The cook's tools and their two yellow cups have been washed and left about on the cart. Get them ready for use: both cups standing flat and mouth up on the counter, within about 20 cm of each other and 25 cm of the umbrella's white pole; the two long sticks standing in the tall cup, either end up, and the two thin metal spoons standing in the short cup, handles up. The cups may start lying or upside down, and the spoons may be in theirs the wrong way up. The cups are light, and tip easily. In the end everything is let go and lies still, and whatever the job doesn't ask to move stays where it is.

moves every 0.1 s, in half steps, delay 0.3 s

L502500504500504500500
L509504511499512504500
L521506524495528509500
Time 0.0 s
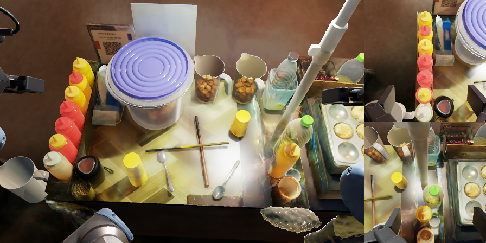C560 R588635343500587549600503496088 L408635351500587550600501498088

L537510536494542513500
L551514550492556517500
L566522558491568521500
L581528569491580523500
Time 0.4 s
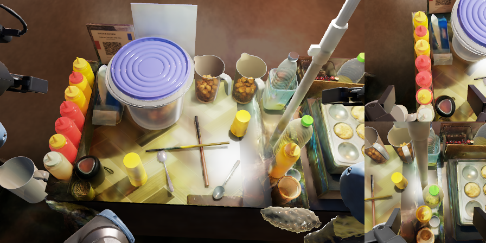C560 R588635343500587549600503496088 L411636355503588547598505483088

L600536572491588525500
L618544574491594527500
L638550572493600529500
L653558566493604527500
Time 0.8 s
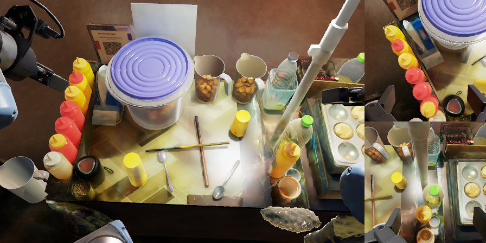C560 R588635343500587549600503496088 L425641366511592539578516440088

L668566558495604527500
L679572545495604525500
L685576530497602525500
L685576514499598522500
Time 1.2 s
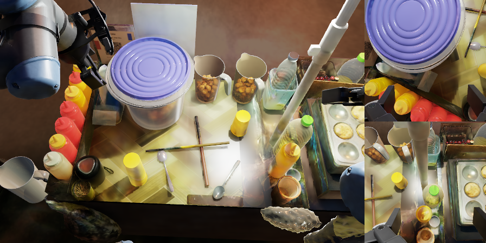C560 R588635343500587549600503496088 L452651378516595525523521405088

L679576500498590520500
L666572490500582518500
L645566482500572514500
L620556479499560512500
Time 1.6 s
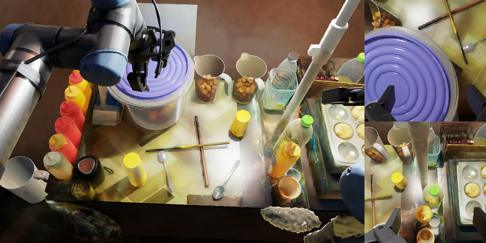C560 R588635343500587549600503496088 L485665381514598514461519410088

L590542481499544508500
L557526487501526506500
L525512493500512502500
L508502499
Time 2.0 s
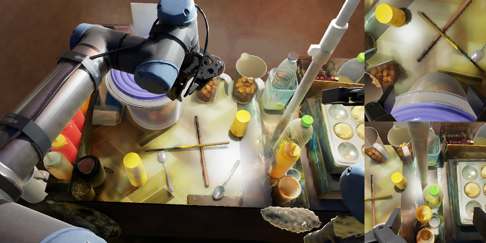C560 R588635343500587549600503496088 L508676378510599509427513432088

hold
hold
hold
L513508506500506502500
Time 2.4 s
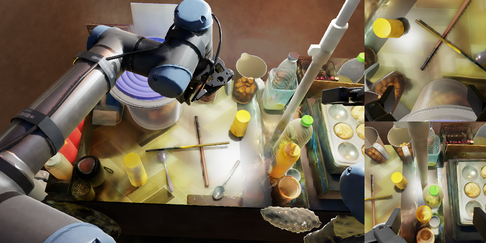C560 R588635343500587549600503496088 L511678377510599508424513436088

L540530517500520504500
L578562531501542508500
L616594538499560510500
L638620537500572514500
L646636526498574514500
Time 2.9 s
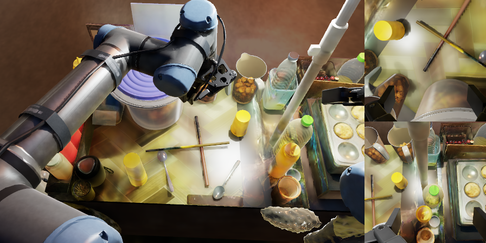C560 R588635343500587549600503496088 L517682380508599507417511445088

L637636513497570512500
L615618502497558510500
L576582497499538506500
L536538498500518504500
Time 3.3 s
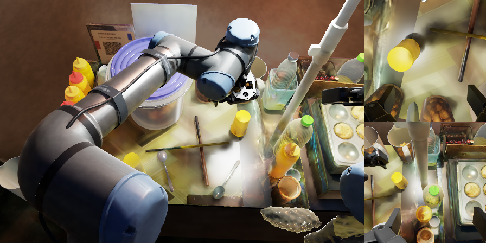C560 R588635343500587549600503496088 L542705385502600504401503487088

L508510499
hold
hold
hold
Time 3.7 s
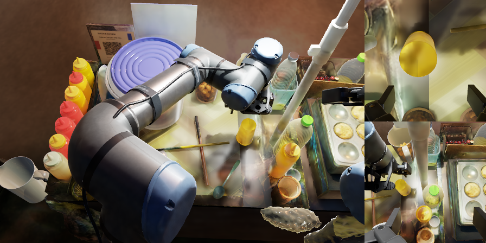C560 R588635343500587549600503496088 L551715385500600503400500504088

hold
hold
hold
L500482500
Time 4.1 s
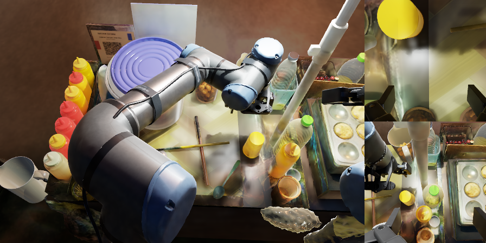C560 R588635343500587549600503496088 L551715385500600503400500504088

L500464500
L500440500
L502428502
L502432502
L502442502
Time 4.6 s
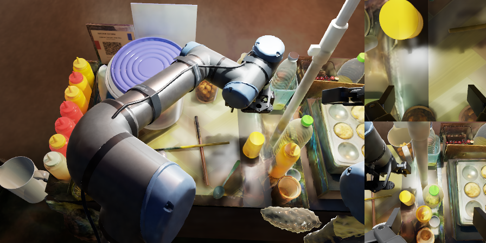C560 R588635343500587549600503496088 L551709384500600503400499504088

L500468500
L500484500
hold
hold
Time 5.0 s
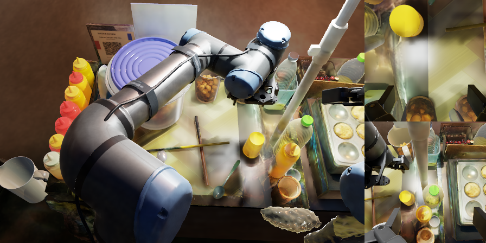C560 R588635343500587549600503496088 L551701384500600503400499504088

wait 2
L502500498502504498500
L505508491501514496500
L512518480505528493500
L518526470507542491500
L521532459511554489500
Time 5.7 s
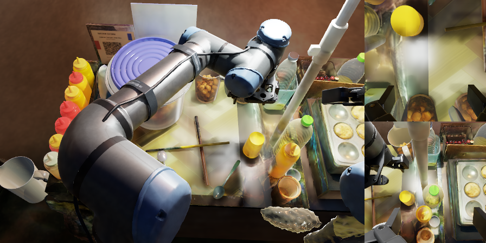C560 R588635343500587549600503496088 L552701384501600504400501507088

L520536453513562488500
L519536445517566488500
L517534440519568490500
L512532436521566489500
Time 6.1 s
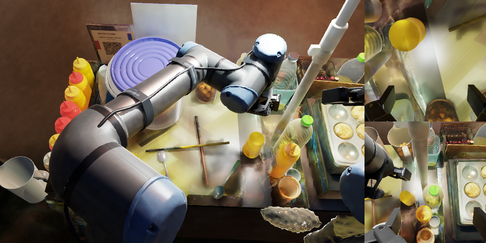C560 R588635343500587549600503496088 L555707378509599508407505537088

L509528438519560492500
L506522447517550494500
L503516457514540496500
L501510472510526497500
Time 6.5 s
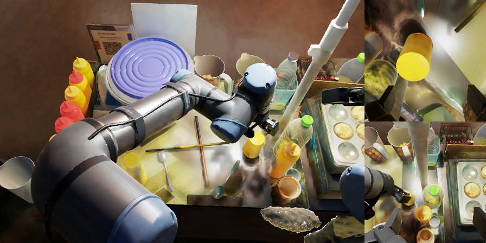C560 R588635343500587549600503496088 L558713365521597515433503575088

L500504486504512498500
hold
hold
hold
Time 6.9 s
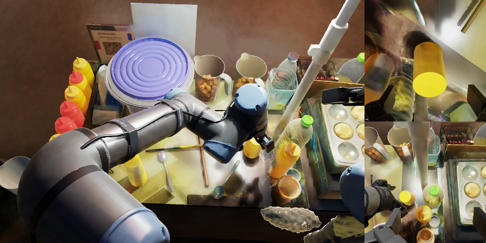C560 R588635343500587549600503496088 L558715361525595516445500584088

hold
L502510504
L505520505
L507528507
L507528507
L509530505
L509530505
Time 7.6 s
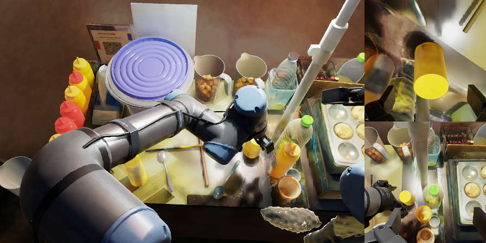C560 R588635343500587549600503496088 L558718361525595516446500584088

L509530505
L507528507
L509530507
L509528507
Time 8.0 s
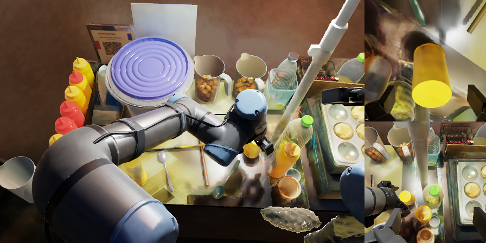C560 R588635343500587549600503496088 L560722362525595516445500584088

L507520505500500500460
L502508502500500500460
L500502500500500500460
L500502500500500500460
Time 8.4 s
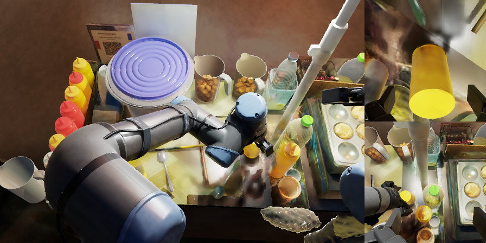C560 R588635343500587549600503496088 L561727363525595516446500584087

L500502500500500500460
L500502500500500500460
L498474500498498500460
L496446499498496500460
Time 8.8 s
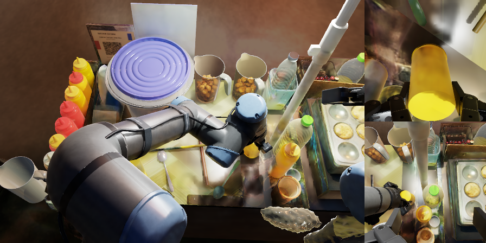C560 R588635343500587549600503496088 L561727363526595516446500584054

L481422494488488497490
L469420492477480495490
L456428489469472492490
L456436489467470492490
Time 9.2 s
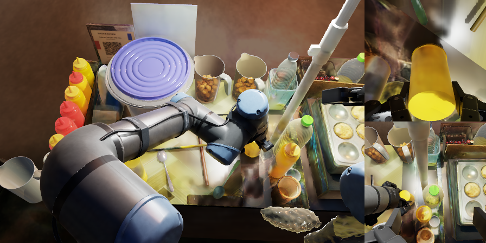C560 R588635343500587549600503496088 L559718362525596513442505581054

L454444489467470492490
L454444488467470492490
L454442488469470492490
L454442488469470492490
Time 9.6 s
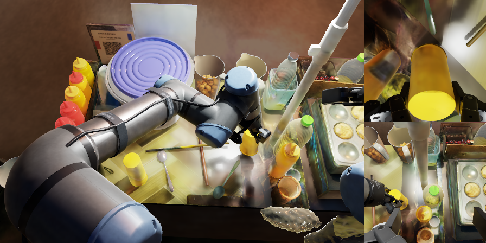C560 R588635343500587549600503496088 L552709359528596499430521569054

L454444488467470492490
L454442489467470492490
L454442489467470492490
L454442489469472492490
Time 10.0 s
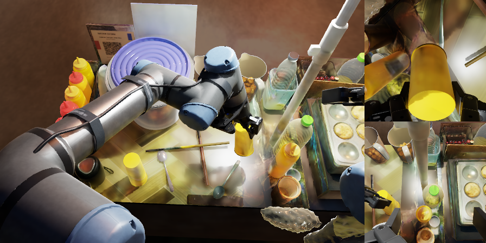C560 R588635343500587549600503496088 L543698356535592484420539546054

L454444489469472492490
L454442489467470492490
L454442489467470492490
L454442488467470492490
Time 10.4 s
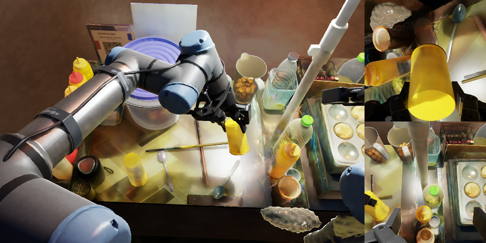C560 R588635343500587549600503496088 L535688354544586472416550521054

L456444487469470492490
L456444487467470492490
L454444488467470492490
L454444488467472492490
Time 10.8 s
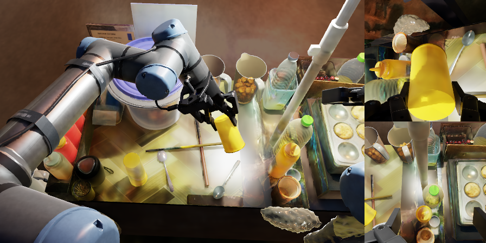C560 R588635343500587549600503496088 L527678351554576464417556494054

L454442489469470492490
L454446488467470492490
L454444488467470492490
L454446488467472492490
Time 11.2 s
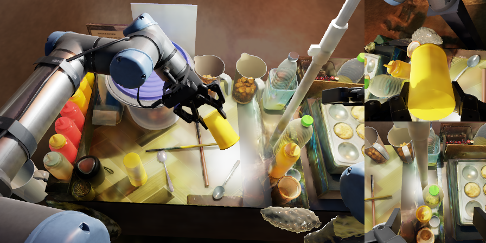C560 R588635343500587549600503496088 L520669349563567460422556471054

L454444488467472492490
L454446489467470492490
L454444489467470492490
L454446489467470492490
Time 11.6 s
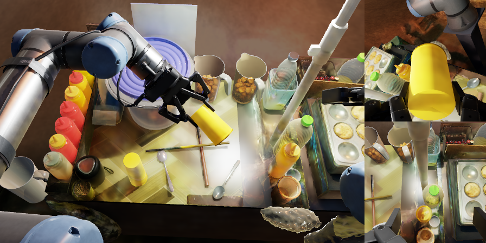C560 R588635343500587549600503496088 L511659347573555460433551446054

L454444488467470492490
L454444488467470492490
L454446488467470492490
L454448489467472492490
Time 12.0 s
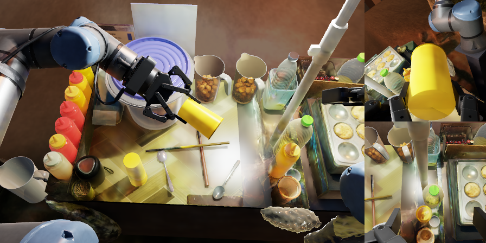C560 R588635343500587549600503496088 L503649345583543464447540425054

L463456492473476495490
L469464494479480496490
L484478498490490497490
L492490499496496499490
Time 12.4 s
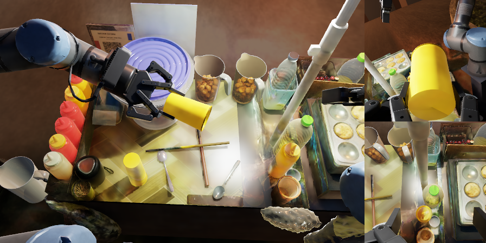C560 R588635343500587549600503496088 L495640343590532472463525410054

hold
hold
R483502506500492502500
R432506518505470507500
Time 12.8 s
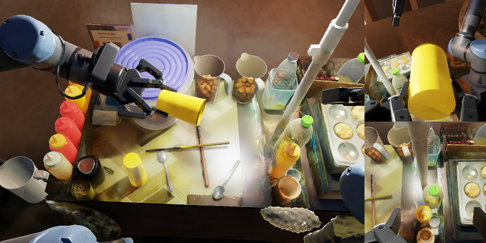C560 R588635343500587549600503496088 L493637343592530475468521408054

R361508531510440515500
R298508531517414520500
R262498515525396525500
R248488487531386526500
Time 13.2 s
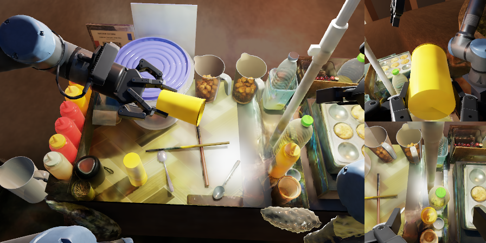C560 R572636347483585551598508519088 L493637342592530475468521408054

R261478457538386528500
R295474437537398526500
R347474432535420524500
R407482449522450515500
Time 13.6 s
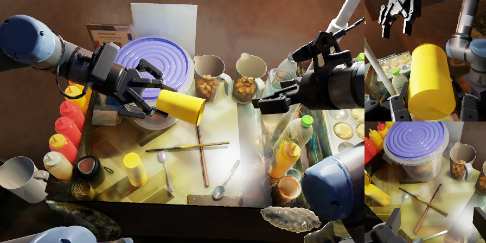C560 R534634346442571540567512574088 L493637342592530475468521408054

R461492475511478507500
R491500493502494502500
hold
hold
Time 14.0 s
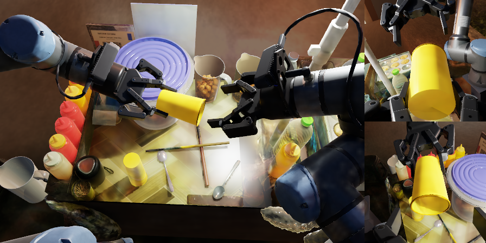C560 R513630336423558525534504594088 L493637342592530475468521408054

hold
hold
R477518509
R432548522
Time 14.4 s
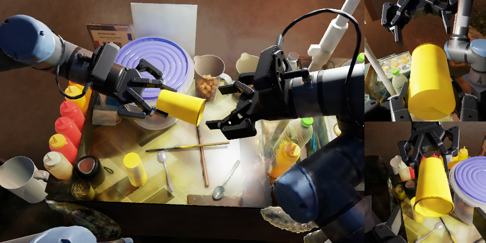C560 R513630336422558525533504594088 L493637342592530475468521408054

R414562525
R443542513
R482514502
hold
hold
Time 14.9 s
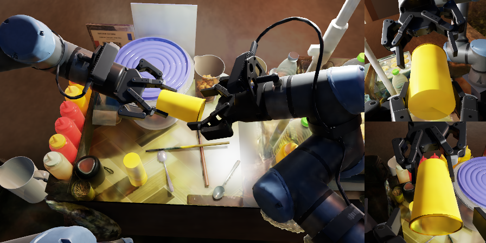C560 R502638339422558525533504594088 L493637342592530475468521408054

hold
R500500500500500502460
R500498500500500502460
R500498500500500500460
R500500500500500500460
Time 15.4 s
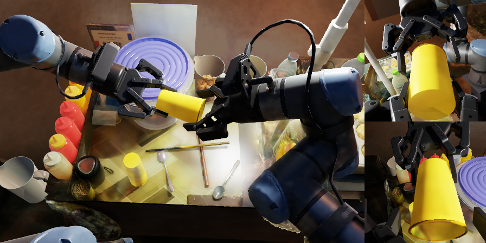C560 R502638339422558525533504594088 L493637342592530475468521408054

R500500502500500500460
R500498500502500500460
R500498500500500500460
hold
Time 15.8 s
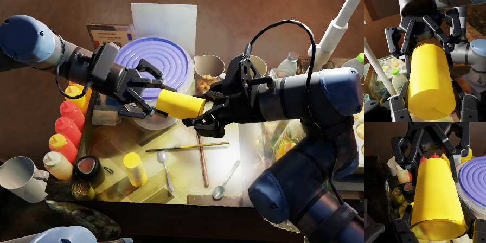C560 R502638339422557525533504594061 L493637342592530475468521408054

hold
hold
L500500500500500500534
L500500500500500500534
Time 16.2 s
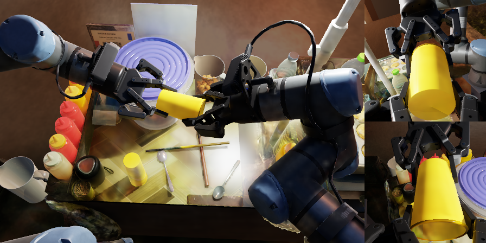C560 R502638339422557525533504594061 L493637342592530475468521408054

L500500500500500500534
L500500500500500500528
L478486503500500500516
L455470508
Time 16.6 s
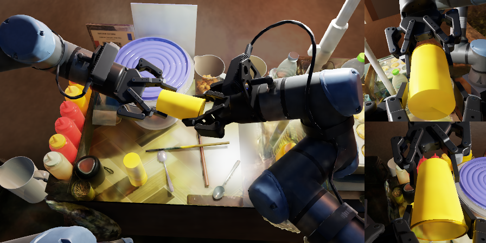C560 R502638339422557525533504594061 L493637342592530475468521408072

L439460514
L439462514
L463476509
L482490504
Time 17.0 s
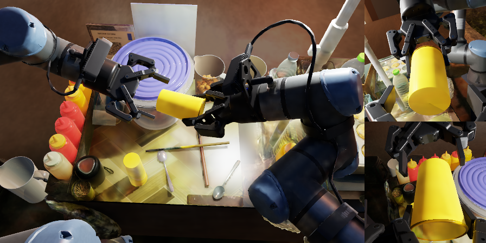C560 R502638339422557525533504594061 L487633343592530474467521408087

hold
hold
R503516510503500494490
R512560535508502481490
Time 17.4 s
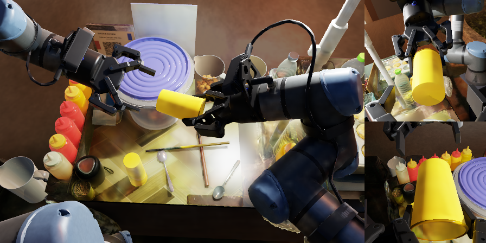C560 R502638339422557525533504594061 L482630344592530475467521408087

R528620565513502460490
R551674584517500440490
R577704589519494423490
R599710581518486415490
R613698567514480414490
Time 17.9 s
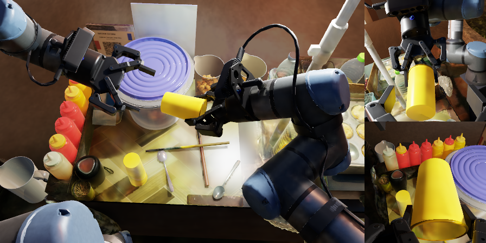C560 R506655349436570530533490594061 L482630344592530475467521408087

R611668547508478420490
R596628530504480435490
R564580514501484458490
R531536506500492480490
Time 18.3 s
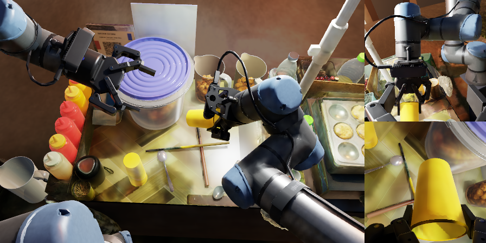C560 R525691362476591534512468594061 L482630344592530475468521408087

R510512499
R502502498
hold
hold
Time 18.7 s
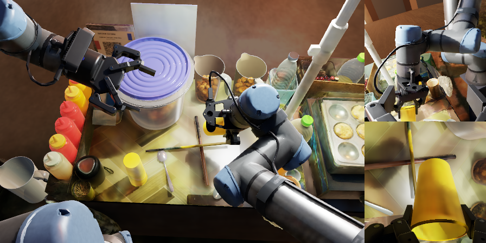C560 R533700364491594533500467594061 L482630344592530475468521408087

R509512511501496490490
R535538536500486466490
R563568569496470432490
R584584590489456409490
R586580594482448401490
R573564582479452412490
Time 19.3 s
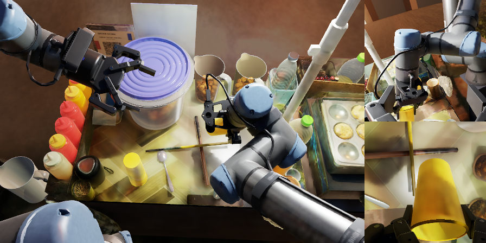C560 R540708372512594532480471593061 L482630344592530475468521408087

R547540557484466437490
R519518526492484471490
R505506505497496492490
hold
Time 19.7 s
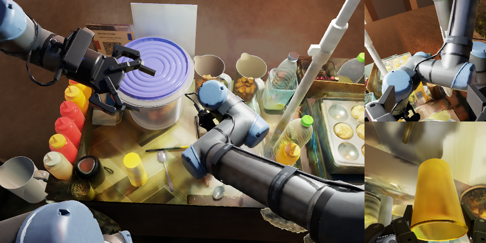C560 R552718385547583531449497586061 L482630344592530475468521408087

hold
hold
hold
R500510500
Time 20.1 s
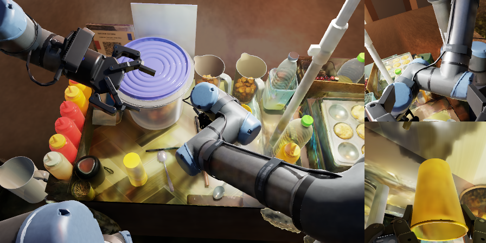C560 R552719385550581531447500585061 L482630344592530475468521408087

R500520500
R500526500
R502526500
R502522500
R502518500
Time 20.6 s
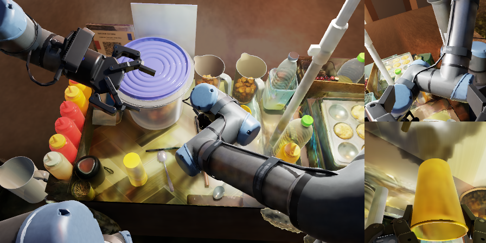C560 R552722385549581531447500585061 L482630344592530475468521408087

R502510498500500500528
R502504498500500500528
R502502498500500498528
R502500500500500500523
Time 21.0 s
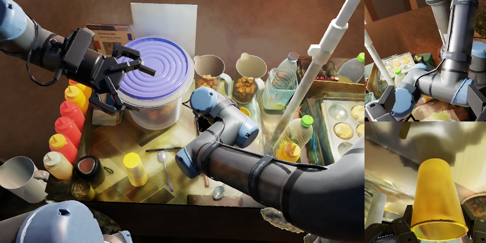C560 R552725385549581531447500585063 L482630344592530475468521408087

R487478492500500500509
R472454483
R458418473500500500460
R456398473500500500460
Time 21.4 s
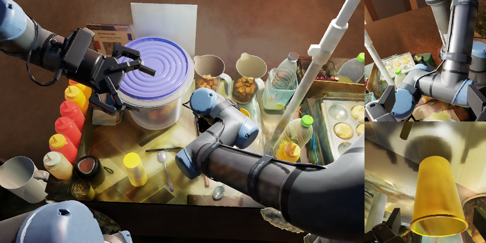C560 R551723385550581531447500585088 L482630344592530475468521408087

R470400484500500500460
R485416494500500500463
R498454500500500500479
R500478500500500500487
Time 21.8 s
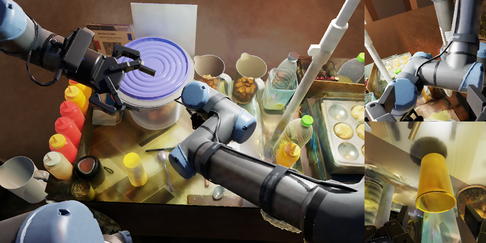C560 R545707381550581530447501585052 L482630344592530475468521408087

hold
hold
hold
R500482500
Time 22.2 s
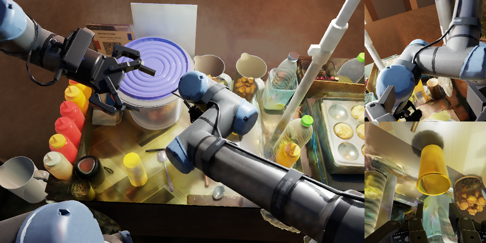C560 R545703381550581530447501585034 L482630344592530475468521408087

R500464500
R498442500
R500432500
R498436500
R500446500
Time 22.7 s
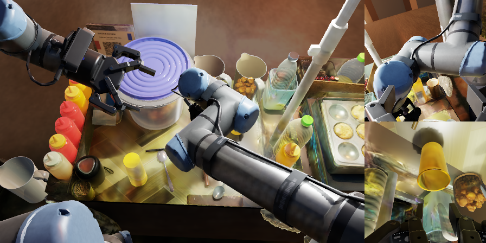C560 R545697381550581530447501585035 L482630344592530475468521408087

R500472500
R500488500
hold
hold
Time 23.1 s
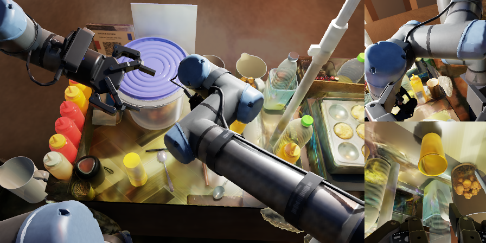C560 R545687381550581530447501585035 L482630344592530475468521408087

R501510494496498500500
R508538483487496506500
R516576464471494512500
R521610445458490521500
R519630429449486528500
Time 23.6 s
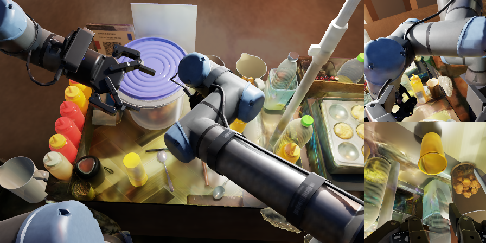C560 R545689380549582529446502584035 L482630344592530475468521408087

R514636418446482539500
R505632411447478545500
R497618408452476552500
R489600411460476555500
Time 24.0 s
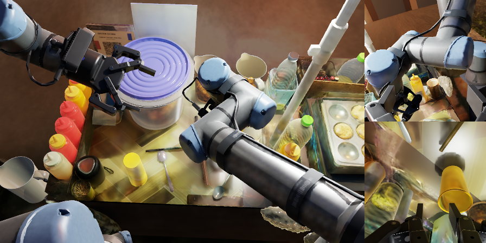C560 R548711368532594506438516577035 L482630344592530475468521408087

R484576421470480554500
R482556434478484549500
R486536451487488540500
R490520469491492525500
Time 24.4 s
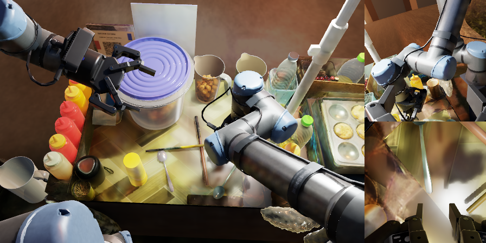C560 R546730352500598483423511563035 L482630344592530475468521408087

R496508486497496510500
R500504496
hold
hold
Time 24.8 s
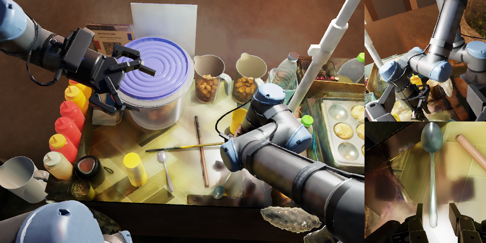C560 R544734345483595476418500557035 L482630344592530475468521408087

hold
R500514496
R492538487498498500500
R490546483
R492530487
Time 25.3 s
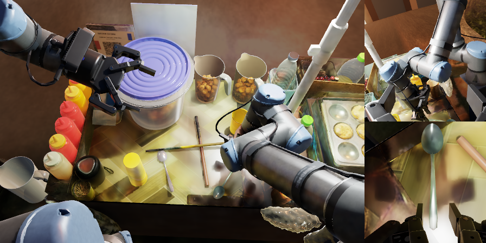C560 R544736345483595476418500557035 L482630344592530475468521408087

R498508496
hold
hold
hold
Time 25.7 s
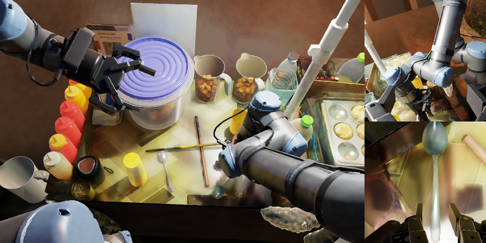C560 R543740343483595475418500557035 L482630344592530475468521408087

R498502500
R498502500
R500504500
hold
R500504500
R500504500
R500506500
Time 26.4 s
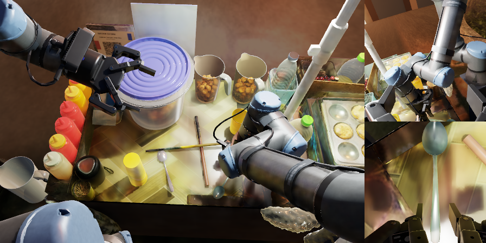C560 R543741343483595475418500557035 L482630344592530475468521408087

R500504500
R500504500
R502504498
R502506498
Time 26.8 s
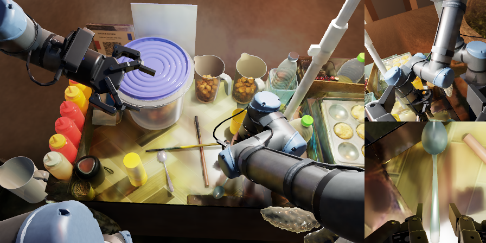C560 R543741344483595475418500557035 L482630344592530475468521408087

R502504498
R500504500
R500504500
R500506500
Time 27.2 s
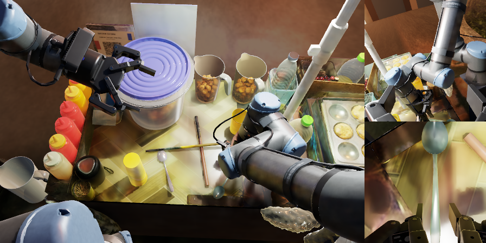C560 R543742343483595475418500557035 L482630344592530475468521408087

R500500500
R500500500
R502498498
R503500496
R502496498500500500466
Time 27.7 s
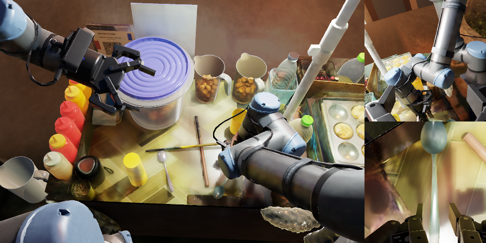C560 R542742344482595475418499557035 L482630344592530475468521408087

R500494500500500500466
R500494500500500500466
R500498500500500500482
R500498502500500500490
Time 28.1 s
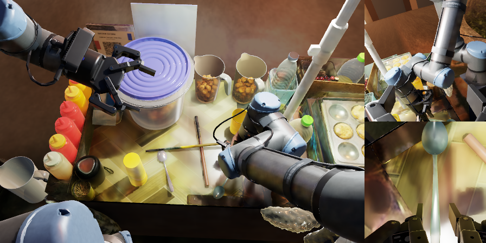C560 R543741343483595475418500557015 L482630344592530475468521408087

R500500502500500500490
R500480500500500500490
R500460500
R500432500
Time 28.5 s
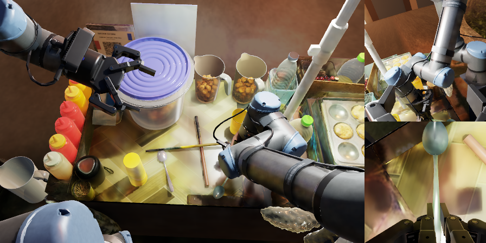C560 R543741343483595474418500557011 L482630344592530475468521408087

R500420502
R500424502
R500438502
R500466500
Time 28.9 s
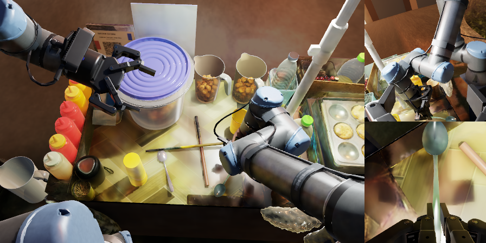C560 R543731343483595474418500557011 L482630344592530475468521408087

R500484500
hold
hold
hold
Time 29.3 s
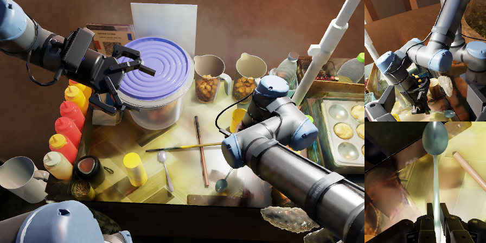C560 R543724343483595475418500557011 L482630344592530475468521408087

R502492504501500496490
R511472509504502481490
R522438515508506463490
R535400520516508448490
R543364525523510441490
R550338526533510440490
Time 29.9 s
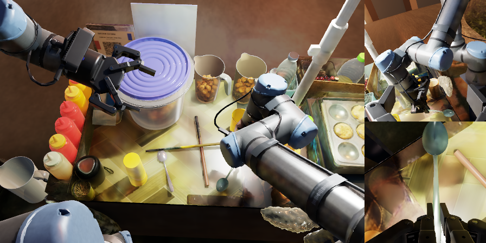C560 R545719344492597476419508558011 L482630344592530475468521408087

R550324526537508443490
R547330522540506451490
R539356519536502463490
R526404511526502479490
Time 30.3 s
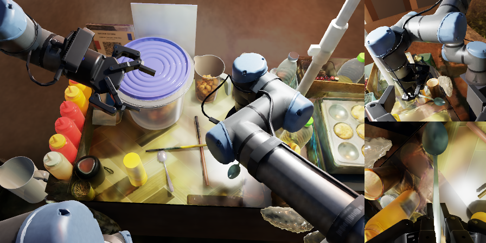C560 R553692349528596493429525566011 L482630344592530475468521408087

R511456505511500491490
R502488502
hold
hold
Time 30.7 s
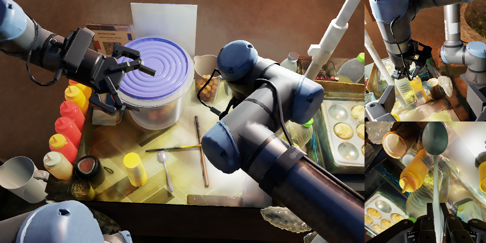C560 R559672351544589509435525571011 L482630344592530475468521408087

hold
R501504512503502496490
R505516542514508486490
R508528580529516474490
R508540614544520464490
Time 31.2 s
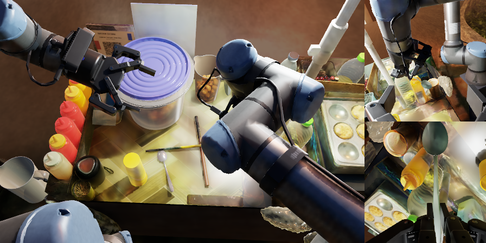C560 R559672351545589509435526571011 L482630344592530475468521408087

R504544629554520461490
R498544631558516463490
R492538618556512467490
R487532594547506474490
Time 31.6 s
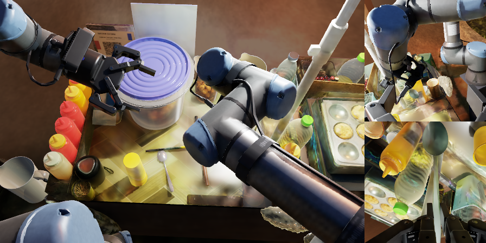C560 R560678369562575523448518583011 L482630344592530475468521408087

R489522560530502484490
R493512527513500494490
R499504506
hold
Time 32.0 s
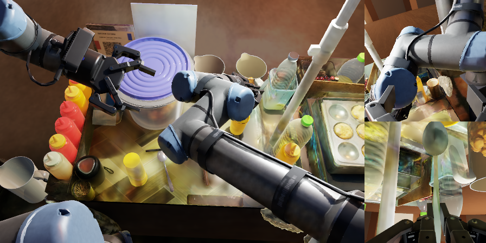C560 R558684388575553539454500589011 L482630344592530475468521408087

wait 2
R502512498
R500522496502500498490
R500530498
R498528500
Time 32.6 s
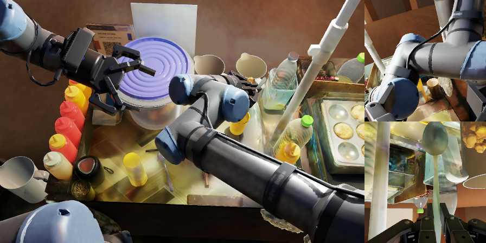C560 R558684388575553540454499589011 L482630344592530475468521408087

R500528500
R502528500
R502530500
R500530500
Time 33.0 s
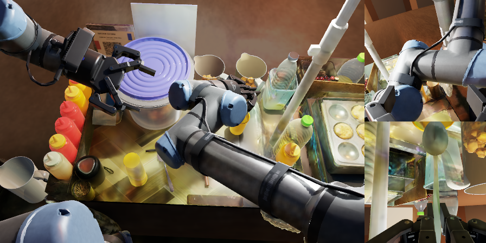C560 R558689388576552540454499589011 L482630344592530475468521408087

R500530500
R500530500
R502530500
R502530500
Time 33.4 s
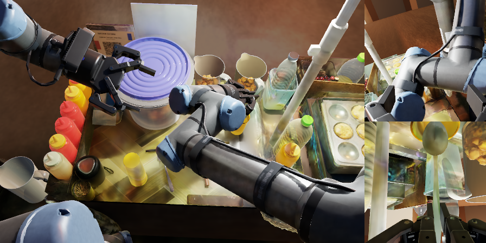C560 R558694388576552540454499589011 L482630344592530475468521408087

R502528500
R500528500
R502528500
R502530500
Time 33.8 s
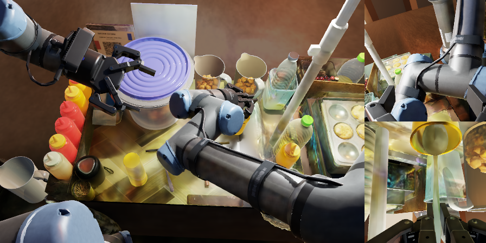C560 R558700388576552540454499589011 L482630344592530475468521408087

R502530500
R502530500
R502528500
R502528500
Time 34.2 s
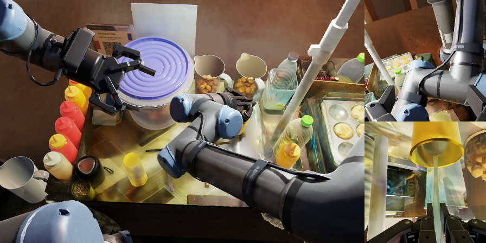C560 R558705388576552540454499589011 L482630344592530475468521408087

R500524500
R500520500
R502510500500500500524
R502504500500500500524
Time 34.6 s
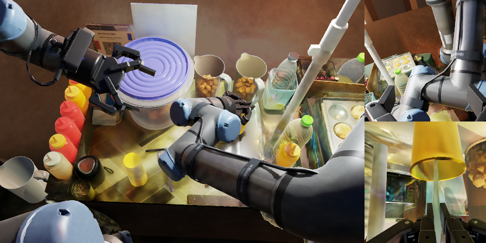C560 R558709388576552540454499589011 L482630344592530475468521408087

R502500500500500500524
R500500500500500500514
R483486490
R463470480
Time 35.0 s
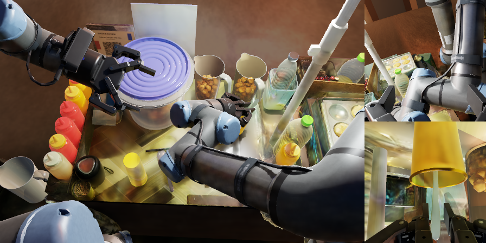C560 R558711388576552540454499589034 L482630344592530475468521408087

R446460472
R446460474
R466476484500500500540
R485488494500500500540
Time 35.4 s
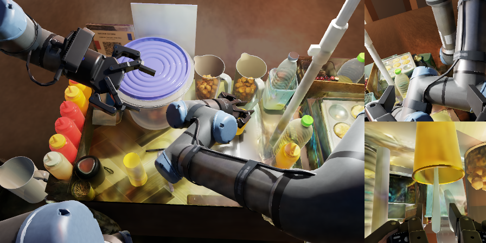C560 R553707385576552540454499589035 L482630344592530475468521408087

R500498500500500500540
R500498500500500500540
R500498500500500500527
R500498500500500500514
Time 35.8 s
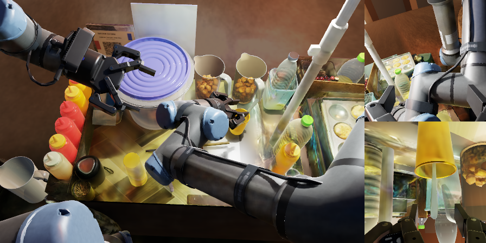C560 R549704383576551540454499589067 L482630344592530475468521408087

hold
hold
hold
hold
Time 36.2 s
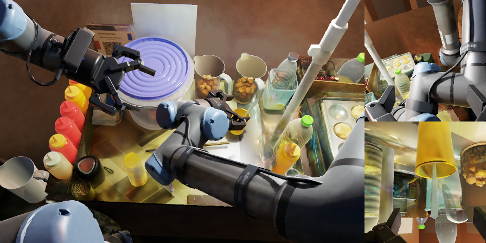C560 R549704383576551540454499589088 L482630344592530475468521408087

R510480497
R536430485
R577370468
R612330448
R631328432
R622356429
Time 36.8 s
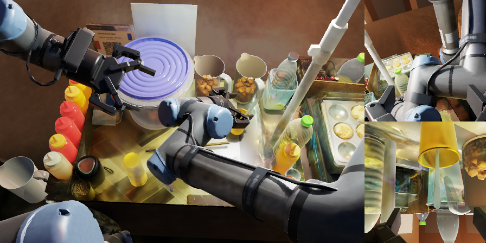C560 R557688380576552540454499589088 L482630344592530475468521408087

R588406445
R543460473
R511492493
hold
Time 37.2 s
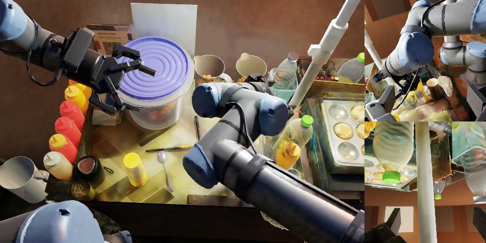C560 R576665369576552540454499589088 L482630344592530475468521408087

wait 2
L500508496502504502500
L502528484509514505500
L502560466517532510500
L500592450526550517500
L489620443533564522500
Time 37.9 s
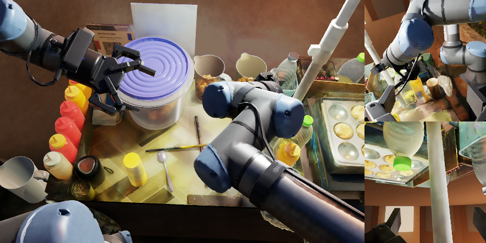C560 R577664368576552540454499589088 L482631344591532473465523409087

L479640442537574526500
L466652452542582527500
L455658465544588529500
L446654486546590531500
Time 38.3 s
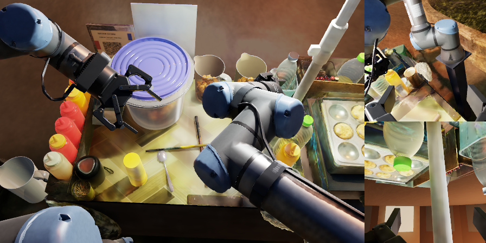C560 R577664368576552540454499589088 L480655333567553448427532439087

L442646507544590531500
L445628527542584531500
L452608538536578530500
L463584545534566528500
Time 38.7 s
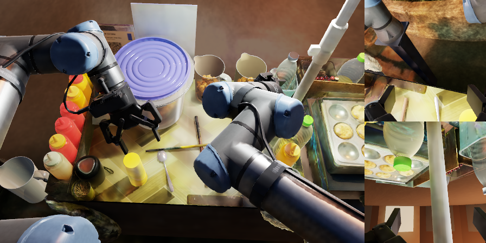C560 R577664368576552540454499589088 L472679331527576441404527490087

L473564544527556523500
L482544536520542518500
L489526524511526511500
L497510510505512505500
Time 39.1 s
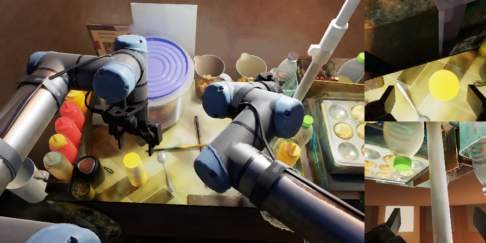C560 R577664368576552540454499589088 L464696338489589456407506536087

hold
hold
hold
hold
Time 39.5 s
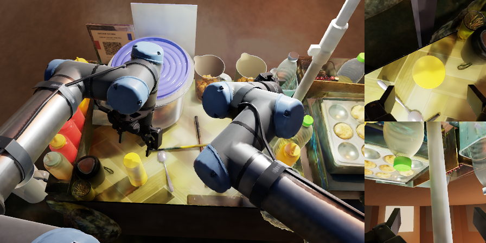C560 R577664368576552540454499589088 L463699341480590462412500547087

L498508496
L495518491
L492526487
L492524487
L492524487
L494524487
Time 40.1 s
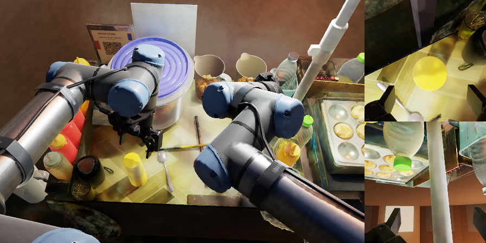C560 R577664368576552540454499589088 L462702340480590462412500547087

L493524489
L493524491
L493524489
L495526489
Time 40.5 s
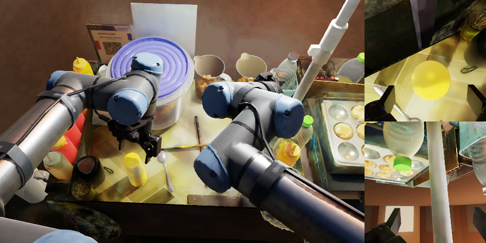C560 R577664368576552540454499589088 L461706338480590462412500547087

L493526489
L493526489
L495516493500498500460
L498508496500498500460
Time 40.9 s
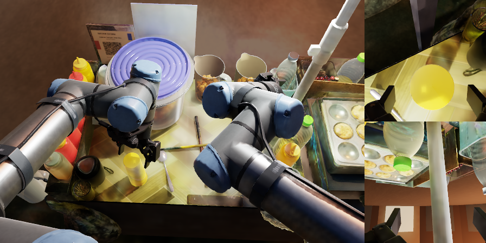C560 R577664368576552540454499589088 L460711336480590462412500547087

L498500500502498500460
L498500500500500500460
L500500498500500500460
L500500498500500500460
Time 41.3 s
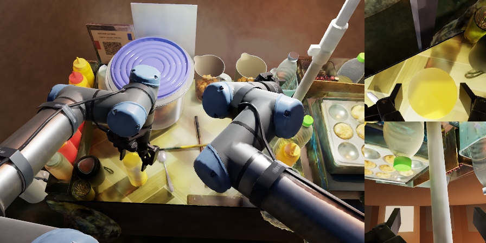C560 R577664368576552540454499589088 L460712335480590462412500547057

L500474500500500498460
L500446500500500496460
L496424499492496483490
L493422495486492471490
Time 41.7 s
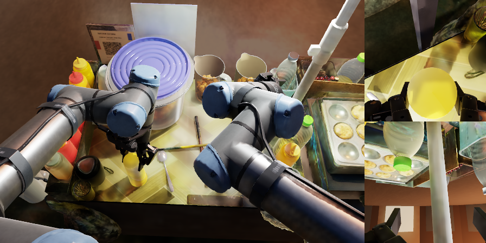C560 R577664368576552540454499589088 L459712335480590462411500547053

L489432495483488462490
L491440495483490460490
L491448495483490460490
L491446495481490458490
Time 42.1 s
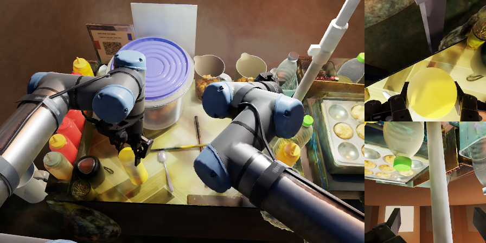C560 R577664368576552540454499589088 L459698334495589455411516542053

L491446495481488460490
L489446495481488460490
L491446495483490460490
L489446495483490458490
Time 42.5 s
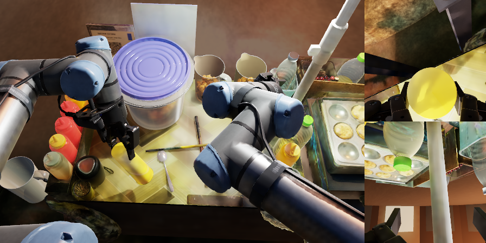C560 R577664368576551540454499589088 L457689333521581445416544533053

L489446495483490458490
L489446495481488460490
L489446495481490460490
L490446497481490460490
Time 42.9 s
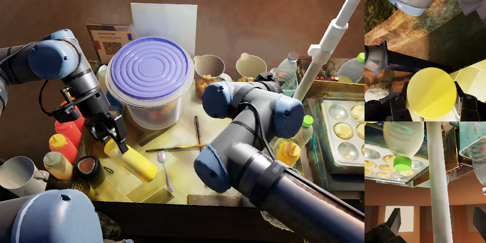C560 R577664368576551540454499589088 L455679332544566439429567521053

L490446497481490460490
L490446497481488460490
L489446495481488460490
L488446497483488458490
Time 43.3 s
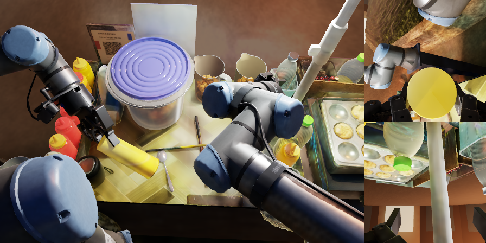C560 R577664368576551540454499589088 L453669331562545436447585508053

L488446497483490458490
L488446497481490458490
L487446496481490460490
L487444496481488460490
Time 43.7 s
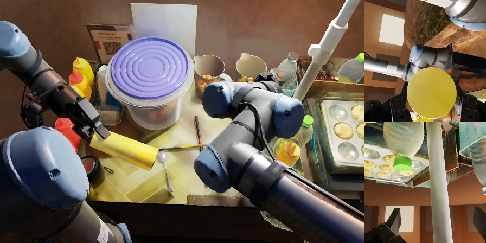C560 R577664368576551540454499589088 L451659330575519437471596494053

L487446496481488460490
L488446497481490460490
L488446497481490460490
L488446497481490460490
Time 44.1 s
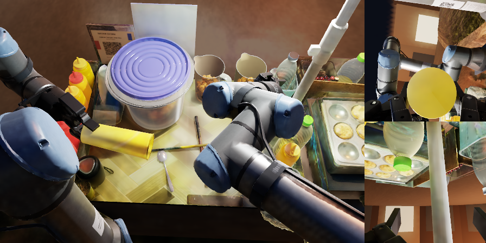C560 R577664368576551540454499589088 L449649329581492442497598481053

L487456496484490466490
L490464497488492471490
L494480499494496485490
L498492500497498494490
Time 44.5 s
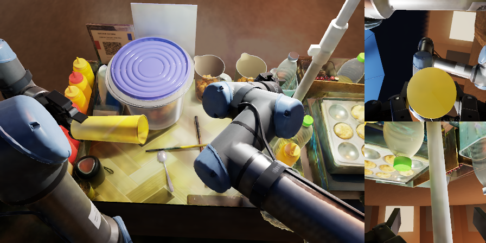C560 R577664368576551540454499589088 L447640329579466449522593471053

hold
hold
hold
R488500499503500506500
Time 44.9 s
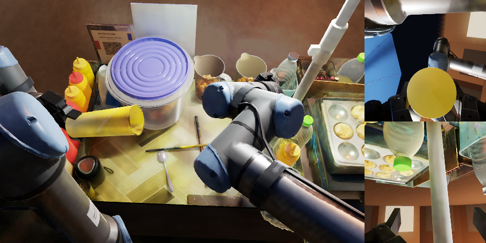C560 R577664368576551540454499589088 L446637329578460452528591469053

R453500496509500523500
R398498490518500546500
R338490480523500572500
R288476466521496592500
R250454446517492609500
R226424421508486616500
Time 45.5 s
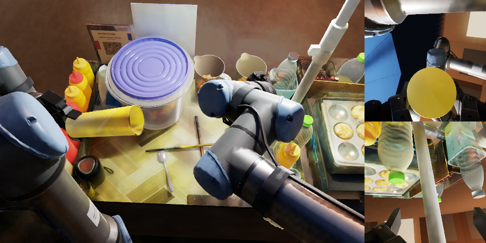C560 R557664366557568546458476588088 L446637329578460452528591469053

R221390393501480619500
R323418423497482575500
R344402408492480569500
R351384389488476570500
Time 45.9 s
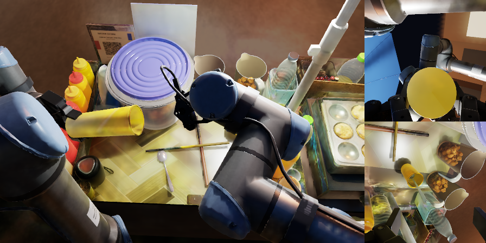C560 R514653354503585552476450583088 L446637329578460452528591469053

R325344352482468587500
R380368374484472566500
R433410418489480542500
R473458461496492519500
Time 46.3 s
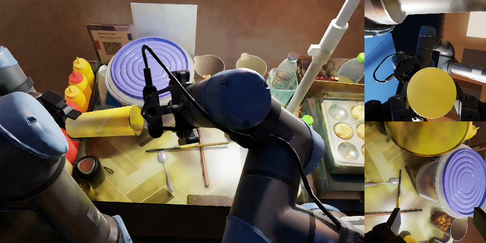C560 R485632334456579543488447584088 L446637329578460452528591469053

R495488491
hold
hold
hold
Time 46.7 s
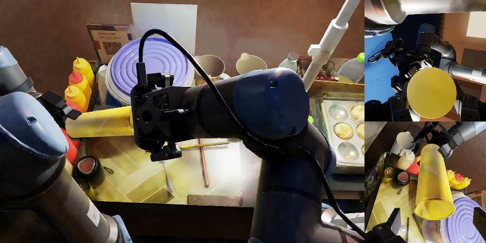C560 R476621323439571536491449586088 L446637329578460452528591469053

R479520511
R445558531
R432578541
R457554527
R487516508
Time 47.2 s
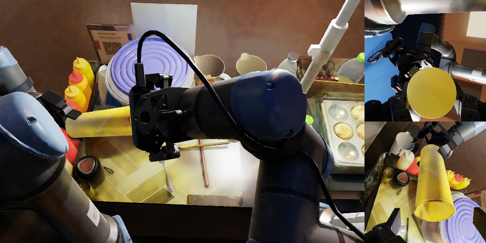C560 R473625325439571536491449586088 L446637329578460452528591469053

hold
hold
hold
R500498500500498500460
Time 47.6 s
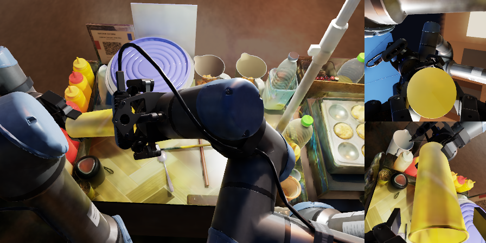C560 R468632329440571536490449586088 L446637329578460452528591469053

R500498500500498500460
R500498500500498500460
R500500502500500500460
R500500502500500500460
R500500502500500500460
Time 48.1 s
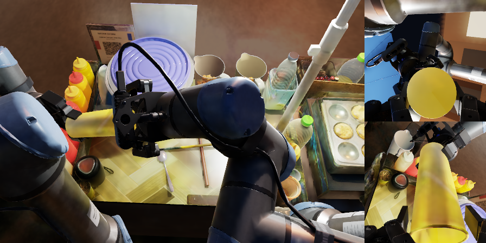C560 R468631328439571535490449585060 L446637329578460452528591469053

R500500500500500500460 L500500500500502500535
L500500500500502500535
L500498500500502500535
L500500500500500498529
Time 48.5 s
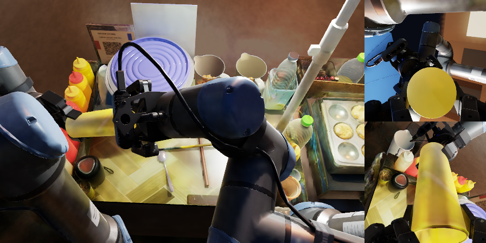C560 R468631328439571535490449586060 L446637329578460452528591469053

L500500500500500498517
L500500500500500500505
hold
hold
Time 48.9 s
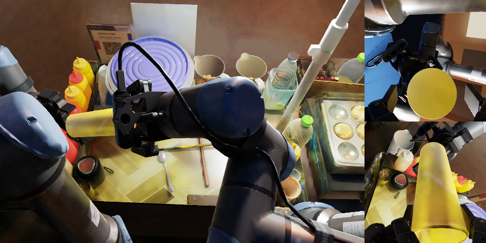C560 R468631329439571535490449586060 L446637329577459451528591469088

L478512515
L433534543
L412546555
L440532536
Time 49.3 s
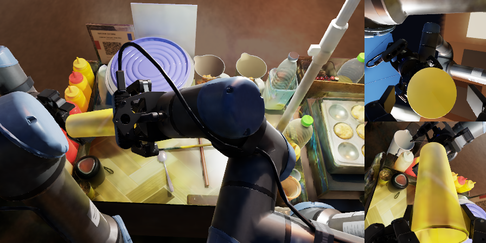C560 R468631329439571535490449586060 L446637329577459451528591469087

L481512510
hold
hold
hold
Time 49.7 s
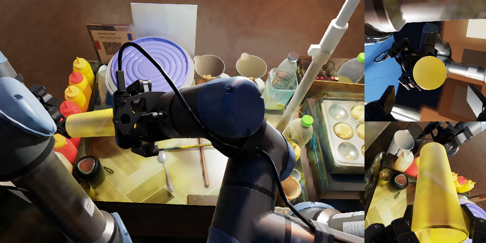C560 R468631329439571535490449586060 L435643336577460451528591469087

R500484500
R500468500
R500458500
R500460500
R500476500
R500490500
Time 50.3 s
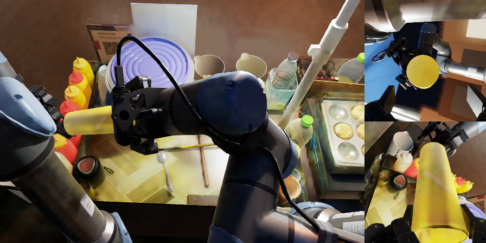C560 R468627329439571535490449585060 L435643336577460451528591469087

hold
hold
R523552521502504484490
R591676567507508443490
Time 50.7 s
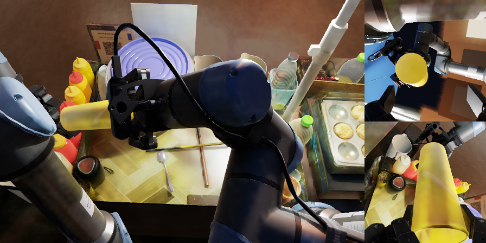C560 R468624329439571535490449585060 L435643336577460451528591469087

R705816612509512390490
R673746583505508413490
R743750563497502398490
R650636526497498440490
R771708521487494397490
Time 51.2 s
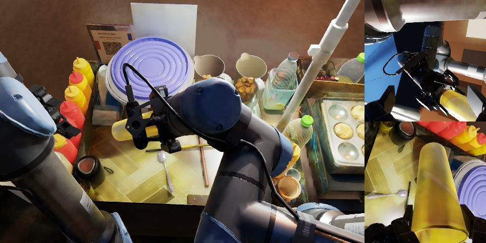C560 R494665343482590540470456585060 L435643336577460451528591469087

R765658494478490406490
R735636491480492418490
R629560486486494455490
R544518495496498484490
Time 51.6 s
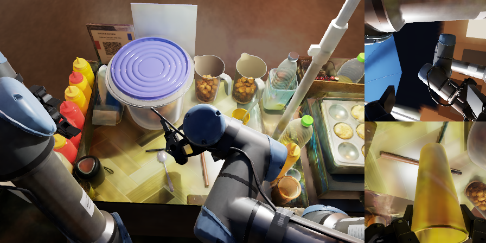C560 R535697346531589534450485585060 L435643336577460451528591469087

R534514496497498488490
hold
hold
hold
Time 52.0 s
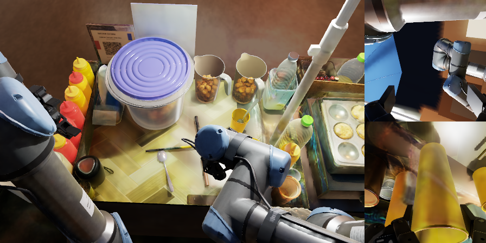C560 R552705344547583530446500584060 L435643336577460451528591469087

R500510500
R500520502498500500490
R500528502
R500526502
R502522500
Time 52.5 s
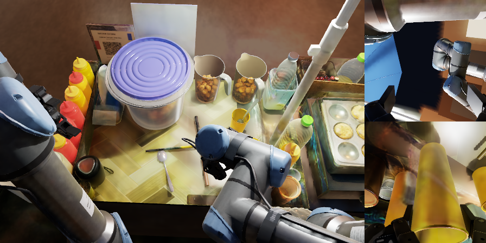C560 R552706345547583530446500584060 L435643336577460451528591469087

R502518500
R502510500498500500528
R502504500498500500528
R502500500500500500528
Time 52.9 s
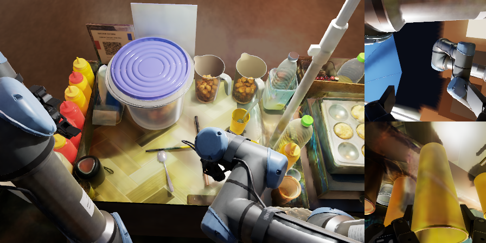C560 R552710345547583530446500584060 L435643336577460451528591469087

R500500500500500500522
R485474492500500500509
R472450481
R457412475502500500460
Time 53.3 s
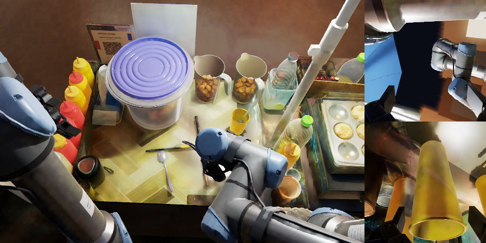C560 R552710345547583529446501584088 L435643336577460451528591469087

R454396473502500500460
R468396484500500500460
R485412492500500500463
R500452500500500500479
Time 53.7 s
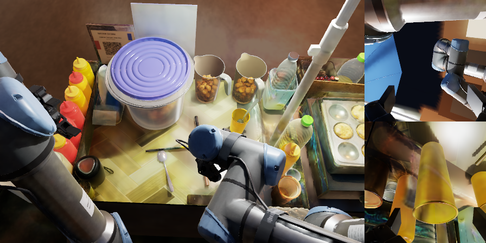C560 R546698341547583529446501584071 L435643336577460451528591469087

R500480500500500500487
hold
hold
hold
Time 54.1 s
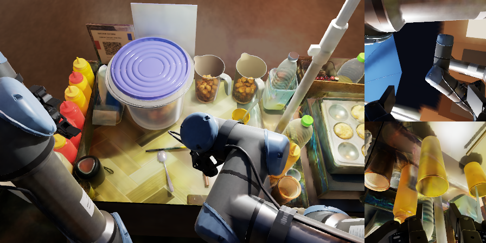C560 R544687340547583529446501584034 L435643336577460451528591469087

hold
R500482500
R500468500
R500456500
R500460500
R500474500
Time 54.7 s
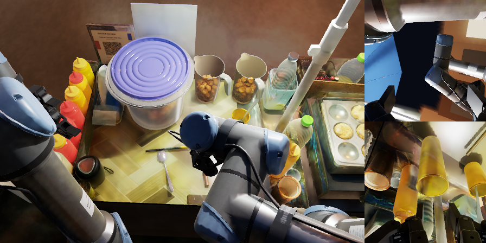C560 R544684340547583529446502584034 L435643336577460451528591469087

R502490500
hold
hold
R498506500500502502500
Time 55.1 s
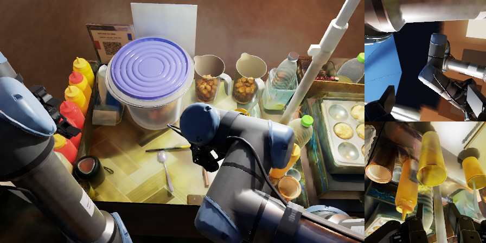C560 R544679340547583529446501584034 L435643336577460451528591469087

R490522503497506506500
R479546509492514513500
R469572514486520520500
R460590521483526526500
R455604530482528532500
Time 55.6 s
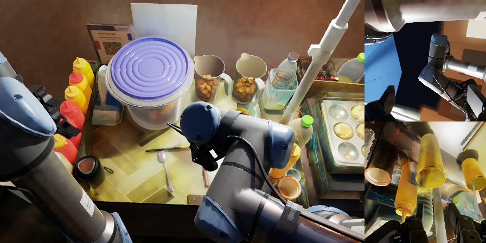C560 R542683341545586526449501586034 L435643336577460451528591469087

R453612540483530538500
R454616548483530542500
R456614554485530544500
R463610559487528544500
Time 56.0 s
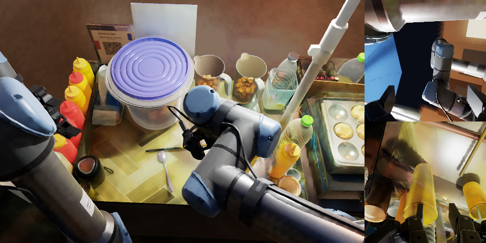C560 R534700346530595510464502593034 L435643336577460451528591469087

R473600560491524543500
R483588559493522541500
R490574554496518537500
R497560545498516531500
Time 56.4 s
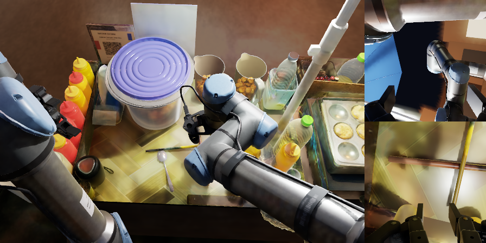C560 R527720357503600499481502598034 L435643336577460451528591469087

R502544534499510522500
R502528520500506514500
R501512508501502506500
hold
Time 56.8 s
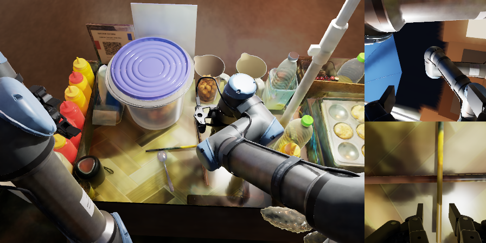C560 R526731366482598498491500600034 L435643336577460451528591469087

hold
hold
hold
R498508498
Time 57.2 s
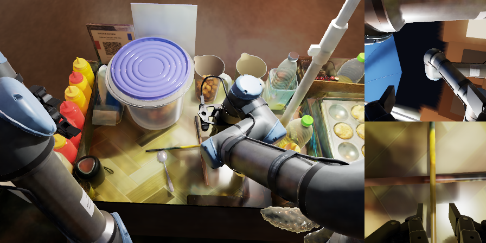C560 R526733367479598499492500600034 L435643336577460451528591469087

R496514497
R494516497
R496514497
R496514499
R496516499
R496514499498502500500
R498512498
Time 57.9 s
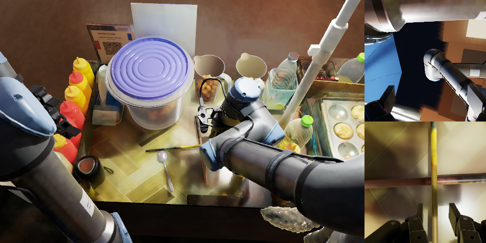C560 R525735366479598499492500600034 L435643336577460451528591469087

R498510498
R498508500
R498510498
R498510498
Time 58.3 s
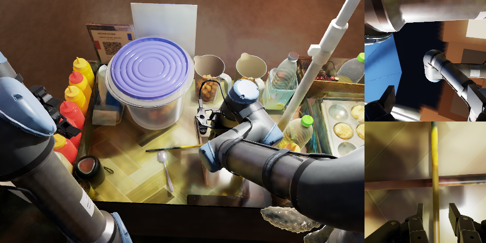C560 R524737366479598498493500600034 L435643336577460451528591469087

R498508498
R498506498
R498506498
R496508499
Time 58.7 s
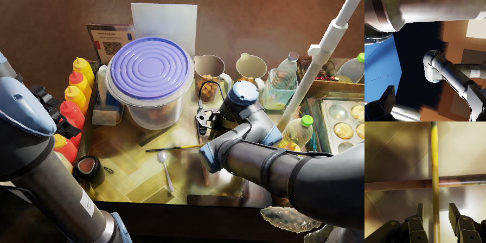C560 R524738366479598498493500600034 L435643336577460451528591469087

R498508500
R498508498
R498506498
R498506498
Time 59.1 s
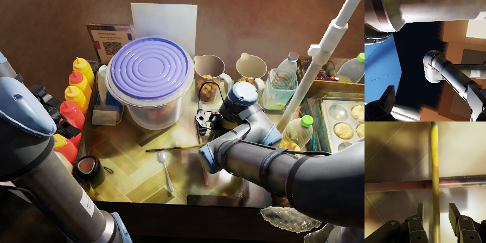C560 R524739366479598498493500600034 L435643336577460451528591469087

R498508500
R498508500
R498508500
R498504498500498500466
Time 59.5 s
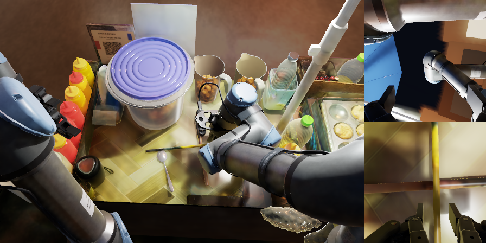C560 R524740366479598498493500600034 L435643336577460451528591469087

R498502498500498500466
R500502498500500500467
R500500500500500500483
R500500500500500500492
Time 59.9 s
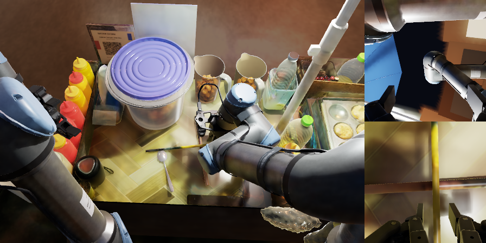C560 R524741366479598498493500600018 L435643336577460451528591469087

R500500500500498500492
R500500500500500500492
hold
R498494500
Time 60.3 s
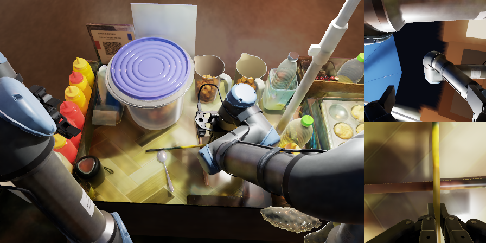C560 R524741366479598498493500600009 L435643336577460451528591469087

R496488502
R498472502
R500462502
R508442501503498496492
R514432500505498493492
R524414499508494483492
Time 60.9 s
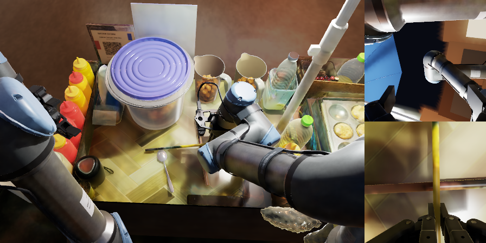C560 R524736366480598498493501600009 L435643336577460451528591469087

R530406496509490479492
R538396495514484468492
R544396495516482466492
R547394492517482462492
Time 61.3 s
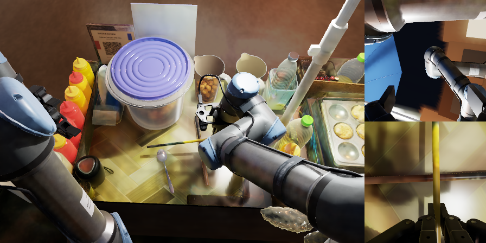C560 R528721365490600502488497599009 L435643336577460451528591469087

R549394492518482464492
R545392490519482461492
R543392491517482462492
R539392489517482462492
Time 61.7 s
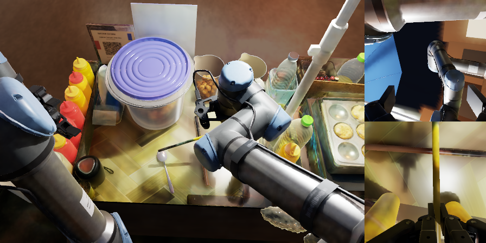C560 R537702364513598513475491596009 L435643336577460451528591469087

R539394487518484464492
R535394486520482463492
R533392486517482462492
R528392484517482462492
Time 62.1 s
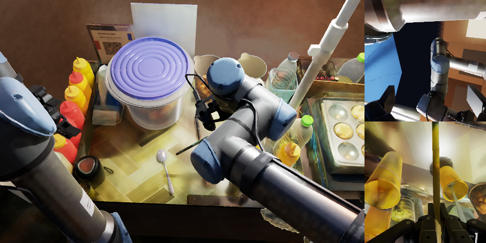C560 R544685362532592524464488592009 L435643336577460451528591469087

R528392484517484462492
R524394481518482464492
R522394481517482462492
R518404480517482462492
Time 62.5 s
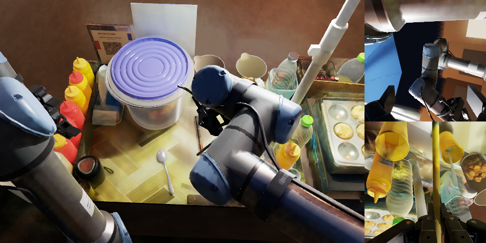C560 R550664358551576540450489586009 L435643336577460451528591469087

R516414480519482461492
R512432482518482464492
R508442483518482464492
R506462487514486468492
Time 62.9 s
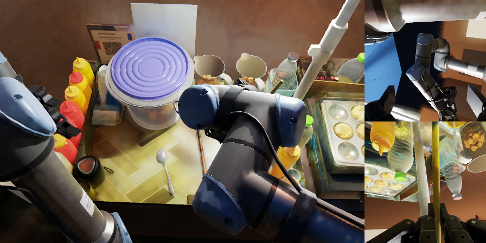C560 R553649355561560552439494579009 L435643336577460451528591469087

R503472488515486472492
R503488494510490481492
R501496494506494487492
R502500498501498494492
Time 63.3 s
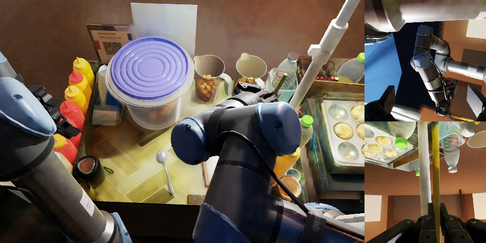C560 R554640352566539564430500572009 L435643336577460451528591469087

hold
hold
hold
hold
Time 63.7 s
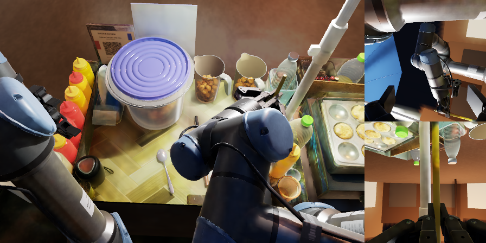C560 R555640352567535566429502571009 L435643336577460451528591469087

R496520502
R489568505
R485630506
R493674505500502496492
R508686499
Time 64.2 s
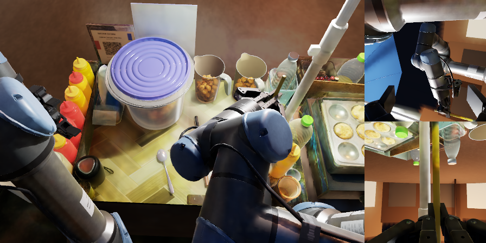C560 R553647352567535566429502570009 L435643336577460451528591469087

R520662496498502496492
R521610493
R512550497
R506514499
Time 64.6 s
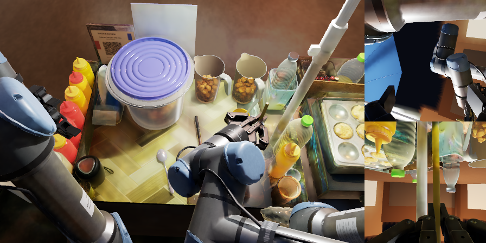C560 R554677352568534565430504571009 L435643336577460451528591469087

R502500500
hold
hold
R500500500500500500526
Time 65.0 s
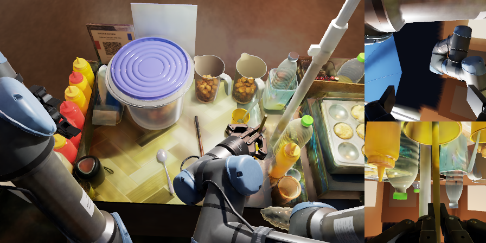C560 R556681352568534565430505571009 L435643336577460451528591469087

R500500500500500500526
R500500500500500500526
R500500500500500500515
R484484484
R468470470
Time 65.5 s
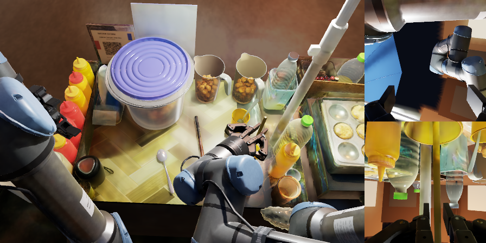C560 R556681352568534565430505571033 L435643336577460451528591469087

R455458459
R455460461
R471474475
R487490490
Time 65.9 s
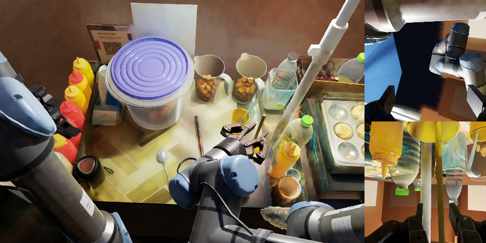C560 R551677347568534565430505571035 L435643336577460451528591469087

hold
hold
hold
hold
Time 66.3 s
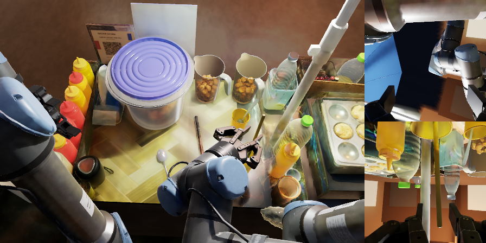C560 R548674344568534565430504571035 L435643336577460451528591469087

R500506496501506508500
R500526484505522526500
R496554468511546553500
R482578454513566575500
R455590445515582589500
R427588445513588593500
R403576451511588589500
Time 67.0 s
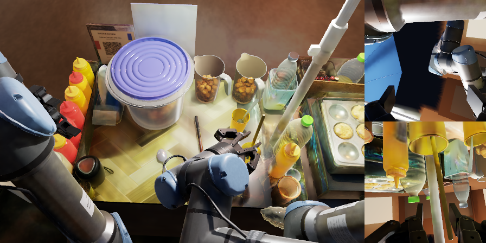C560 R547682340570550551450484585035 L435643336577460451528591469087

R395558463506578580500
R402536476502562564500
R432518488499540540500
R467504496500518518500
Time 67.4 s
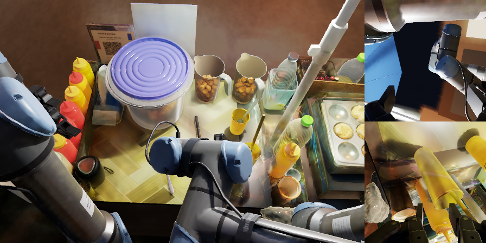C560 R532697330551583521516467593035 L435643336577460451528591469087

R492500499500506504500
hold
hold
hold
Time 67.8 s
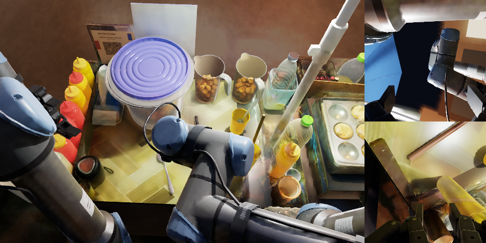C560 R523699329538591514537471588035 L435643336577460451528591469087

R498506502500502502500
R493518507503510506500
R486538516506522513500
R481556523510534519500
R478572531511544525500
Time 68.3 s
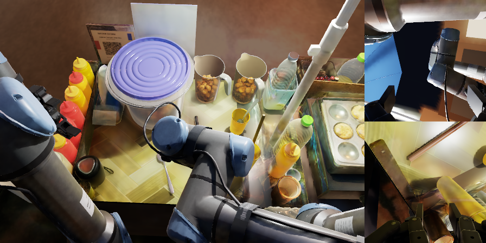C560 R523700329537592513539471587035 L435643336577460451528591469087

R478580535514552529500
R481584539514556531500
R485584540514558533500
R489580540512560533500
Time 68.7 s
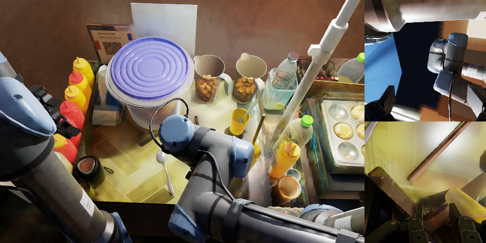C560 R518714335525596512567474569035 L435643336577460451528591469087

R497574539512558533500
R502564534510556531500
R506554530507548527500
R507542523505542524500
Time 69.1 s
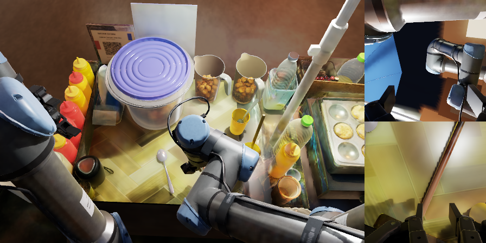C560 R516728342509599514592486538035 L435643336577460451528591469087

R506530517504530518500
R505518511503520512500
R503508506501508506500
hold
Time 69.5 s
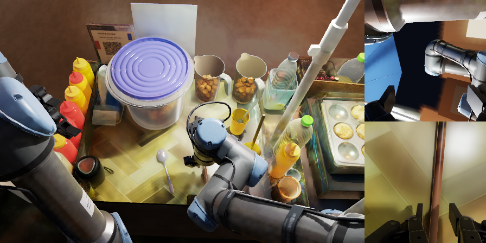C560 R517734346500599516599498515035 L435643336577460451528591469087

hold
hold
hold
R498504502
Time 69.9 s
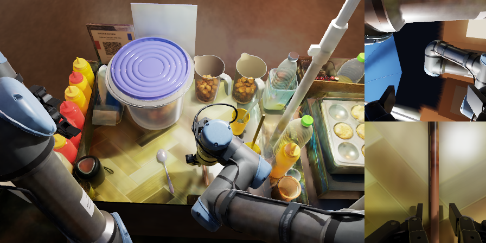C560 R518735347498599516599500512035 L435643336577460451528591469087

R499508504502502498500
R499512506
R499510506
R499508504
R500508502
R500508502
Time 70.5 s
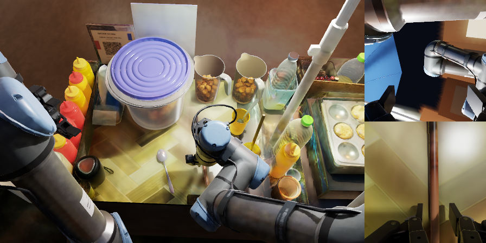C560 R518737348499599517599499511035 L435643336577460451528591469087

R500508502
R500506502
R500506500
R500506500
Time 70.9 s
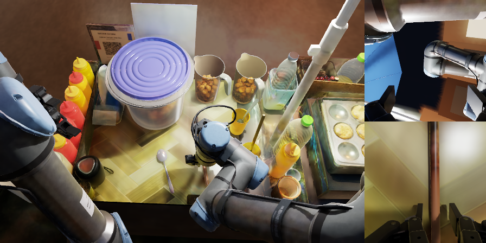C560 R518739348499599517599499511035 L435643336577460451528591469087

R500506500
R500506500
R500506500
R500506500
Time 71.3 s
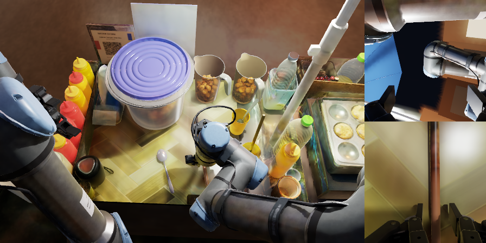C560 R518740348499599517599499511035 L435643336577460451528591469087

R502506500
R502506500
R502506502
R500506502
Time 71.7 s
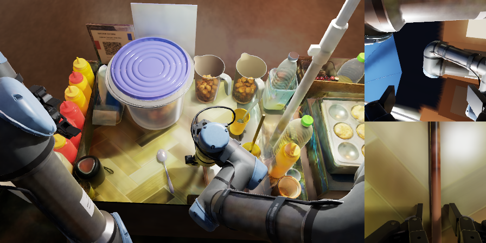C560 R518741348499599517599499511035 L435643336577460451528591469087

R500506500
R498502500500500500466
R500500500500500500466
R500500500500500500466
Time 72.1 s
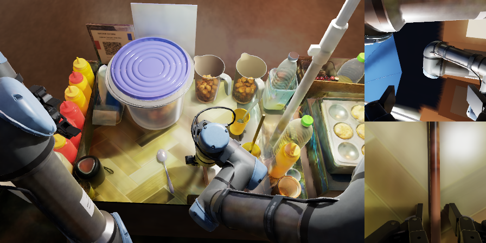C560 R518741349499599517599499511035 L435643336577460451528591469087

R500500500500500500483
R500500500500500500489
R500500500500500500489
R500500500500500500489
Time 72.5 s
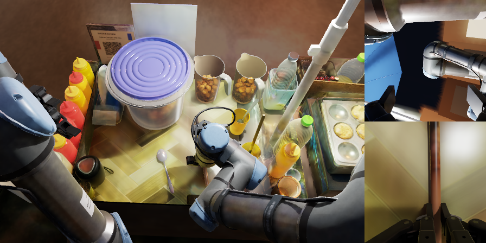C560 R518742348499599517599499511012 L435643336577460451528591469087

hold
R500496498498498502490
R500494498
R500484498
R500478500
R502464500500498498490
R506458499
R510446497497494492490
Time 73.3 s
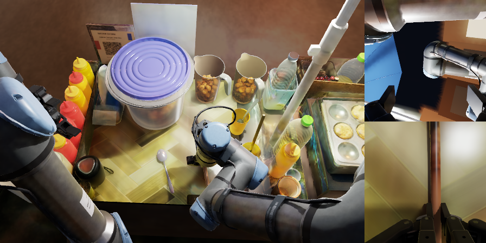C560 R518740348498599516599500512012 L435643336577460451528591469087

R513440494495490491490
R521430493492482483490
R527426491489478479490
R531420488487474473490
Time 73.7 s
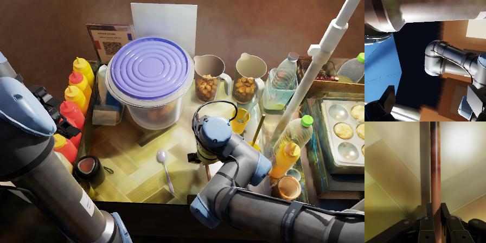C560 R520731347502599514599496515012 L435643336577460451528591469087

R533420486484474472490
R535420488484472470490
R537422489484470470490
R537420489484470470490
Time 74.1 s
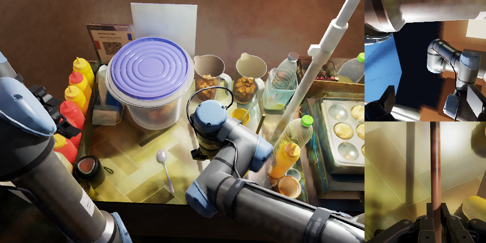C560 R525717345515599507594483530012 L435643336577460451528591469087

R537420487484470470490
R539420489486470467490
R539422489486468467490
R541420491484470470490
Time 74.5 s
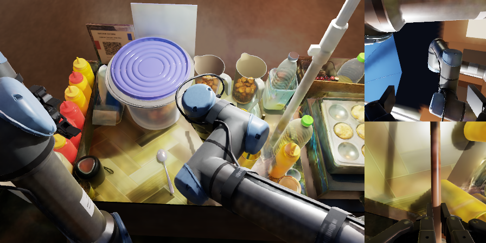C560 R532703343534594501582470549012 L435643336577460451528591469087

R541420491484470470490
R543420491484470470490
R543420491484470470490
R543420493484470470490
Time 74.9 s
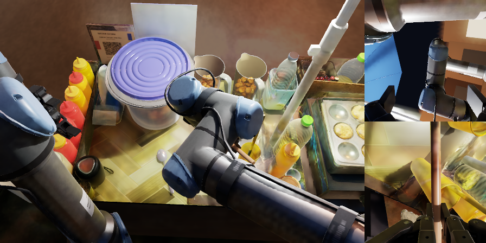C560 R540689341552586500564461567012 L435643336577460451528591469087

R543420493484470470490
R537420493486470469490
R534420496484470470490
R526424499484470470490
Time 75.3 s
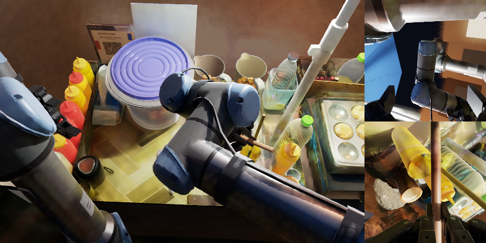C560 R549673339569572504539458582012 L435643336577460451528591469087

R522428499484470468490
R512436499486470469490
R506444501484470468490
R500456502484470470490
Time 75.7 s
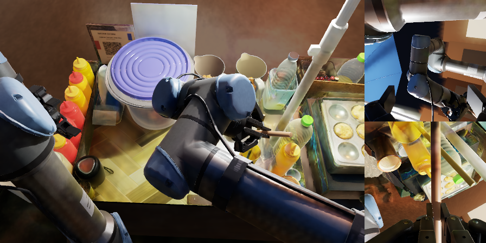C560 R554661338579560510517461591012 L435643336577460451528591469087

R500462504484470468490
R498474502484470470490
R500480502484470468490
R498490502486474471490
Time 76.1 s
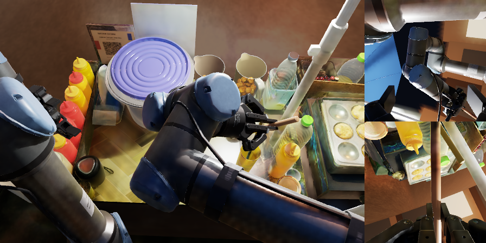C560 R554651339587543523490471595012 L435643336577460451528591469087

R500496502487476475490
R500500502490482481490
R500500500492486485490
R500498500497492490490
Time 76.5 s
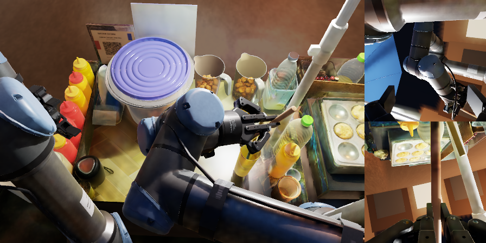C560 R554649339589531532472481594012 L435643336577460451528591469087

R500500500497494494490
hold
hold
hold
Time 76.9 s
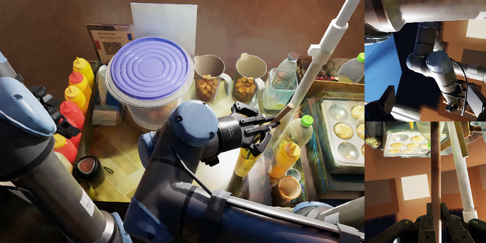C560 R554649339589526537465487593012 L435643336577460451528591469087

hold
R498510500
R498522498500502500490
R498530498
R500532498
R500532500
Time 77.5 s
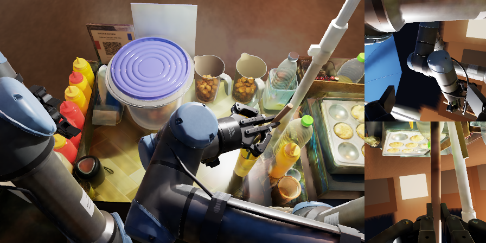C560 R554651339589526538464488593012 L435643336577460451528591469087

R500532500
R500530500
R502530500
R502530500
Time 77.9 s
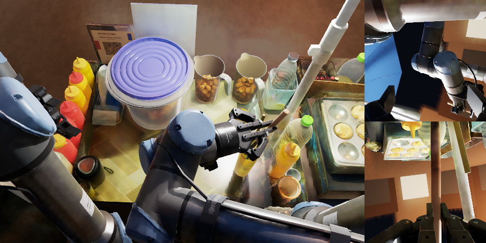C560 R554656339589526537465488593012 L435643336577460451528591469087

R502532500
R500532500
R500532500
R500530500
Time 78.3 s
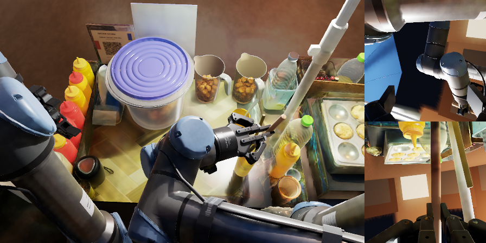C560 R554662339589526537465488593012 L435643336577460451528591469087

R500530500
R500532500
R502532500
R502532500
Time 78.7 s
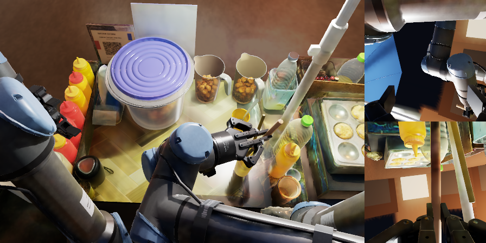C560 R554668339589526537465488593012 L435643336577460451528591469087

R502530500
R500530500
R500530500
R500532500
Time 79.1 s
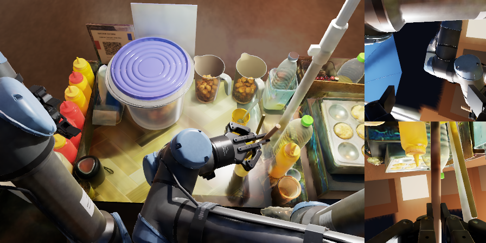C560 R554674339589526537465488593012 L435643336577460451528591469087

R502532500
R502532500
R502530500
R500530500
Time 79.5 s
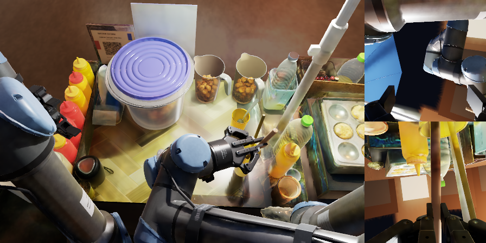C560 R554678339589526537465488593012 L435643336577460451528591469087

R500530500
R500532500
R502532500
R502532500
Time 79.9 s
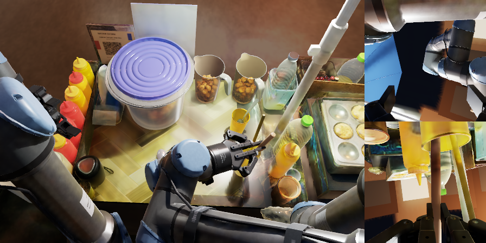C560 R554684339589526537465488593012 L435643336577460451528591469087

R502530500
R500526500
R500520500
R500512500500500500523
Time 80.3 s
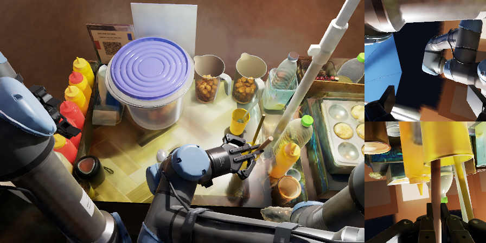C560 R554690339589526537465488593012 L435643336577460451528591469087

R502504500500500500523
R502500500500500500523
R500500500500500500513
R481486490
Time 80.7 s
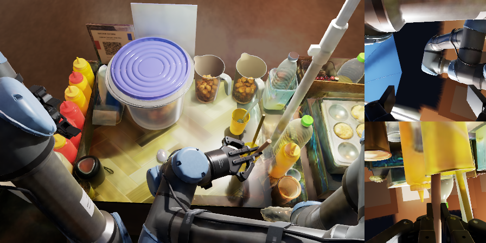C560 R554692339589526537465488593021 L435643336577460451528591469087

R459470481
R444458475
R444460475
R466474484
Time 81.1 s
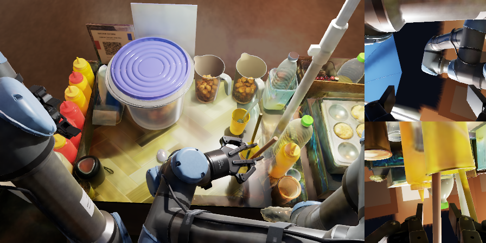C560 R550689337589526537465488593035 L435643336577460451528591469087

R483490492
hold
hold
R500502500502500502500
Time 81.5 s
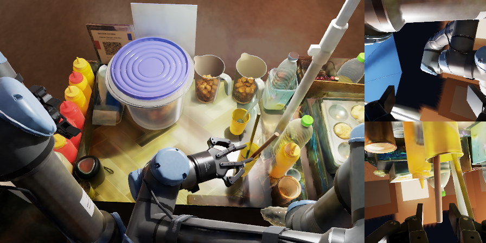C560 R544684334589526537465488593035 L435643336577460451528591469087

R496512499505502507500
R494524497510504515500
R489538493515508522500
R485550492520510530500
R479560491523512536500
R473568491525514543500
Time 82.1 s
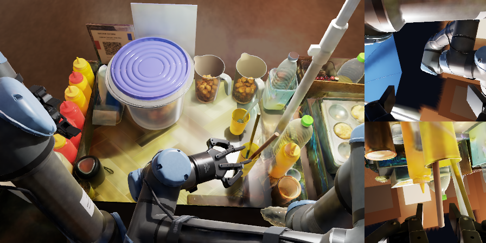C560 R543689333587532537469478593035 L435643336577460451528591469087

R467572490528518547500
R459576491531522553500
R450578490531524555500
R444576491529526559500
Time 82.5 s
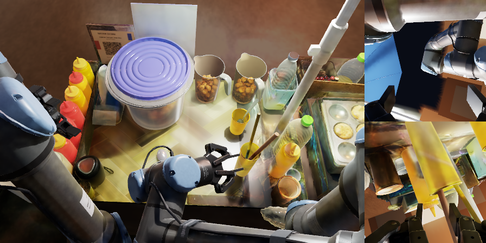C560 R537702332579549535487457589035 L435643336577460451528591469087

R438572489530528561500
R434566490528532563500
R428560491526532563500
R424550491522534564500
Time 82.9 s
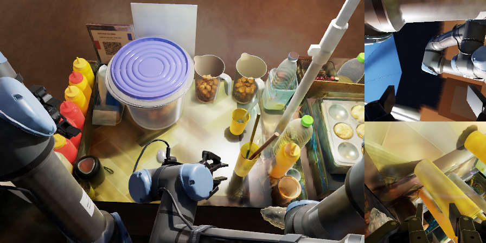C560 R529714330565567535516443580035 L435643336577460451528591469088

R424542491520534564500
R424532491516534565500
R426522491514532561500
R426512491509532559500
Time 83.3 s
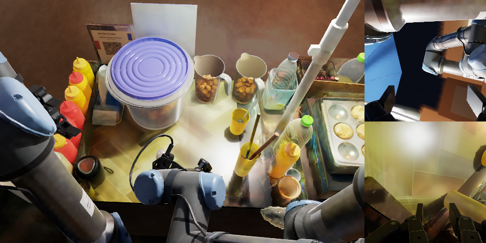C560 R515724329542584535555446564035 L435643336577460451528591469088

R432504490507530556500
R438498491504528552500
R447492492504524546500
R453490492501522542500
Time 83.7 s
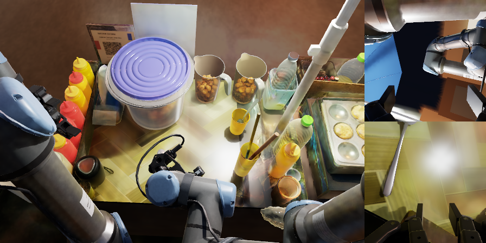C560 R502727327515592535583469546035 L435643336577460451528591469088

R461488493500518536500
R469488494499514528500
R477490497500510520500
R488492497499506512500
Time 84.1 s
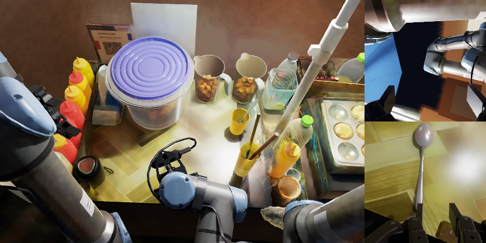C560 R493725326494593536594493533035 L435643336577460451528591469088

R494496499499502506500
hold
hold
hold
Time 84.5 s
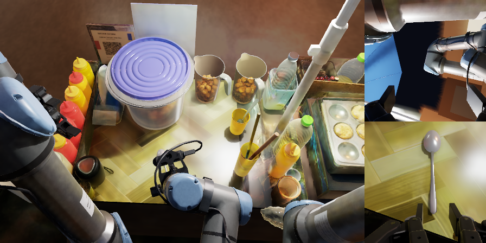C560 R490724325487592536596502529035 L435643336577460451528591469088

hold
R500522500
R500560500
R502576500
R502550500
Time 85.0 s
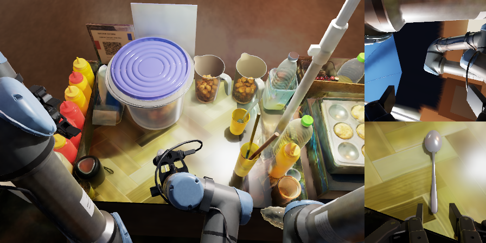C560 R489724325487592536596503529035 L435643336577460451528591469088

R502516500
hold
hold
hold
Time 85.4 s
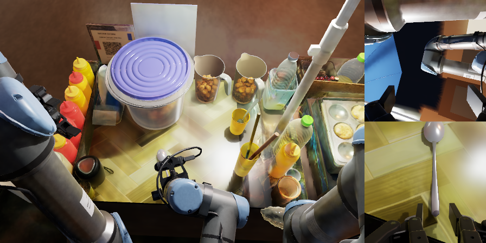C560 R490734325487592536596503529035 L435643336577460451528591469088

hold
R498504502
R499510504
R499514506
R499512504
R499512504
R499510504
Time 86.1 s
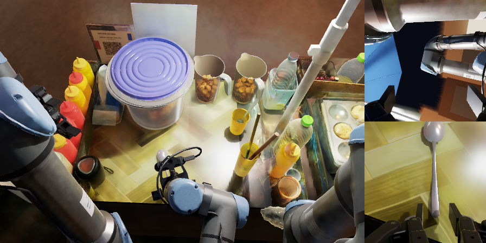C560 R490735326487592536596503529035 L435643336577460451528591469088

R500510504
R498508502
R498508502
R500508502
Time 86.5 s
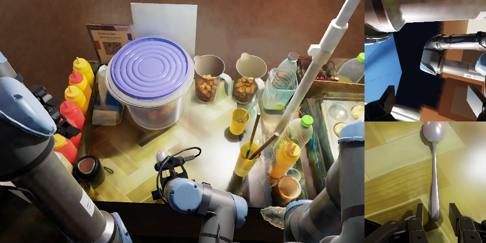C560 R489737326487592536596502529035 L435643336577460451528591469088

R500506502
R500506502
R498506502
R498506502
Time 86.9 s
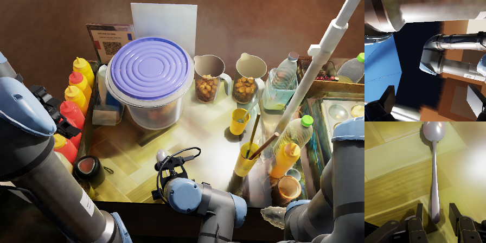C560 R489738327487592536596503529035 L435643336577460451528591469088

R498506502
R498504502
R498504502
R498504502
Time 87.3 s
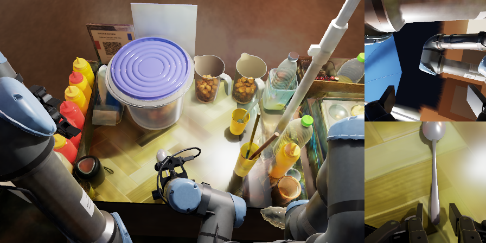C560 R489739327487592536596502529035 L435643336577460451528591469088

R498506502
R498506502
R498506502
hold
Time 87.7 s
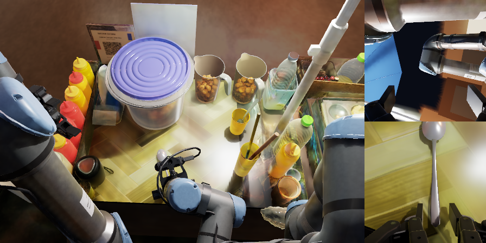C560 R489740328487592536596502529035 L435643336577460451528591469088

R498500500500500500466
R498498500500500500466
R498498500500500500466
R498500500500500502482
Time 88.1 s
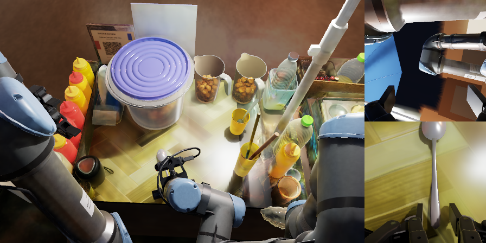C560 R489741328487592536596502529034 L435643336577460451528591469088

R498500500500500502488
R500500500500500500488
R502500500500500498488
hold
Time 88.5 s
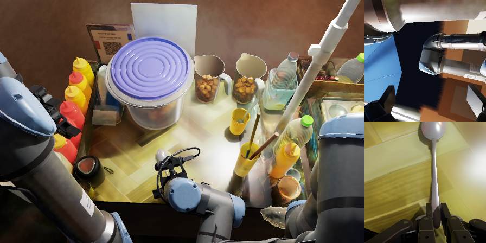C560 R489741328486592536596503529013 L435643336577460451528591469088

hold
R498494500
R498490500500502502490
R500476502
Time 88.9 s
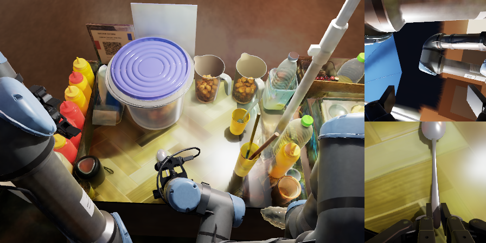C560 R489740328487592536596503529013 L435643336577460451528591469088

R504466501500500500490
R517446510499496492490
R528436519497494488490
R546424533494488481490
R559424537493486477490
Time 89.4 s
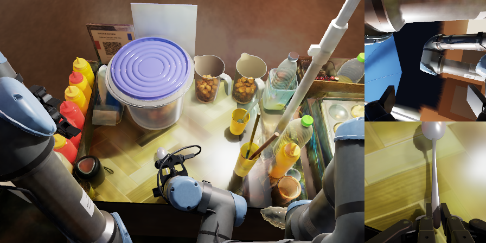C560 R490735328487593536596502529013 L435643336577460451528591469088

R575420549492480469490
R583420554490480467490
R588420560487476463490
R588420558487478463490
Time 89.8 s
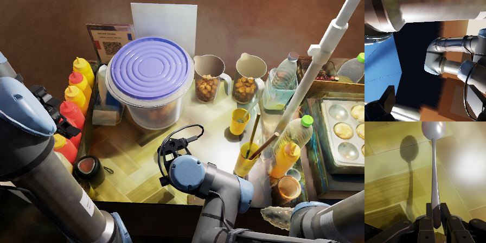C560 R500721335498595532592490537013 L435643336577460451528591469088

R584420558489476461490
R584420558489478463490
R580420557489476463490
R577420555487478463490
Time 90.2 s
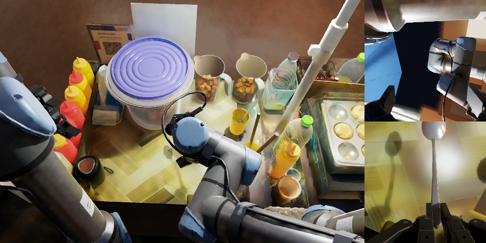C560 R516707346516595525581472551013 L435643336577460451528591469088

R573422553489476461490
R571426554489478461490
R554448542490482471490
R536468530493488479490
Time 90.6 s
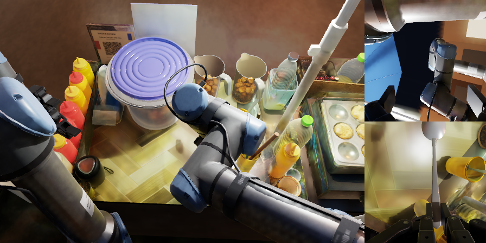C560 R530692356535591522565459565013 L435643336577460451528591469088

R524484517494492487490
R522484517496492484490
R523482519494492487490
R520486516497492488490
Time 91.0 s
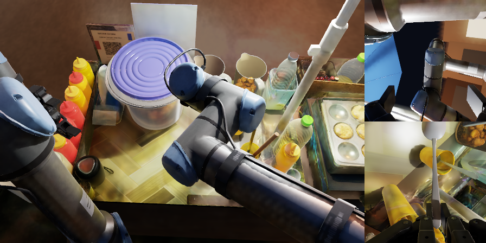C560 R538685362547586522551453572013 L435643336577460451528591469088

R522488515497492488490
R522492515496492486490
R523492519496492484490
R520494518496492486490
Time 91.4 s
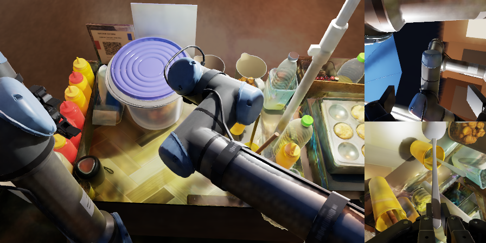C560 R542682365553582523543451576013 L435643336577460451528591469088

R518494516497492488490
R516496514495494489490
R509498509497496492490
R509498507497496492490
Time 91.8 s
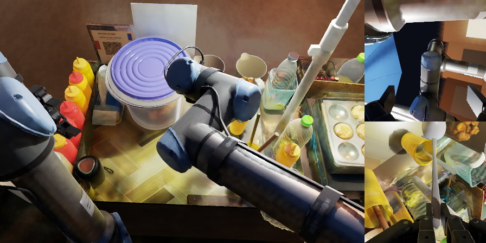C560 R545681368558578524535450579013 L435643336577460451528591469088

R511498507497494490490
R513500508497494488490
R511500511497494488490
R509500509497494490490
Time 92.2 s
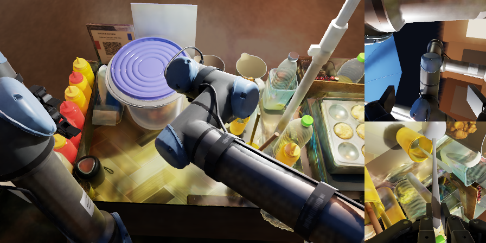C560 R547681370561576524530450581013 L435643336577460451528591469088

R509500507497494490490
R509500507497496492490
R509500505497496492490
R507500505497496494490
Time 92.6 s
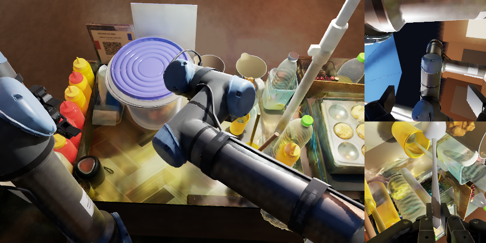C560 R549680372565572525523449583013 L435643336577460451528591469088

R506500503499496494490
R504500503497496492490
R506502503497496490490
R504500503497494490490
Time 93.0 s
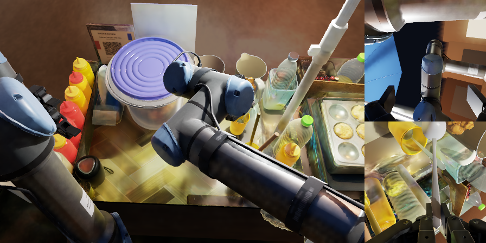C560 R550680372567570526520449584013 L435643336577460451528591469088

R504500503497494492490
R504502501497494492490
R504502503497496492490
R504500503497496490490
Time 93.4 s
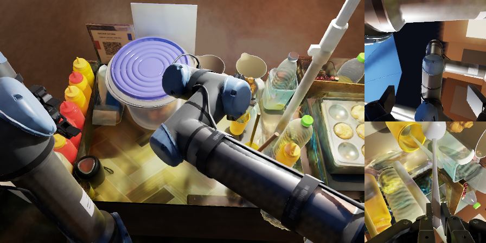C560 R550680373569567527515450585013 L435643336577460451528591469088

R504500503497494490490
R502498504497496492490
R502500504496490484490
R504500503493486475490
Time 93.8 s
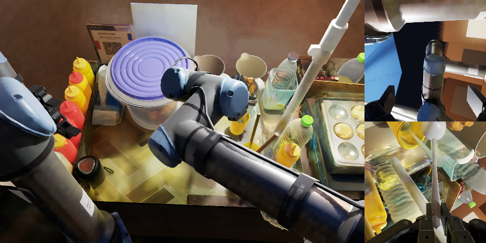C560 R551680374572564528510451586013 L435643336577460451528591469088

R504500503493484475490
R504500501491484473490
R502500500490480469490
R500500500487478463490
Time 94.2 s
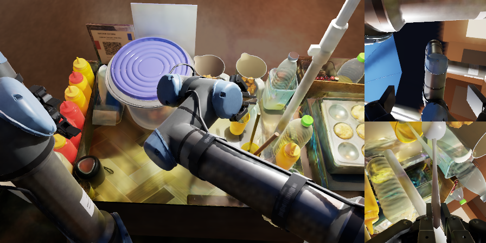C560 R552680375577555532498453588013 L435643336577460451528591469088

R500498500488478465490
R500498500490482471490
R500500500493484475490
R500502500496490482490
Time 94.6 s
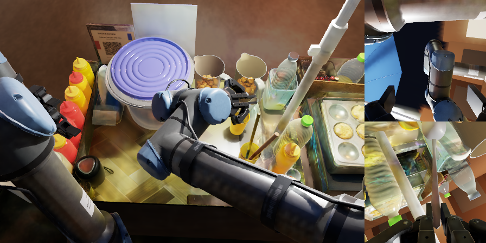C560 R552680375582542538478461590013 L435643336577460451528591469088

R500502500497494488490
hold
hold
hold
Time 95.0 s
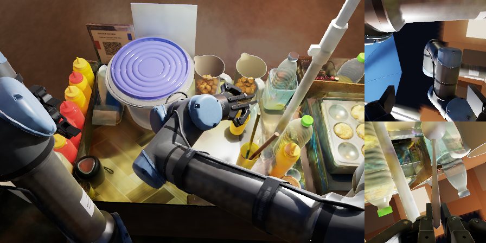C560 R552679375584533543467467589013 L435643336577460451528591469088

hold
R498532500
R495602505
R497664504
R502652502
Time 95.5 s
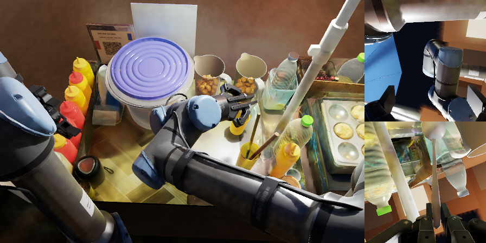C560 R552680375584533543467468589013 L435643336577460451528591469088

R504582498
R502522500
hold
hold
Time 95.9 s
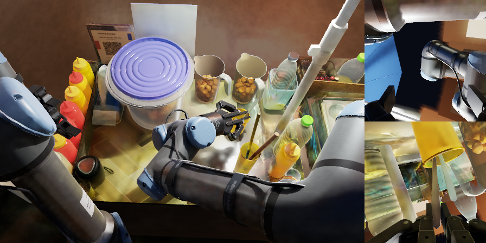C560 R552705375584533544466468589013 L435643336577460451528591469088

hold
R502498500498500500522
R502498500498500500522
R500498500498500500522
R500500500500500500512
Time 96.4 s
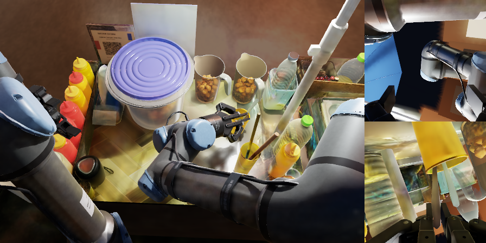C560 R552705375584533543466469589017 L435643336577460451528591469088

R482484488
R463470476
R448458468
R450458468
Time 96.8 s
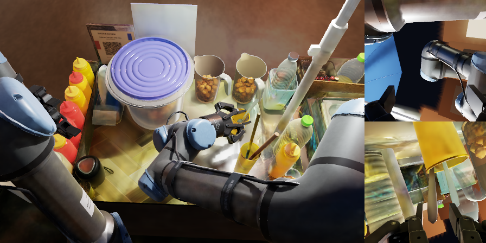C560 R551703374584533543466469589035 L435643336577460451528591469088

R467472480500500502540
R485488490500500502540
R498500500500500500540
R500500500500500500540
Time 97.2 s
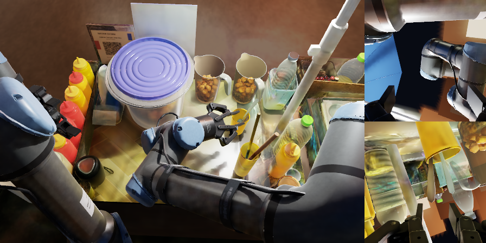C560 R543697369584533543466469589035 L435643336577460451528591469088

R500500500500500500527
R500500500500500500514
hold
hold
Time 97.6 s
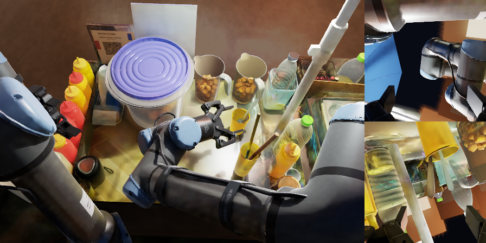C560 R543697369584533543467468589086 L435643336577460451528591469088

hold
hold
hold
hold
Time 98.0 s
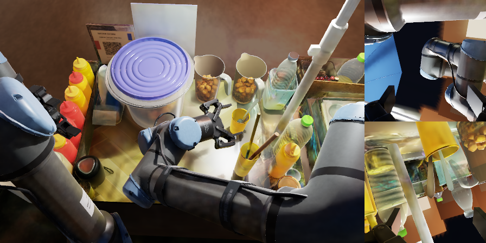C560 R543697369584533543467469589088 L435643336577460451528591469088

hold
hold
hold
hold
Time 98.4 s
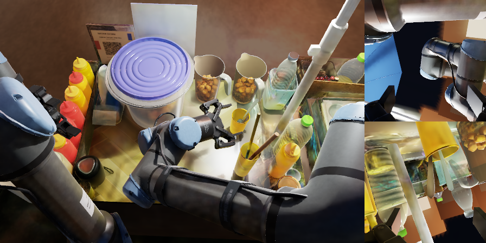C560 R543697369584533543467469589088 L435643336577460451528591469088

hold
hold
hold
hold
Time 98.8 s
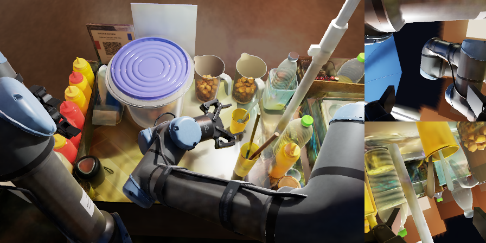C560 R543697369584533543467469589088 L435643336577460451528591469088

done
